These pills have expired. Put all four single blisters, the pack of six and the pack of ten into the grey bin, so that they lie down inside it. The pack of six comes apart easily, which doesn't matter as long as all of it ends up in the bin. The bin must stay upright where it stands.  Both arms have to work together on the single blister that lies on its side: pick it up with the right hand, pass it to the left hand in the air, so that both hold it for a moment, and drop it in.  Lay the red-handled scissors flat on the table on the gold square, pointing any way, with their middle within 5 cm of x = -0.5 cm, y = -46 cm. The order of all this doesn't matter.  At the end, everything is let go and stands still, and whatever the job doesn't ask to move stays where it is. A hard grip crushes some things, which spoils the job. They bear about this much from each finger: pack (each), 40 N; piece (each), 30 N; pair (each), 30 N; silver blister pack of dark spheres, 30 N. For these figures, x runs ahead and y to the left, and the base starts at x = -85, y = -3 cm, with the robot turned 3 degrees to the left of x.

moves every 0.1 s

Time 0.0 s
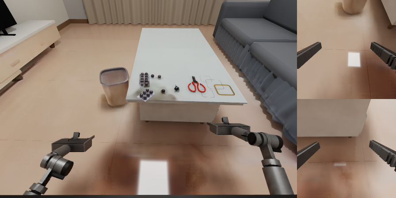C543 R601674384501568574600500499093e605634257 L405687367500567575600498501092e398636238 E500543

R486489497498497499495 L507489493499511504500
R473473498497493499495 L513474489498523507500
R461463497496490499491 L515469485497528509500
R454458494495489498492 L517466483497531510500
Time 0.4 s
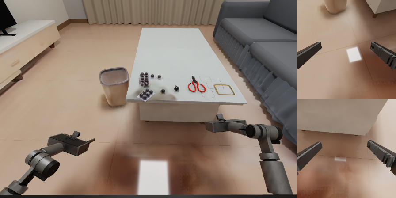C543 R588665380494573568599497512084e603633262 L412678361518571568594508467092e377630241 E500543

R451456494495489498489 L517465483497531510495
R451455494495488498492 L517465483497531510495
R450456494495488498490 L517465483497532510495
R449457494495488499492 L517464483497532510500
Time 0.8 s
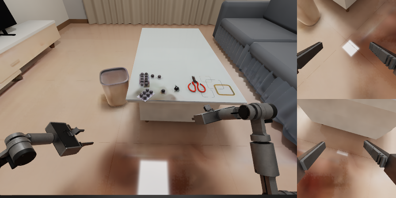C543 R568650376486580559596496528071e596628275 L419666353535578552570516430087e355615253 E500543

R447460493495488499489 L517463483497531510500
R446462493495488498491 L517463483498531509500
R444464493494488498489 L517463484498531509495
R443466492494488499492 L518463484497531510495
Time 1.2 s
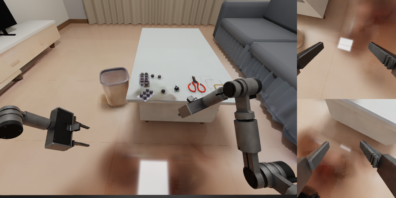C543 R545636371478586547589497546057e585617290 L427651344542586528525519405084e347597271 E500543

R444468492495488499490 L519462484497531510495
R444469492495489498492 L519462484498531509500
R456474494496491499493 L519463483498531509500
R468480496498493500495 L519463483497531509500
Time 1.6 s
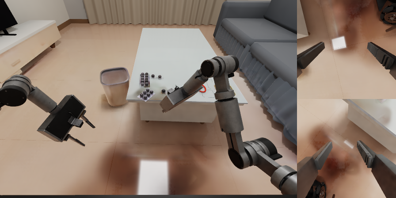C543 R521624366474590534579500561046e571603300 L435635335535594500469511406080e358584293 E500543

R484488500e484489502 L519463483497532509495
R496494502e489497498 L519464483497532509495
R499497502 L516471486498525508500
R499497502 L513477490499519506500e537495520
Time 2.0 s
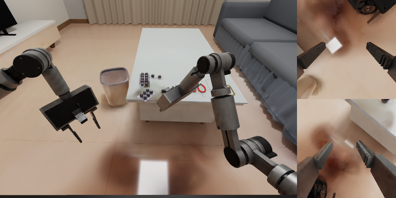C543 R519622366474591533578500563044e567601300 L442622328518597484432501427077e373574307 E500543

R500497502 L507487495500510502500e523504509
R500497503 L503497499
R500498502
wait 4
B504503497
B508506492
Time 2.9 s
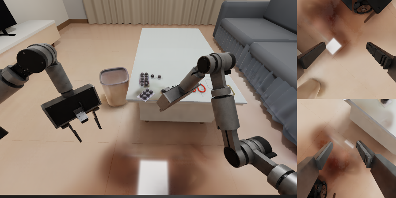C543 R518622366473590533578500563044e567601300 L444620328517597482428500430076e378575310 E500543

B511509489
B513511487
B514512486
B514512485
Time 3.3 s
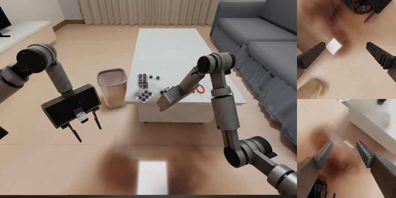C544 R519623362474590534579500561044e566602295 L444621325516597482427500432076e378577308 E500543

B514512485
B514512485
B514512485
B514512485
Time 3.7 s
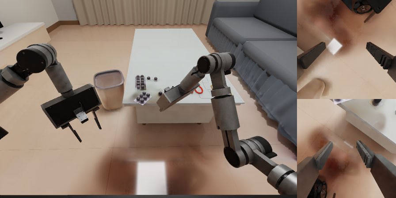C544 R517621362473590533578500563044e565599296 L442619324517597482428500431076e377574306 E500543

B514512485
B513512485
B513512485
B513512485
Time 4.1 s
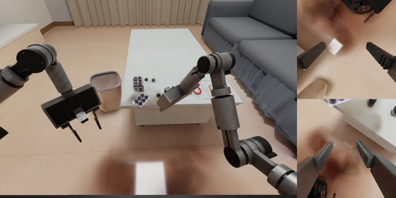C543 R521620360473590533578500563044e569598294 L446618322517597482428500431076e381573304 E500543

B514512485
B514512485
B514512485
B514512485
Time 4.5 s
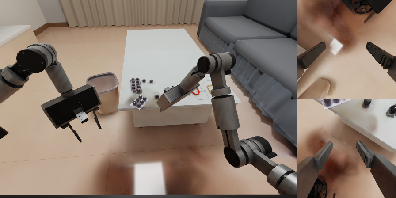C543 R518623365473590533578500562044e566602299 L443621327517597482428500431076e378576310 E500543

B514512485
B514512486
B514512486
B513512485
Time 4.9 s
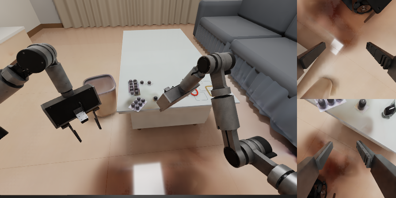C544 R520624363474590533578500562044e568602297 L445622326516597482427500431076e379577308 E500543

B513512485
B513512485
B514512485
B514512485
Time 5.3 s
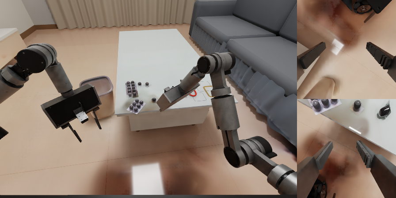C544 R512625363474590534579500562044e559603296 L436623326516597482427500431076e371578309 E500543

B514512485
B514512485
B513512485
B513512485
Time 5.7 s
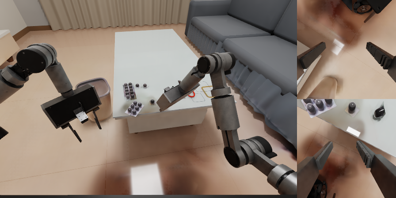C544 R520624363473590533578500562044e568602297 L445621326517597482428500431076e379577308 E500543

B513512485
B514512485
B514512486
B514512486
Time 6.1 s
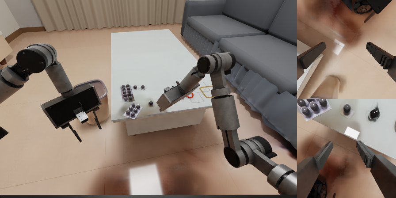C543 R518624363474590533578500562044e566602297 L443622326517597482427500431076e377577309 E500543

B514512485
B513512485
B513512485
B513512485
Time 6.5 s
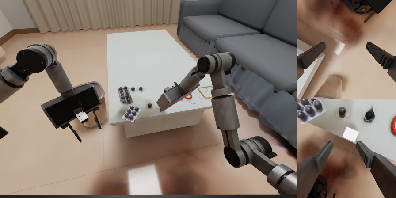C543 R517622364474590534579500562044e564601297 L442620327516597482427500432076e376575310 E500543

B514512485
B514512485
B514512485
B513513485
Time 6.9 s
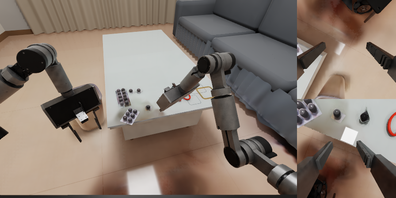C543 R518621367474590534578500562044e566599300 L443619329516597482427500431076e377574312 E500543

B513513485
B513512485
B514512486
B514512486
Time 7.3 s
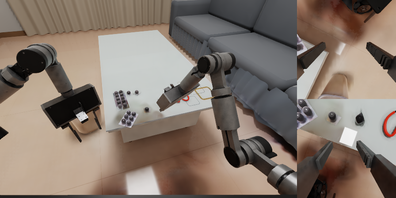C543 R513622362474590533578500562044e560600295 L437620325516597482427500431076e372575307 E500543

B514512485
B513512485
B513512485
B513512485
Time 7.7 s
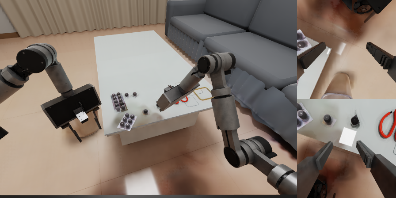C543 R519623365474590534579500562044e566601298 L443620327516597482427500431076e378576310 E500543

B513512485
B514512485
B514512485
B514512485
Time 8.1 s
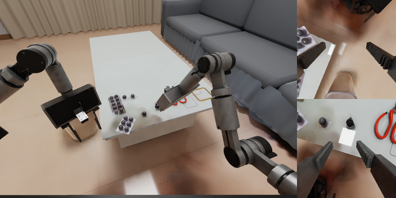C543 R518623365473590533578500562044e566601299 L443621327517597482428500431076e378576310 E500543

B513512485
B513512485
B513512485
B513512486
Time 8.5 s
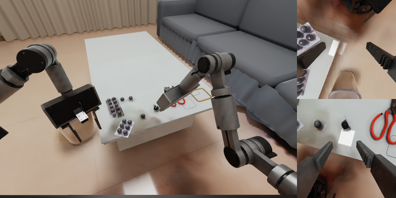C543 R519622363473590533578500562044e567601297 L444620325517597482428500431076e379576308 E500543

B514512486
B514512485
B514512485
B513513485
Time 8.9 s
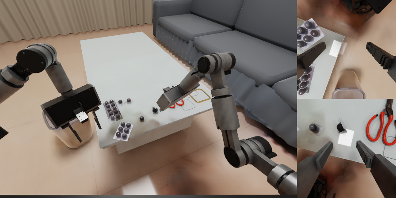C543 R518622365473590533578500563044e566601299 L443620327517597482428500431076e378576309 E500543

B513513485
B513512485
B513512485
B513512485
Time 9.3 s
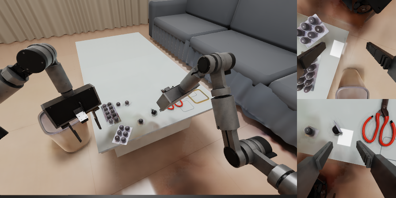C543 R517621366473590533578500562044e565600300 L442619328517597482428500431076e377575311 E500543

B513512486
B513512486
B514512486
B514512485
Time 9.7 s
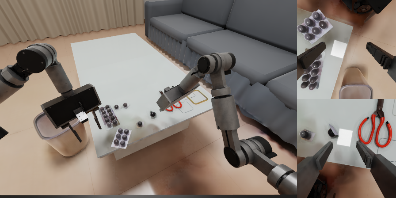C543 R518621365474590534580500561044e565600298 L442619329516597482426500432076e376574313 E500543

B514512485
B513512485
B513512485
B513512485
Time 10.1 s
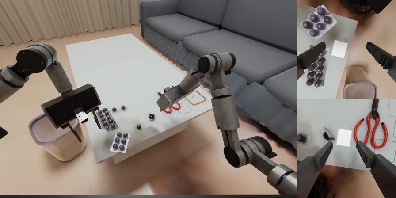C544 R515622368473590533578500562044e562600302 L439619331517597482428500431076e374575313 E500543

B513512485
B513512485
B513512485
B513512485
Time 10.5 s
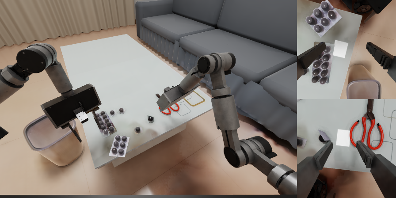C544 R518624364473590533578500562044e566603298 L443622327517597482428500431076e377578309 E500543

B513512485
B513512485
B513512485
B513513485
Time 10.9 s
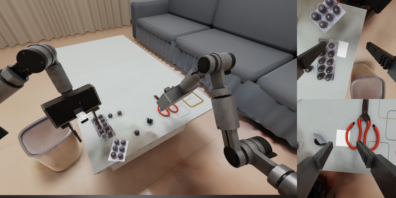C543 R518622365474590533578500562044e566601298 L443620327516597482427500431076e377576310 E500543

B513513485
B514513485
B514512485
B514512485
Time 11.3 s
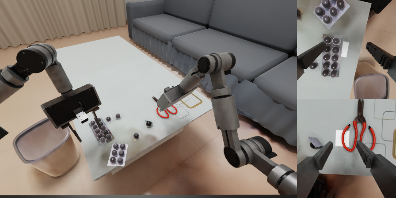C543 R521618363474590534578500562044e568597296 L445616325516597482427500431076e380571308 E500543

B513512486
B513512486
B513512485
B513512485
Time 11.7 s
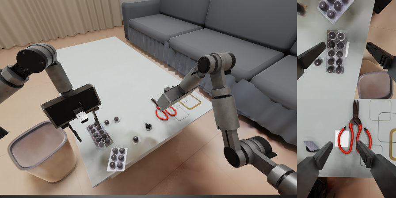C543 R519624366474590534578500562044e567602299 L444622328516597482427500431076e378577311 E500543

B513512485
B513512485
B513512485
B513512485
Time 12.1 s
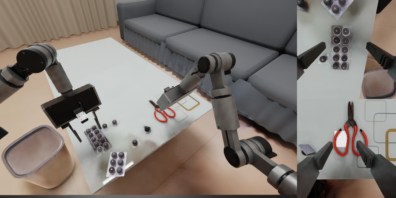C543 R522624363474590534580500560044e568602296 L446622327516597482426500433076e380577311 E500543

B513512485
B513512485
B509509490
B505506494
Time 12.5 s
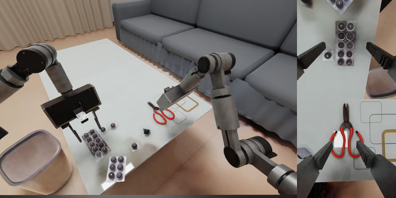C544 R523625367473590533578500563044e571604300 L448623329517597482428500431076e382578311 E500543

hold
hold
hold
E625545
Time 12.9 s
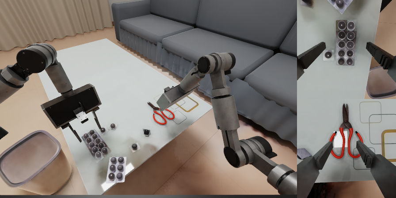C543 R516621369474590534579500562044e563600302 L440619332516597482427500431076e375575315 E503544

E625545
E578516
E519502
hold
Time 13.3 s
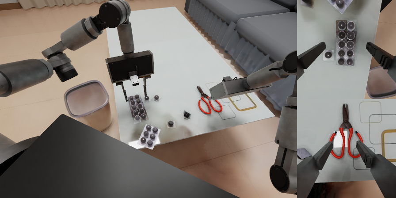C553 R567622339491590542598500522044e581601259 L483620338507597477405500469076e416576351 E525552

hold
R500510501500502500500 L499510504500501501500
R501520502 L498519508
R502521501499502500500 L498520508500502500500
R502519501499503499500 L498518508e502518494
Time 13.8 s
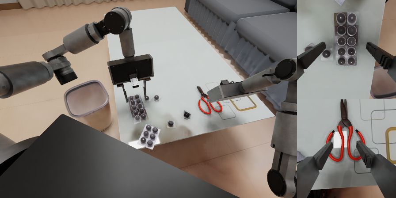C553 R567627340491590542598500520044e580604257 L482626341506597477404500472076e415578350 E525552

R501510501 L499510504e504514495
R500503500 L500503499
Re495502499
hold
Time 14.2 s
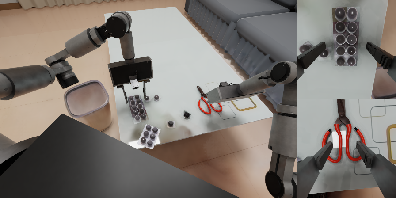C553 R568630341494591542598499518044e579605256 L482629342506597477404499472076e416582349 E525552

hold
hold
hold
R499507502501499501500 L501508498500501500500
R497513505 L502515496
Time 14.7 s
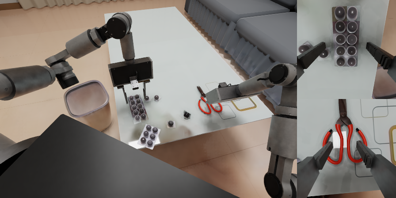C553 R567632341493590543598499518044e579606255 L482630342506597477404499472076e416583349 E525552

R497514506500499501494 L502516495500501500494
R498513506500499500494 L501515496500501500494
R499512505500500500490 L501515497499500500487
R499513505500500500492 L501515497500500500488e502514494
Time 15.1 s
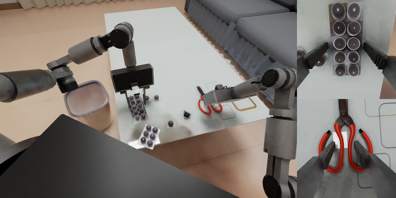C553 R567638344492590543598500519034e578607254 L483637340506597477404499473064e415587347 E525552

R499508503500500500487 L501508497500500500487e503512495
R500502501500500500487e493501499 L500503498500500500487
R501501500500500500487e493500500 L500501500500500500487
R499501500500500500487 L500501500500500500487
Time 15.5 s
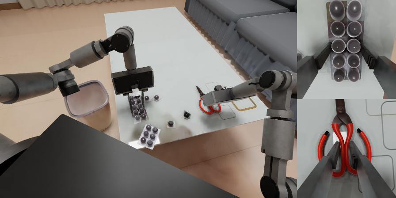C553 R567639345492590543598500519018e577608254 L483639339506597477404499473049e416590346 E525552

R500495500500500500490 L500495500500500500490
R500490500500500500492 L500490500500500500492
R500483501500500500494 L500482500500500500494
R500477500500500500494 L500475500500500500494
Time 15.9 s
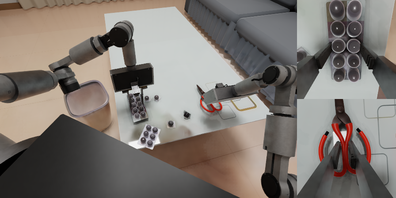C553 R567634344492590542598500519015e577605255 L482633339505597476404499473047e417587347 E525552

R500486500500500500504 L501477500500500500504
R500497501 L501481500
Re493500499 L500490500
Re493501499 L500498501
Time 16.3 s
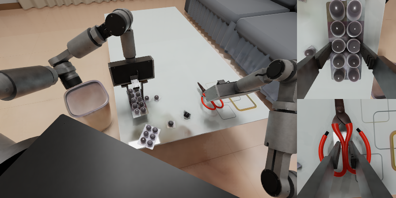C553 R567631344492590542598500519015e576603257 L483626339506597477404499473047e419583348 E525552

Le503504498
Le503504498
hold
hold
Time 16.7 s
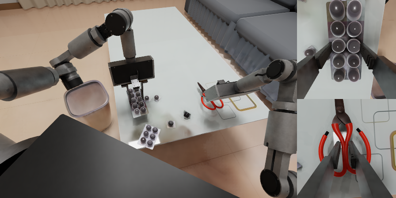C553 R567631344492590542598500519015e577604257 L483626339506597476404499473047e417584348 E525552

hold
R517500499500500500506 L484500509500491500506
R534500497 L468500518500481500500
R543500497 L454501526500473501500
R546500497 L445500532500468501500
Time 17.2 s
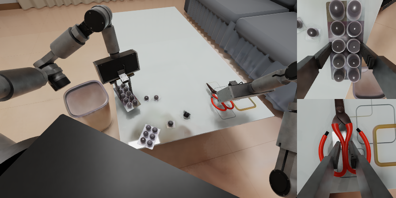C553 R581632343491590542598500520015e583604256 L468626348512597480418499443047e402585347 E525552

R547500496500501499500 L442500533500466501500
R547500496 L442501533500466501500
R547500497 L441501533500467501500
R547500497 L441501533500466501500
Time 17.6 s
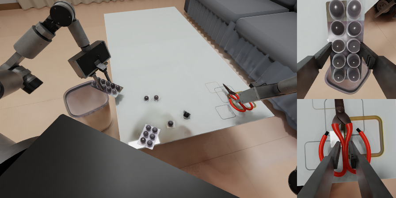C553 R601632341492591542598499519015e594603255 L443625363520597489457498410047e377583340 E525552

R534505498 L441502533501466501500e460497477
R522509499 L441502533500466502500e466497477
R512511499 L443510532500466501500
R506512499e495506497 L444517531500466501500
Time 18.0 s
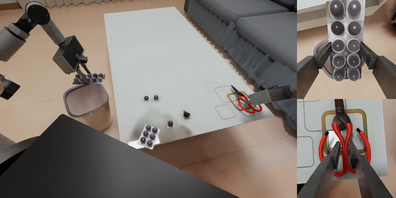C553 R610635341493590542598499519015e599604253 L418628378522598500509498400047e362582330 E525552

R502513499e493507497 L450533526499466501500
R500514500 L458545522500467501500
R500508500500500500514 L471558514500467502500
R500503500500500500513 L483565507500466501500
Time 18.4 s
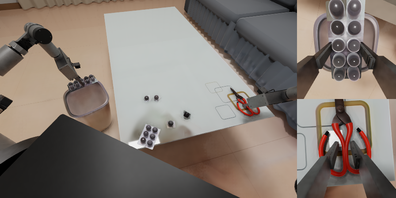C553 R610639341493590542598499519025e598606252 L403649388517598512559500419047e357591320 E525552

R500501500500500500518 L492567502499467501500
R500500499500500500512 L497568499499468501500
R501489494 L500568498500483500500e518539481
R502478489 L500568498e517531484
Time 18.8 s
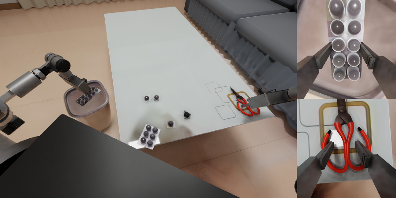C553 R610636339492591542598499519040e598605252 L401678388511598516583500444047e363607312 E525552

R502472487 L500568499
R503471486 L500568499
R503475488 L501568499
R502478490 L501567499
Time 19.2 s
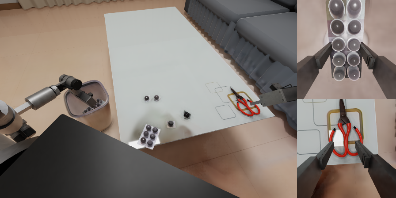C553 R611625334492590542598499519040e600602254 L401709387511598516583500444047e372616310 E525552

R501488494 L501564500
R501498499 L502563499
L503547500
L503531501
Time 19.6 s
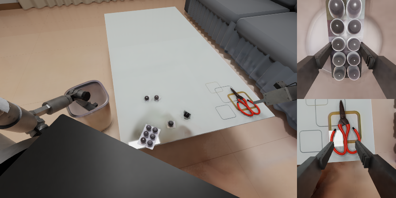C553 R611622333493590542598499519040e601601255 L401732386511598515583500444047e383620313 E525552

Re494500502 L502517501500500500522
Re494500502 L502506501500499500522
L501502500500500500512
hold
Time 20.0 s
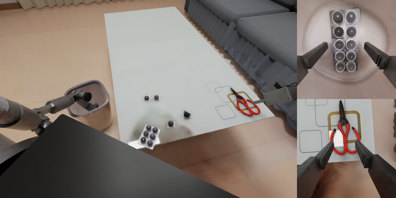C553 R612622333492590542598499519040e600601255 L401735387511598516583500444068e386620315 E525552

hold
hold
L500484499
L500467499
L497453499
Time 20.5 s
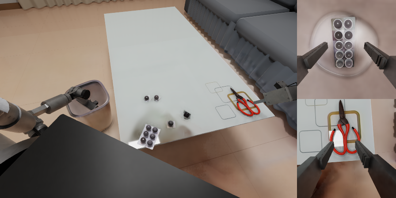C553 R612622333492590542598499519040e600601255 L403724387512598516583499444068e380619312 E525552

L498442498
L497438498500500500495
L497438499500500500495
L498439499500500501495
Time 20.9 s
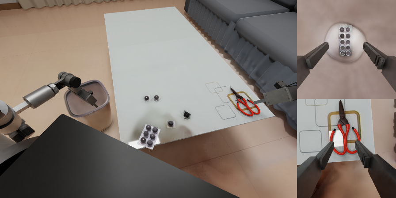C553 R612622333492590542598499519040e600601255 L402697387511598516583500444064e368613310 E525552

L498438500
L499437500
L499437500
L499436501501501499495
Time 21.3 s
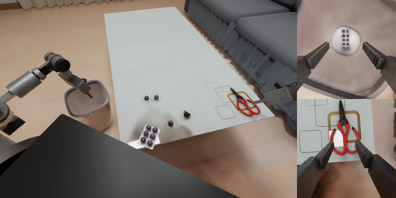C553 R612622333492590542598499519040e600601255 L402670387511598516583500444061e362604313 E525552

L500436500501502499495
L504438498501503499495
L509438497502503499500
L522443492502502499500e504485517
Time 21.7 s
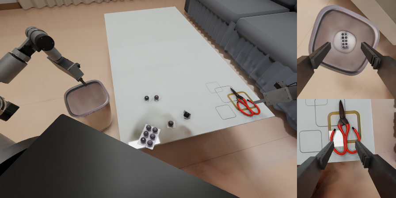C553 R612622333492590542598499519040e600601255 L404646386513598517581499441056e359595319 E525552

L532448487502502499500e510488520
L543460482502503499495
L551471479502503499495
L555483477502503498495
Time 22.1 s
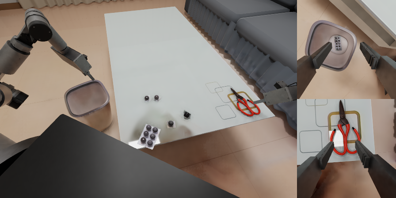C553 R612622333492590542598499519040e600601255 L425627377516597520579499439052e367592329 E525552

L558491476502503498500
L559495476502503499500
L559496476503503499500
L559496476502503498495
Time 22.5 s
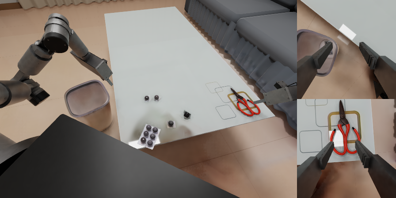C553 R612622333492590542598499519040e600601255 L450625366518596521577500436049e385595338 E525552

L559496475502504498495
L559496475502504498495
L560496475502503498500
L559498476502503499500
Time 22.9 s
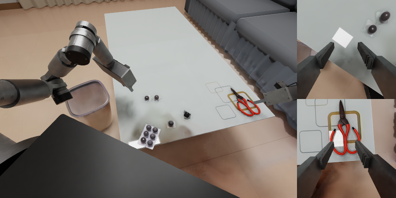C553 R612622333492590542598499519040e600601255 L476624355522595523574500433044e408597342 E525552

L559499476502503499500
L543511487
L526522497
L512515500
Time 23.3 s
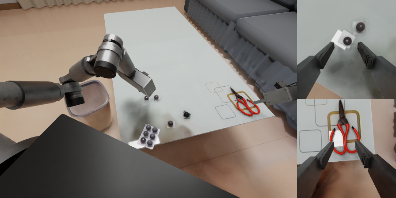C553 R612622333492590542598499519040e600601255 L492629350522594524573500431044e422599340 E525552

L503504500e504507495
Le503506496
hold
hold
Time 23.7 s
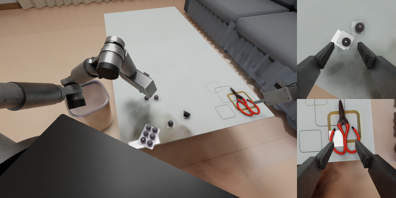C553 R612622333492590542598499519040e600601255 L492629350523594525573500431044e422601339 E525552

hold
L501507501
L502514501
L502515502500501500494
L502513503500501500494
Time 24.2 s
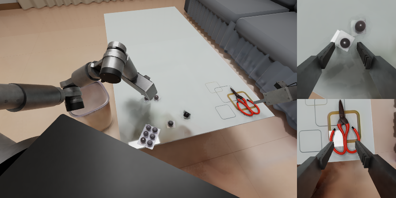C553 R612622333492590542598499519040e600601255 L493634351523594524572500431040e421603338 E525552

L502513503500500500490e502514490
L502513503500500500492e503516488
L502508501500500500487
L501503500500500500487
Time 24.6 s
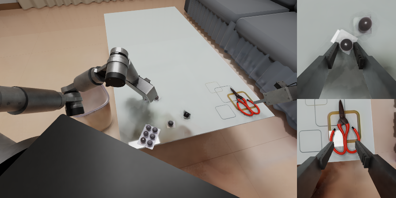C553 R612622333492590542598499519040e600601255 L494638352523594524572501431025e421607335 E525552

L500501500500500500487
L500500500500500500487
L500495500500500500491e507504496
L500491500500500500492e509502497
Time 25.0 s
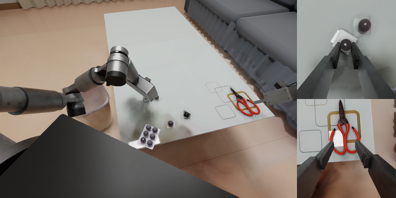C553 R612622333492590542598499519040e600601255 L494637352523594525572501431018e423607335 E525552

L501482500500500500494
L500474500500500500494
L501476500500500499504
L501481500
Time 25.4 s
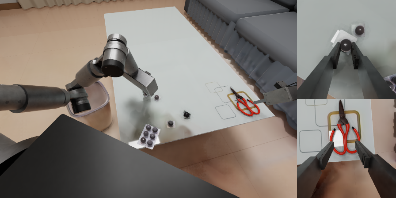C553 R612622333492590542598499519040e600601255 L494628352523594524572500431018e427604336 E525552

L500490500
L500498500
hold
hold
L484500507499496500507
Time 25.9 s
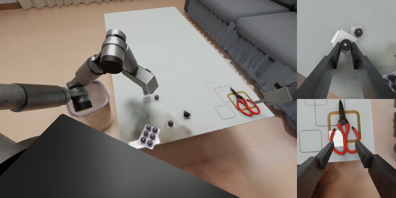C553 R612622333492590542598499519040e600601255 L493626353523594524573500431018e426602337 E525552

L469500514499493501500
L454500521499491501500
L444500526499490500500
L440501527499489501500
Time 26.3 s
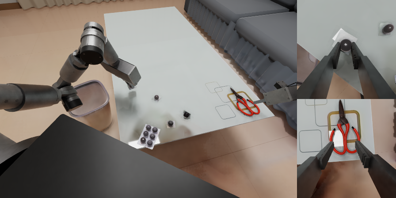C553 R612622333492590542598499519040e600601255 L473625362519595526582499442018e412603338 E525552

L439501527499488501500
L439501527499488501500
L439501526499488501500
L440501526498488500500
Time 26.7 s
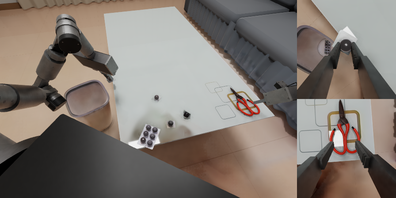C553 R612622333492590542598499519040e600601255 L446625374514595527591499458018e394602336 E525552

L440501527498489500500e467498490
L440501527499489501500e470497489
L440502526499488501500
L441511525499488501500
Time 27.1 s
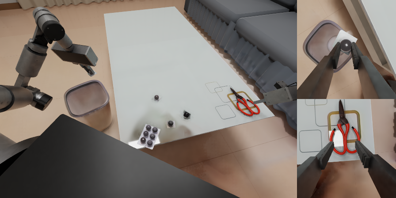C553 R612622333492590542598499519040e600601255 L420627387508596527597499474018e380601331 E525552

L443520525499488501500
L452535521498488500500
L460547517498488500500
L474558510499489501500
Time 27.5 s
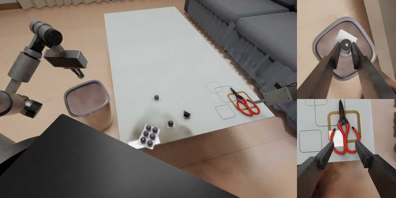C553 R612622333492590542598499519040e600601255 L402640395503596526599499490018e372603324 E525552

L485564505499489501500
L493566500498489501500
L498566499498489500500
L500567499499495500500
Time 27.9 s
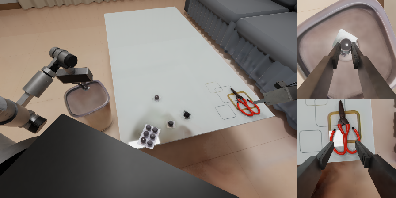C553 R612622333492590542598499519040e600601255 L398671397498597525600500508018e376615315 E525552

L501566498
L500566498
L500566499
L501565499
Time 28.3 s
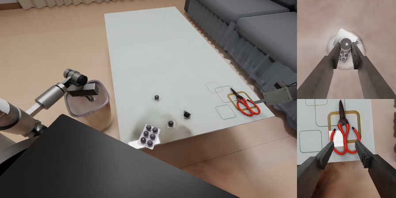C553 R612622333492590542598499519040e600601255 L398701396498597524600500508018e381621310 E525552

L501565499
L501563500
L501559501
L501544500
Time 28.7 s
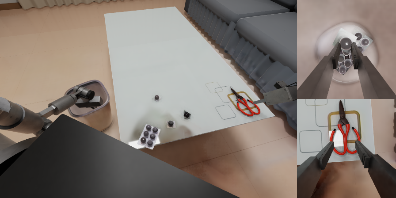C553 R612622333492590542598499519040e600601255 L397726395497597524600501508018e389623312 E525552

L502530501
L502516502500500500521
L502506501500500500521
L501502500500500500511
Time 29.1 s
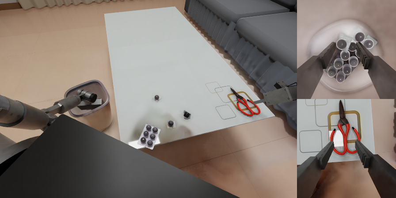C553 R612622333492590542598499519040e600601255 L398733396497597524600501508038e394622316 E525552

hold
hold
hold
hold
L500483500
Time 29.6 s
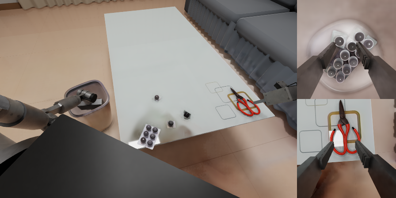C553 R612622333492590542598499519040e600601255 L399732396498597524600500508038e393622315 E525552

L500466501
L497451499
L498440498
L497437498
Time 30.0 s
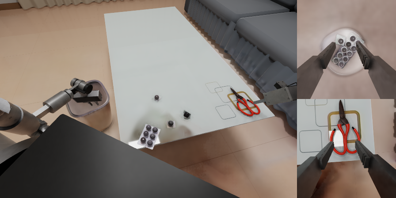C553 R612622333492590542598499519040e600601255 L399713396498597524600500507038e385622310 E525552

L498436499
L499436499
L499436500
L499436500
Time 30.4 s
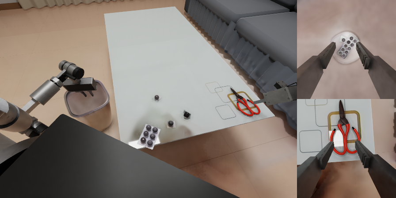C553 R612622333492590542598499519040e600601255 L398681396497597523600501508038e377617312 E525552

L499435501
L500435501501501500500e498486517
L501435500e500484518
L508436497502502500500
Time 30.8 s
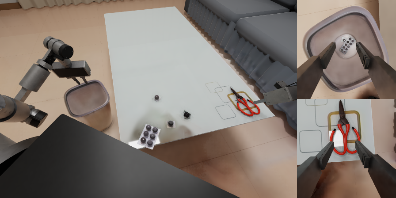C553 R612622333492590542598499519040e600601255 L399653395498597525600501506038e376610320 E525552

L514437495502502500500
L527445489501502500500
L538452484
L548466480502502500500
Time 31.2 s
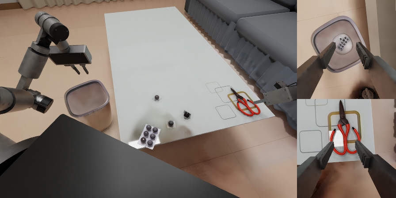C553 R612622333492590542598499519040e600601255 L409632391498597526600501505038e381603330 E525552

L556477477502503499500
L559489475501503499500
L560495475
L560497474501502500500
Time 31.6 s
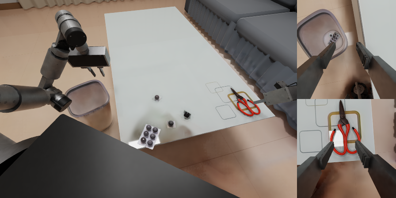C553 R612622333492590542598499519040e600601255 L438626378499596528600500502038e402605335 E525552

L560496475502503500500
L560497474502503500500
L561498473
L561498474501502500500
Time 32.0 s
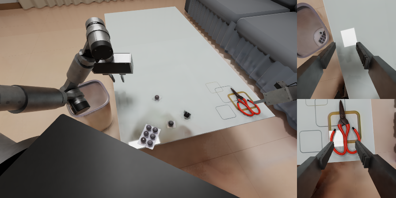C553 R612622333492590542598499519040e600601255 L464624367500595531600500498038e424605335 E525552

L560497474501503500500e545492496
L560497474501503500500e544490495
L560497474502503500500
L560498473
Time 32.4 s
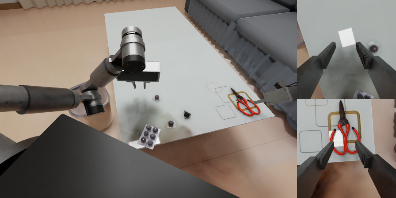C553 R612622333492590542598499519040e600601255 L490623355501595533600501495038e443602332 E525552

L559498474501502500500
L542511486
L525523498
L510516501
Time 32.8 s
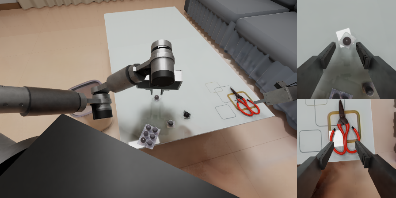C553 R612622333492590542598499519040e600601255 L506628350502594533600501493038e453600327 E525552

L502504500
hold
hold
L500507503
L500514505
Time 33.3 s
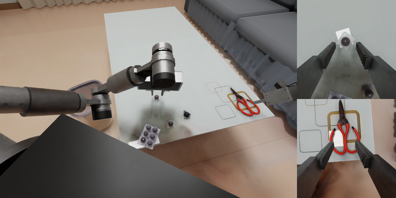C553 R612622333492590542598499519040e600601255 L506629351502594534600500493038e452601327 E525552

L500515505
L500514505
L500514505500500499494e497512492
L500514505500500500494e498513490
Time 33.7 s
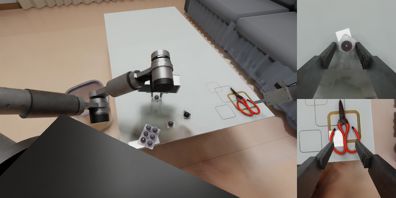C553 R612622333492590542598499519040e600601255 L506637353502594534600500494035e449605325 E525552

L500509502500500500487
L500502500500500500487
L500501500500500500487
L500501500500500500487
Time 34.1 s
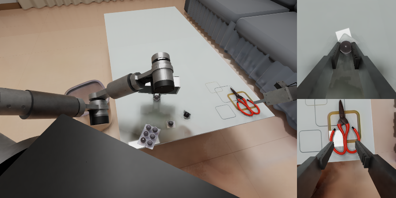C553 R612622333492590542598499519040e600601255 L506638354502594534600500494019e450606324 E525552

L500495500500500500490
L500490500500500500492e508500495
L500482500500500500494e512496495
L500475499500500500494
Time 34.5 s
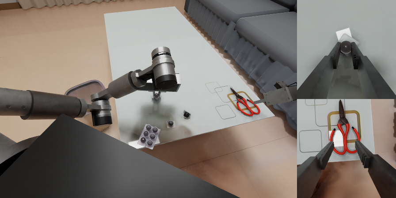C553 R612622333492590542598499519040e600601255 L506633353501594534600501494018e452605323 E525552

L501477500500500500504
L501481500
L500490500
L500498500
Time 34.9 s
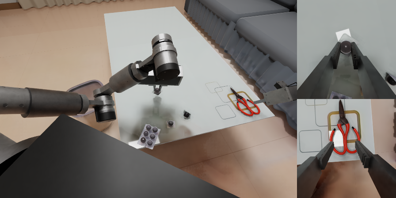C553 R612622333492590542598499519040e600601255 L506625354502594534600500494018e455601325 E525552

hold
hold
L485500505500499500507
L469500511500497500500
L454501516499495500500
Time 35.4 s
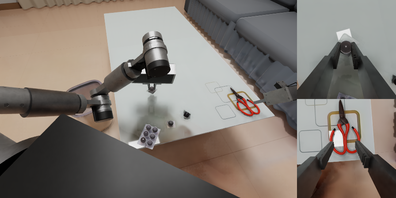C553 R612622333492590542598499519040e600601255 L500625356502594534600500496018e452602326 E525552

L443501519499494500500
L439501521499493500500
L439501521499493500500
L439500521499493500500
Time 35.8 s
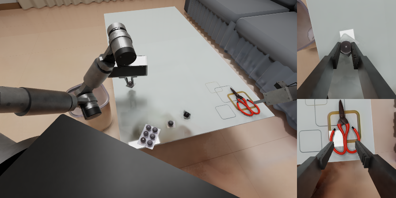C553 R612622333492590542598499519040e600601255 L471625366499595532600499507018e433607331 E525552

L439500521499493500500
L439501521499494500500
L438501520499494500500
L438500520499493500500
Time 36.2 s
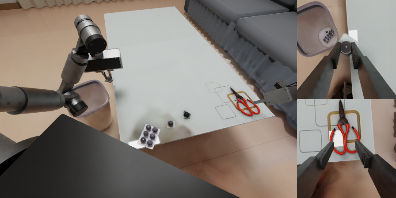C553 R612622333492590542598499519040e600601255 L444625376496595530599500516018e414608334 E525552

L439500521499493500500
L439502521499493500500
L439502521499493500500e452492497
L441510520499493500500e453495491
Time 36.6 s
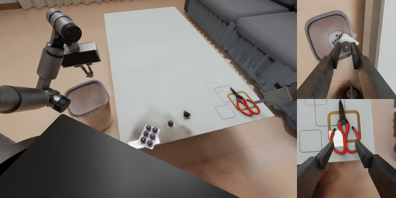C553 R612622333492590542598499519040e600601255 L418627385493596528596499526018e395607332 E525552

L441519519499493500500
L450534516498493500500
L458546512498494501500
L472555507499494500500
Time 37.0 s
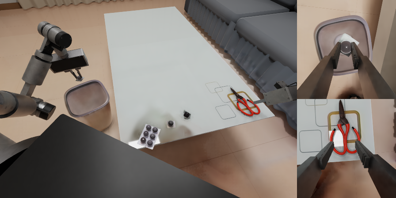C553 R612622333492590542598499519040e600601255 L398643392491596525593500536018e382610324 E525552

L483561504499493500500
L493565501498494500500
L498565499498494500500
L500565498499496500500
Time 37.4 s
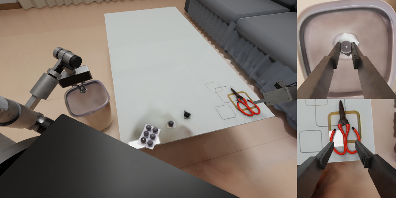C553 R612622333492590542598499519040e600601255 L395670393489597523590500544018e382618314 E525552

L500565499
L500564499
L500564499
L500565499e515511491
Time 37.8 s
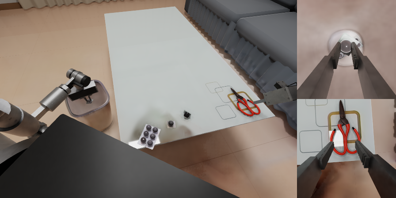C553 R612622333492590542598499519040e600601255 L395699393488597522589501545018e386624308 E525552

L501564499e518509495
L502561499
L501559500
L501544501
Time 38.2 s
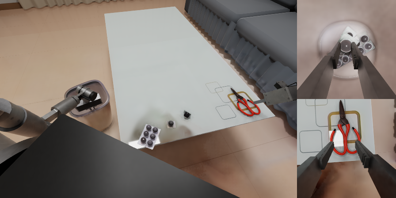C553 R612622333492590542598499519040e600601255 L394725391488597521589501545018e393626309 E525552

L502529501
L501515501501500500521
L501506501500500500521
L500502500500500500511
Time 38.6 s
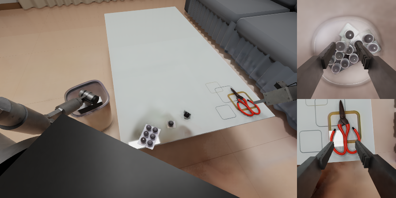C553 R612622333492590542598499519040e600601255 L395731392488597522590501544038e396625311 E525552

hold
hold
hold
hold
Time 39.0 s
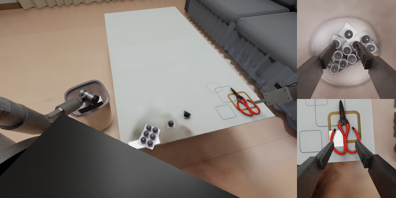C553 R612622333492590542598499519040e600601255 L395731393488597523590501544038e396625311 E525552

L500483500
L500465500
L499449499
L499438499
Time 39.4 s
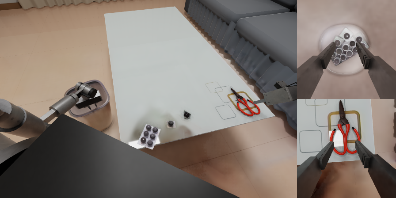C553 R612622333492590542598499519040e600601255 L396713393489597523590500544038e390626307 E525552

L498435499
L498434499
L499434499
L500434500
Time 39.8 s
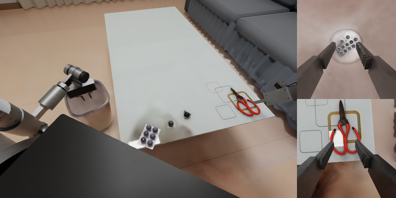C553 R612622333492590542598499519040e600601255 L395684392488597522590501544038e385622309 E525552

L500434501500504500500
L500434501500508500500
L501434500501514500500
L503433499501520499500
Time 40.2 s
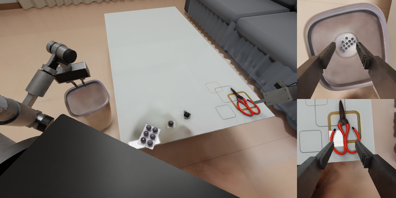C553 R612622333492590542598499519040e600601255 L396655392493597524596500528038e381615317 E525552

L512436493501521499500e495480520
L521439488502521499500e502482521
L535451480502521499500
L544461474501521500500
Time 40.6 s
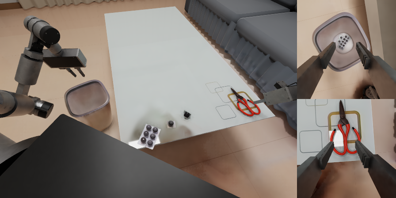C553 R612622333492590542598499519040e600601255 L408631385502596527600499496038e382608326 E525552

L551476469501521500500
L555486467502521499500
L557494465501521499500
L558497465501521499500
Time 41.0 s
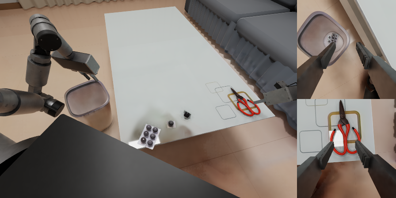C553 R612622333492590542598499519040e600601255 L432626370512596526593498464038e392609330 E525552

L557498465501522500500
L557498465501522500500e525498509
L557498465501522499500e525496510
L557498464501522499500
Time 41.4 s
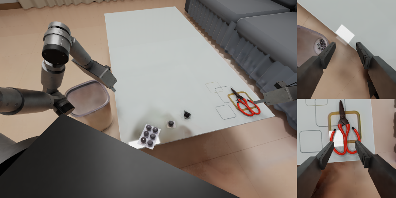C553 R612622333492590542598499519040e600601255 L456625354520596521576498435038e405609333 E525552

L557498464501521499500
L557498465501521499500
L558497465501521499500e535490507
L558497464501522499500e536488506
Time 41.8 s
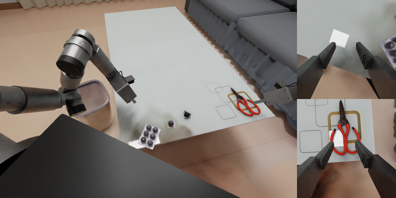C553 R612622333492590542598499519040e600601255 L481624338528595515551499414038e422606335 E525552

L556498465501522500500
L557498464501521500500
L557498464501521499500
L557499465501521499500
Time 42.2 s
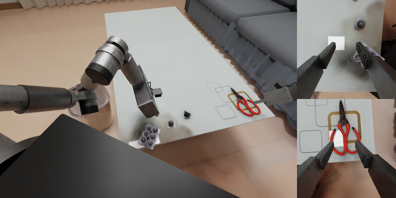C553 R612622333492590542598499519040e600601255 L503623324531595507524499403038e437603334 E525552

L543511477501513499500e528505483
L528523488500506499500e513517480
L513516494
L503504498
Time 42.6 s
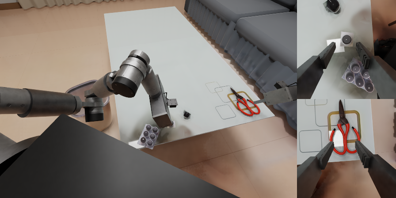C553 R612622333492590542598499519040e600601255 L516630317532595503510500401038e445606328 E525552

hold
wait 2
L503506500
L506513500500499500500
L506515500e502514486
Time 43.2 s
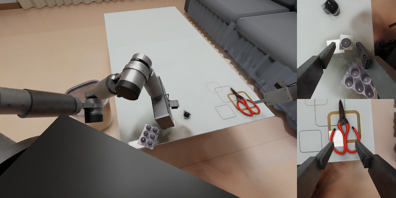C553 R612622333492590542598499519040e600601255 L518632317533594504511500401038e444607327 E525552

L505513500e503515484
L505513499500500500494
L504513500500500500494
L502508500500500500487
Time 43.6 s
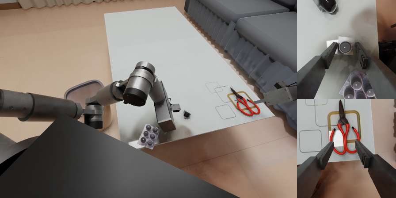C553 R612622333492590542598499519040e600601255 L520637317533594504511500401031e445611322 E525552

L501503500500500500487e506509486
L500501500500500500487e508510484
L500501499499499500487
L500495500500500500490
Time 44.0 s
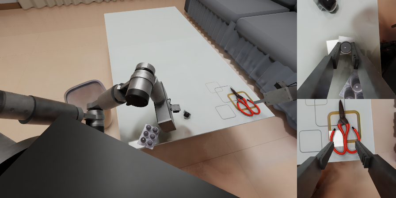C553 R612622333492590542598499519040e600601255 L520638317533594504511500401018e447613319 E525552

L500490500500500500493
L500482500500500500494e516496492
L500475500500500500494e522493491
L501477499500500500504
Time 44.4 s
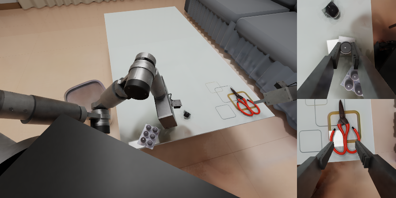C553 R612622333492590542598499519040e600601255 L520630317533594504511500401018e452611318 E525552

L501480499
L500490500
hold
hold
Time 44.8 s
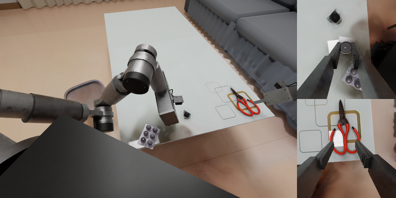C553 R612622333492590542598499519040e600601255 L521625317533594505511501401018e455608318 E525552

hold
L486500508499495500507
L472500517499491500500
L457501527499486501500
L446501533499483501500
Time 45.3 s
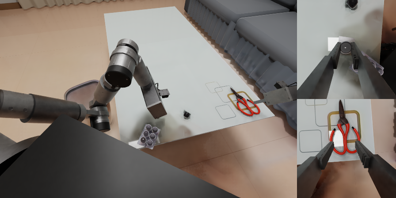C553 R612622333492590542598499519040e600601255 L506625326532594508527499404018e448611320 E525552

L443501535499482500500
L443501535499481500500
L442502535499481501500
L442501535499482501500e457501516
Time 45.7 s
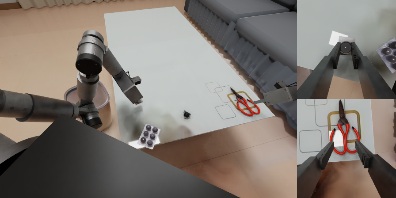C553 R612622333492590542598499519040e600601255 L481625342528595515553498415018e434614324 E525552

L442501535499482501500e452498517
L441501536499482501500
L442501536499481501500
L442501535499481501500
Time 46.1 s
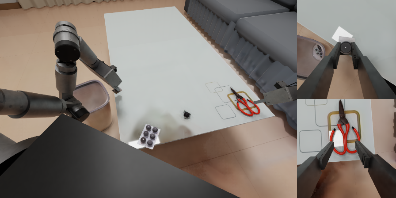C553 R612622333492590542598499519040e600601255 L460625356523595521573498431018e417614329 E525552

L441501534499482501500e451493505
L442501534499482501500e449491503
L441501535499481501500
L441501535499481501500
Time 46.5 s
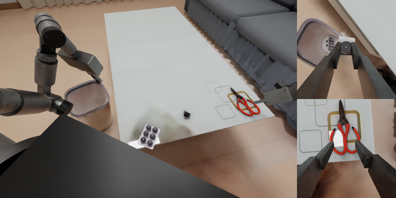C553 R612622333492590542598499519040e600601255 L431625374514596525590498457018e397610330 E525552

L442504535499482501500
L442508534499482500500
L446522531499481500500
L450534528499481501500
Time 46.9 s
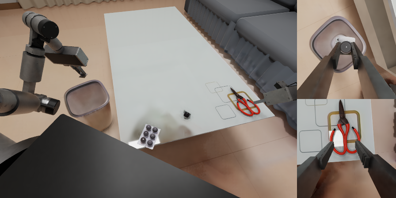C553 R612622333492590542598499519040e600601255 L410630388507596527598498482018e386608328 E525552

L462549520498482501500
L473560514498482501500
L486566506499482501500
L494568500499482501500
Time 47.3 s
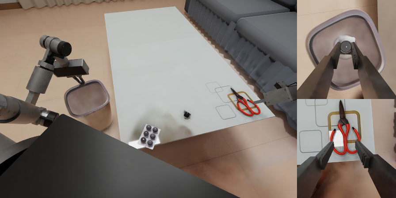C553 R612622333492590542598499519040e600601255 L398654395499596526599499510018e384616318 E525552

L498570498498487501500
L499569498499493501500
L499568497500497500500
L500569497
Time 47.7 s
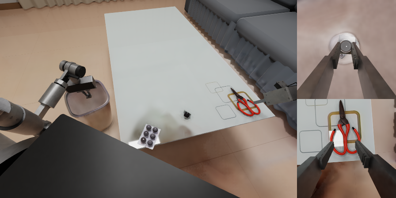C553 R612622333492590542598499519040e600601255 L397683395495597525597499523018e389624309 E525552

L500569497
L499568498
L499566498
L500564498
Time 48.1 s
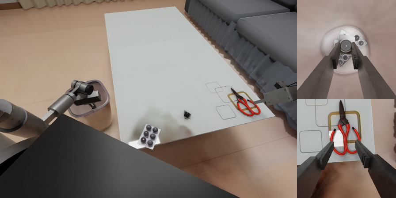C553 R612622333492590542598499519040e600601255 L397714394495597524597500524018e392627306 E525552

L501548499
L501533499
L500518499499500500521
L500507499499500500521
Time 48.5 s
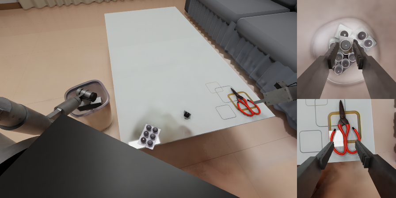C553 R612622333492590542598499519040e600601255 L397729394494597524597500524032e397626310 E525552

L500503499500500500512
L500502498
L500501498
hold
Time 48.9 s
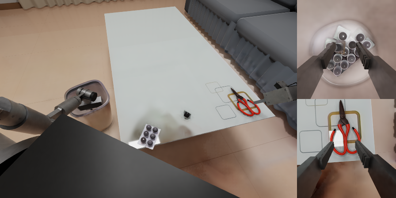C553 R612622333492590542598499519040e600601255 L397729395495597524597499524038e397626310 E525552

L500501498
L499502498
L500501499
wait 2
L500483500
L500466500
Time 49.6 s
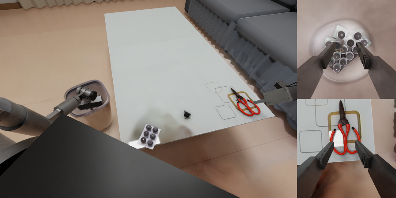C553 R612622333492590542598499519040e600601255 L399727394495597524597499523038e396626309 E525552

L499452499
L499441499
L499438499500500500506
L499437499500500500506
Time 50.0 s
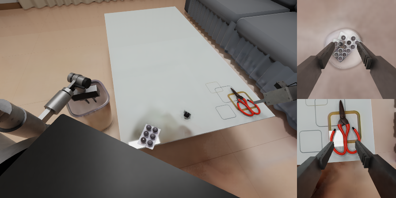C553 R612622333492590542598499519040e600601255 L398698394495597524597499523043e390626307 E525552

L499436500
L500437500
L500436501500506501505
L500436501500513501505
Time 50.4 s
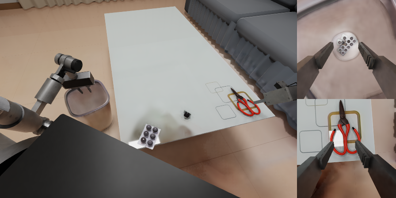C553 R612622333492590542598499519040e600601255 L398671394496597524599500516048e385620312 E525552

L501436500500526500500
L502436499500539500500
L509438493501541500505
L515440487501541500505
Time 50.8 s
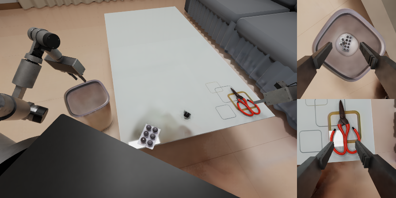C553 R612622333492590542598499519040e600601255 L400646393508597523595500468051e376610320 E525552

L526449478500542500500
L535457471500541500500
L542471465501541500505
L546482462501542500505
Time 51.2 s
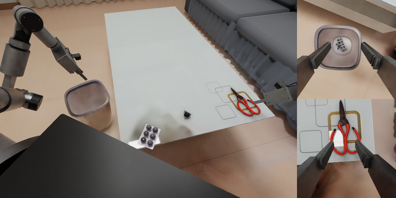C553 R612622333492590542598499519040e600601255 L417627378522597512548500412057e374600328 E525552

L548491460500542500500
L549496460500542500500
L549498459500542500505
L549497459501541500505
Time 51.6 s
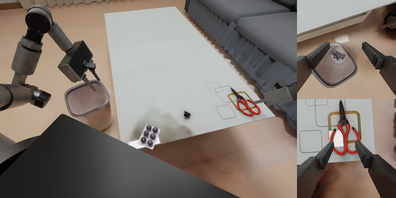C553 R612622333492590542598499519040e600601255 L438625360525597496485500401061e382599333 E525552

L549497459501541500500
L548497459500542501500
L548497459500542501505
L549497459500542500505
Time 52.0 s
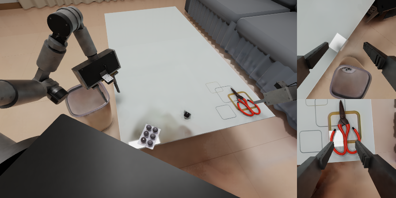C553 R612622333492590542598499519040e600601255 L459624341517597482428500431066e401597340 E525552

L549497459500542500500
L549497459500542500500
L549497460501542500505
L549497459501542500505
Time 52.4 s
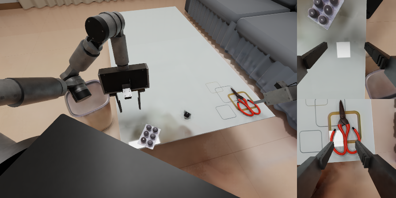C553 R612622333492590542598499519040e600601255 L480623323502597475400500490071e428594341 E525552

L548498459500542500500
L548499460500542500500
L532512469500526500500
L515524479500510500500
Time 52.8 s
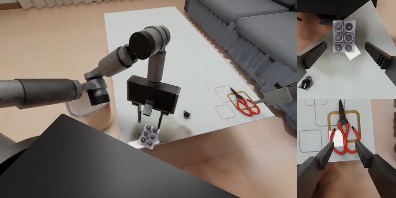C553 R612622333492590542598499519040e600601255 L496624309492597477407501537071e449590336 E525552

L505516490500504500500
L501503497
hold
hold
L501507499
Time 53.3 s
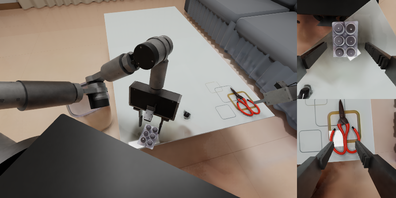C553 R612622333492590542598499519040e600601255 L496629307490597478408500540071e449594334 E525552

L502515497501499500500
L500516496501499500495
L499514497500500500495e501518488
L499513497500500500492e503519485
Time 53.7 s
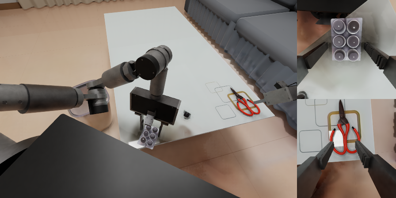C553 R612622333492590542598499519040e600601255 L497635306490597479408500539068e449598331 E525552

L499513496499500500492
L499508498500500500492
L500502499500500500492
L500501500500500500492e505507491
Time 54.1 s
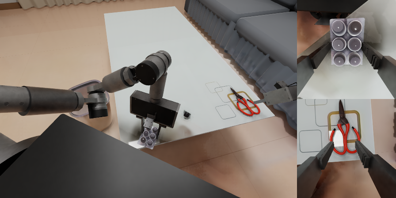C553 R612622333492590542598499519040e600601255 L496638305491597478408500539056e448602329 E525552

L500501500500500500492e506509489
L500501498500500500492
L500500499500500500492
L500495500500500500492
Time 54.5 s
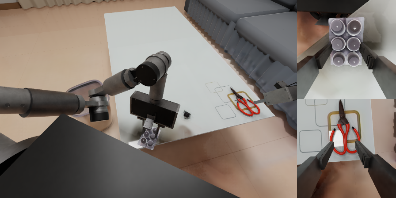C553 R612622333492590542598499519040e600601255 L496638304491597478408500539047e449603327 E525552

L500491500500500500492
L500482500500500500492
L500475500500500500495
L500477500500500500495
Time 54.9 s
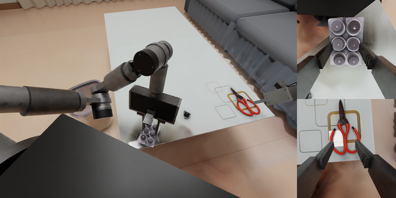C553 R612622333492590542598499519040e600601255 L496631305490597478408500539045e452600327 E525552

L500481500500500500506
L501490500
L500498500e499496504
Le498497504
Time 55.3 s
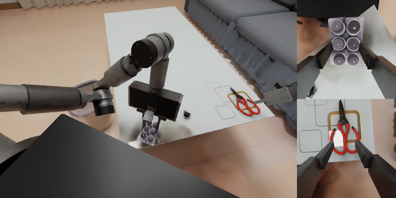C553 R612622333492590542598499519040e600601255 L496626304491597478408500539045e454596329 E525552

hold
hold
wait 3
L488500511500491500507
L475500521500482501500
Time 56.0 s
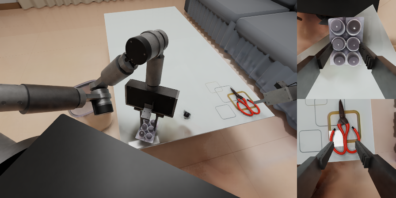C553 R612622333492590542598499519040e600601255 L493625308493597477404500530045e449597331 E525552

L462501532500474501500
L454501539500468500500e436503526
L450501542500466501500e427497526
L448500544501466501500
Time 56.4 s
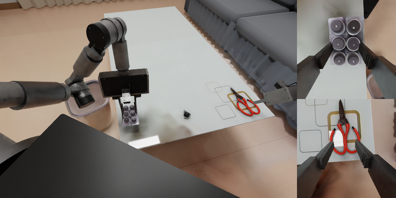C553 R612622333492590542598499519040e600601255 L473626325503597477402499481045e424599339 E525552

L449500543501466501500
L449501542500465501500
L449501542500465500500e434494497
L449501543500465501500e437491494
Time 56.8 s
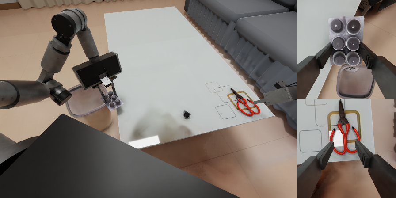C553 R612622333492590542598499519040e600601255 L455626342513597481421498439045e400599340 E525552

L449500543500465501500
L449500542500465501500
L449501542500465501500
L449501542501465501500
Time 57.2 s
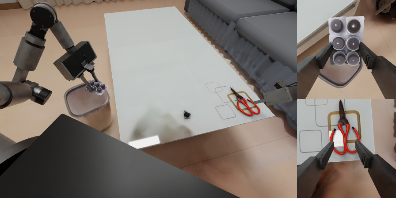C553 R612622333492590542598499519040e600601255 L433625360520597490464498407045e381597335 E525552

L449505542500465501500
Re494500502 L450510542500465500500
Re494500502 L455524538500465500500
L458536534500466501500
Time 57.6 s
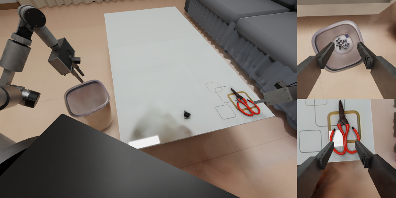C553 R612622333493590542598499519040e598601255 L409633381521598504525498403043e372599327 E525552

L469549524500466501500
L479559516500465501500
R485500497500496498500 L489565508500466501500
R470500495500491497500 L495567502500466501500
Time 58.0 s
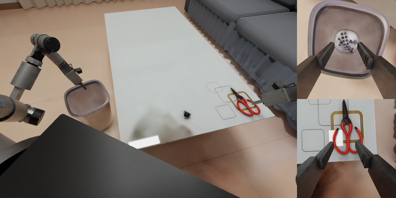C553 R608622332492590542597498523040e596602255 L402658388514598514572500430043e374611317 E525552

R455501493499486496500 L499568499499476500500
R446501492499484494500 L500567498499487500500
R442501491499483493500 L500567498500494500500
R441500491499482493500 L500567498
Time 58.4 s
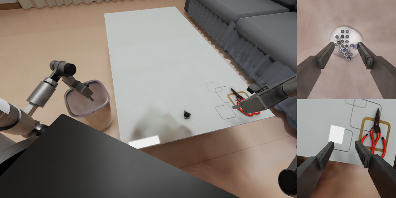C553 R585622329491592538588490546040e586604256 L402687388512598517583499445043e380621307 E525552

R441500491499482494500 L500566498
R442500491499482494500 L501565499
R441500491499482494500 L500564500
R441500491499482493500 L501562500
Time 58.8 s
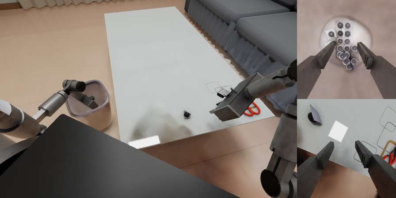C553 R559623325490594534571483568040e575604257 L401717387511598516583499445043e385625306 E525552

R442502492499482493500 L501545501
R443504492499483494500 L501531501
R461513499500490497500e474502494 L501517501500500500524
R479522505500496499500e482508490 L501506500500500500524
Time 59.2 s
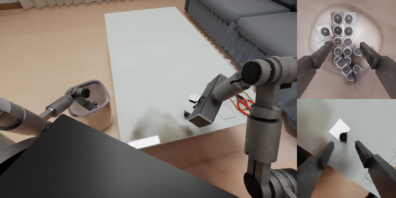C553 R539627323490595531555479581040e564603256 L401729387511598516583499445059e390624309 E525552

R491514503 L501502500500500500514
R498503501
hold
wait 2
R500506503500497500500 L500485500
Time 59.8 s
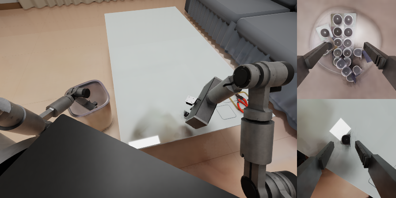C553 R538630324490595530553480582040e563605254 L402728387512598516583499445066e389624309 E525552

R500513506500493500500 L500471500
R500514506500496500500 L499458499
R500513505 L499447499
R499513504500499500494 L498444499
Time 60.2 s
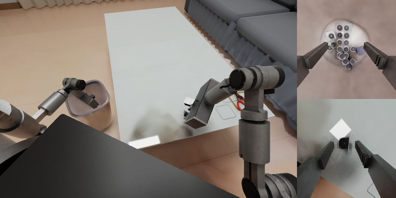C553 R537635327488595530549479585038e563606254 L402707387512598516583499445066e384624306 E525552

R498514504500499500494 L498443500
R499508503500500500487 L499442500
R500502501500500500487 L500442500
R500500500500500500487 L499442500
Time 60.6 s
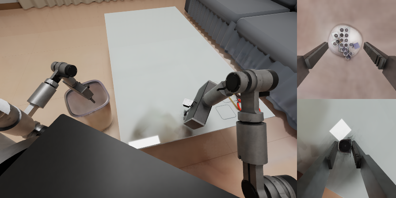C553 R537638327488595530549480585022e563607253 L402682387511598515583499445066e379621308 E525552

R500501500500500500487 L499442500
R500495500500500500489 L500445501
R500490500500500500492 L500448501
R500482500501500500493 L500461501
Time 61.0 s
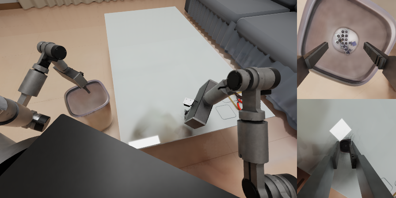C553 R537636327488595529549480585016e564605254 L402659387511598516583499445066e377615315 E525552

R500475500500500500494 L500474501
R500476501500500500494 L500487501
R500480501500500500504 L500497501
R500490500
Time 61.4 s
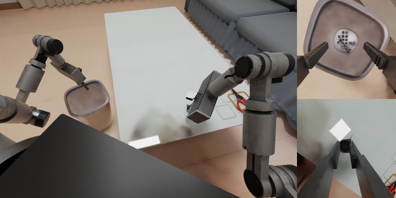C553 R538627328488595530549479585016e563600257 L402655387511598516583499445066e377613317 E525552

R499498500e495499499
Re495501498
hold
hold
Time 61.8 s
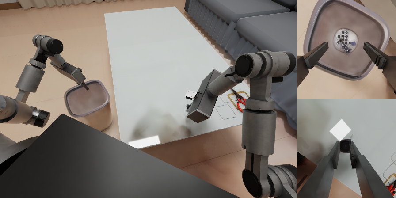C553 R537626327488595529549480585016e562600258 L402655387511598516583499445066e377613317 E525552

R495498500495506508507 L498487497
R489496501490513516500 L496473495
R486495501489514517500 L496468495
R486496500488513518500 L496468495
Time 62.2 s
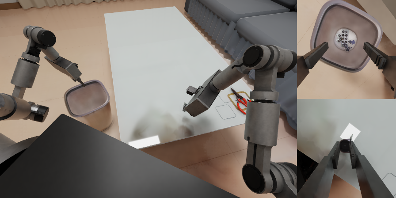C553 R533625327471594519565504576016e561596259 L400644385511598515583499445066e376609321 E525552

R487496501488513518500 L496468495
R487495501489514518500 L497468495
R486495500489514518500 L510472491501503499500
R486496501488513518500 L523476486502506498500
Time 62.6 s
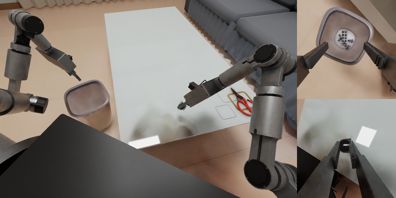C553 R528623328452587513574531559016e562594261 L401631383512598516583499444066e376605325 E525552

R487496501488513518500 L540483479502511496500
R487496501488513518500 L554487475502514495500
R487496501488513518500 L558489473503515495500
R487496501489514518500 L559488473503515495500
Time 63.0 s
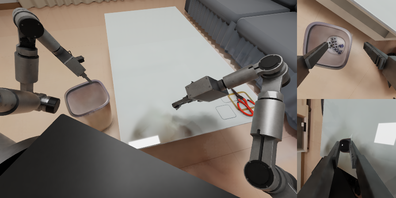C553 R522620329432573511571561535016e562594260 L422625372522596517570496429066e386608328 E525552

R487496500489514518500e498515491 L559488473503515495500e520501509
R486496500488513518500e498515490 L559488473503516495500e517498509
R487496501488513518500 L558488472503516495500
R487496501488514518500 L559488473503515494500
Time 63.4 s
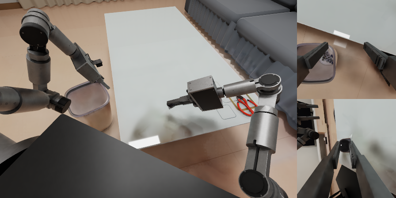C553 R516618329417554516555583509016e559600255 L447620360532594514551495414066e396608332 E525552

R493499501494508510500 L559488473503515495496
R498501500 L559487472503516495500e531494510
L559487472503516494500e531494508
Re507504500 L558488473502515495500
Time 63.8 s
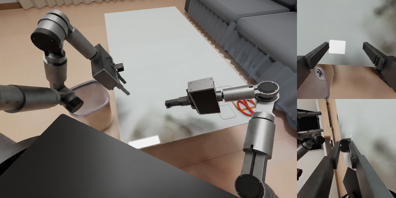C553 R514617329414547519548588501016e557602253 L476614346544590508526495404064e413606335 E525552

Re508505500 L558488473502515495500
L559487472503515494500
L559489472503515495500
L558491473503515495500
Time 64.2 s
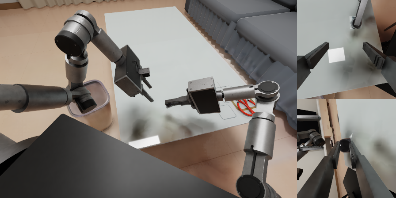C553 R514617329414547519548588501016e558603253 L502609333552586500503498400064e429604335 E525552

L545505483502509496500
L532518492501503498500
L515513496
L503503498
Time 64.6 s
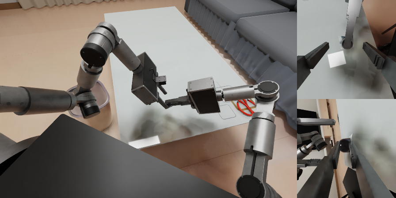C553 R514617329414547519548588501016e558603253 L513613329554584498498499400064e434606332 E525552

hold
hold
L503507499500500500495
L506515498500500500495
L507516498500500501490
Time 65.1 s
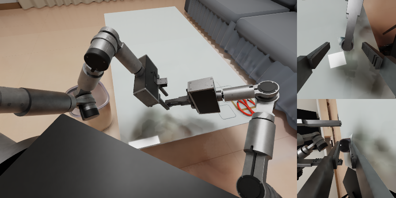C553 R514617329414547519548588501016e558604253 L515616329554584499498500400058e434608331 E525552

L507513500500500501491
L508512500500500500490
L508513499499500500492
L504508499499500500489
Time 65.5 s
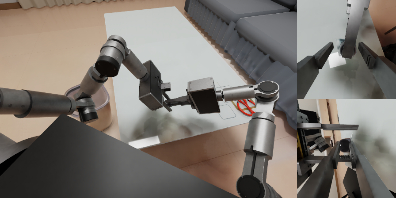C553 R514617329414547519548588501016e558604253 L518621329554584498498500400047e433610329 E525552

L501502500500500500489
L501500500500500500489
L500500500500500500489
L500500500500500500489
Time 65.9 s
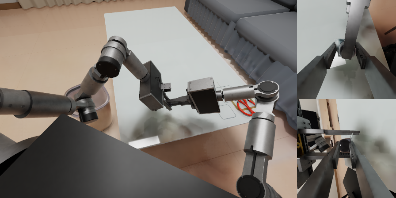C553 R514617329414547519548588501016e558604253 L518622329553584498498499400030e433610329 E525552

L500501500500500500489
L500501500500500500489
L500500500500501500490
L500500500500500500495
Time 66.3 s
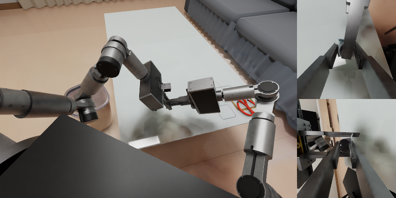C553 R514617329414547519548588501016e558604253 L518622329553584498498499400026e433610329 E525552

L500500500501500499495
L500500500500500500495
R500499500499500500522 L500500500500500500507
R501499500500500500522
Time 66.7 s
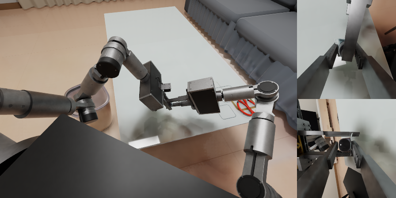C553 R514618329414547519548588500025e559604253 L518622329554584498498499400027e433611328 E525552

R501500499500500500513
R501499499
R512494498e512503502
R522489495e517502504
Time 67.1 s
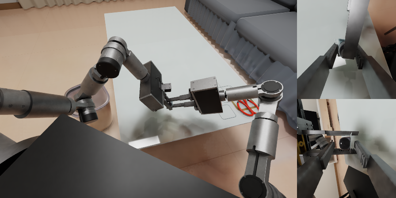C553 R515617329414547519548588500037e561604253 L519622329554584498497500400026e433611328 E525552

R527486495 L485501507499497501500
R528485494 L469502514499495502500
R525487495 L453504522499492503500
R521489496 L442504527499490503500
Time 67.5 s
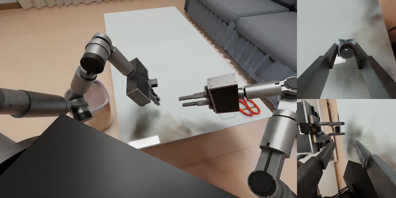C553 R528610326414547518548588500037e567603255 L503622337552586502507498400026e423612330 E525552

R511494498 L439504528499489504500
R503498500 L438504528498489504500
L438504528498490503500
L438504528499489504500
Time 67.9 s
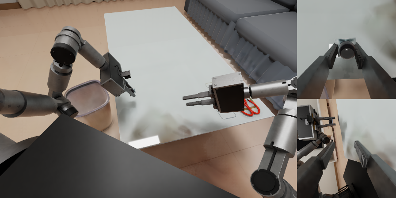C553 R530610325414547519548588500037e569603256 L476624349546588508524497403026e404612330 E525552

L438504528498489504500
L438504528498489504500
L438504527498489504500
L438504527498490504500
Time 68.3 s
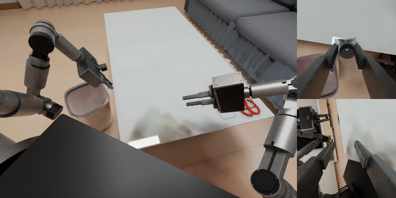C553 R530609325414547519548588500037e569603256 L449625362540591513539496408026e387610327 E525552

L438504528499489503500
L438505528499489503500
L440514526498489504500
L443523525498489504500
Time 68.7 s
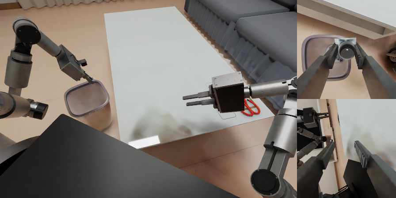C553 R530609325414547519548588500037e569603256 L426629373533593516552496415026e376608322 E525552

L453539520498489504500
L463552516498489504500
L477561509498489503500
L488566503498489503500
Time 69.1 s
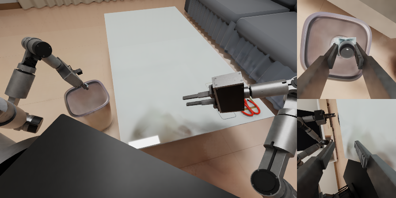C553 R530609325414547519548588500037e569603256 L409653381524595519568498427026e373615310 E525552

L495567500498490504500
L499566499498490504500
L500553498499492503500
L500539498499494502500
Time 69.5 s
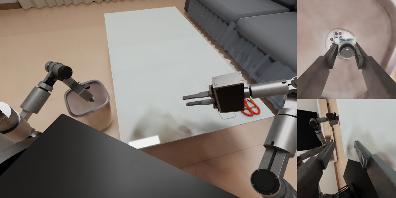C553 R530609325414547519548588500037e569603256 L408678380516597520577500436026e377623301 E525552

L500521499499497501534
Re505502499 L501507500500499500534
Re505503499 L500502501500500500524
L500501500500500500511e496498500
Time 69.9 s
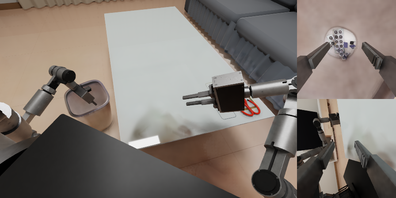C553 R530609325414547519548588500037e569603256 L408682380515597519578500438060e378624300 E525552

hold
hold
L500484500
L500469500
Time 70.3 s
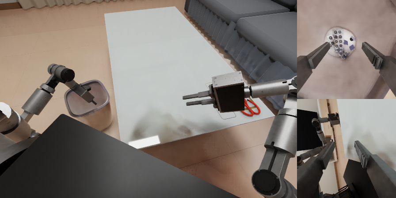C553 R530609325414547519548588500037e570603256 L408680380515597519578500438060e377623301 E525552

L500457501
L500450500
L500459501
L499470501
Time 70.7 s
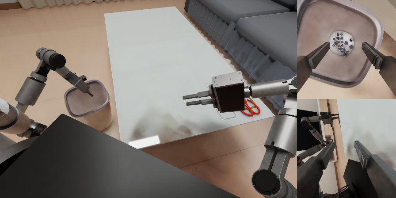C553 R530609325414547519548588500037e570603256 L409660380515597519578500438060e375618308 E525552

L499485501
L500497501
hold
hold
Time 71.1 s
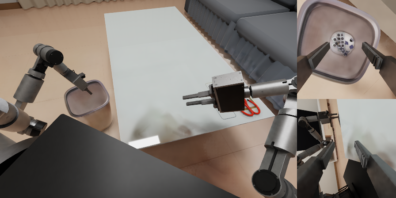C553 R530609325414547519548588500037e570603256 L408657381516597520578501437060e375617310 E525552

hold
hold
hold
hold
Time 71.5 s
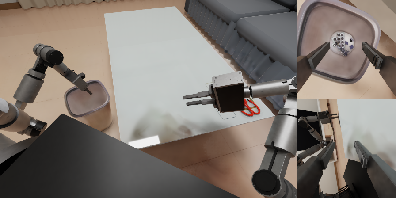C553 R530609325414547519548588500037e570603256 L408657381515597520578500438060e375617310 E525552

hold
hold
hold
hold
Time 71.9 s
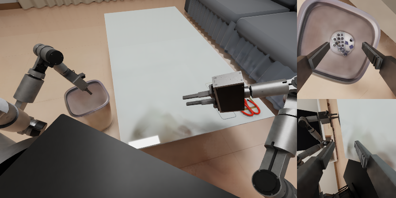C553 R530609325414547519548588500037e570603256 L408657381515597520578500438060e375617310 E525552

hold
hold
hold
hold
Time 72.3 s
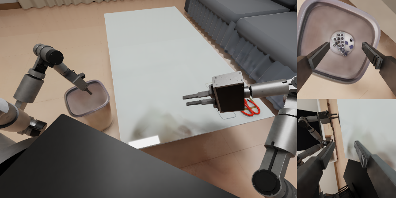C553 R530609325414547519548588500037e570603256 L408657381515597520578500438060e375617310 E525552

done
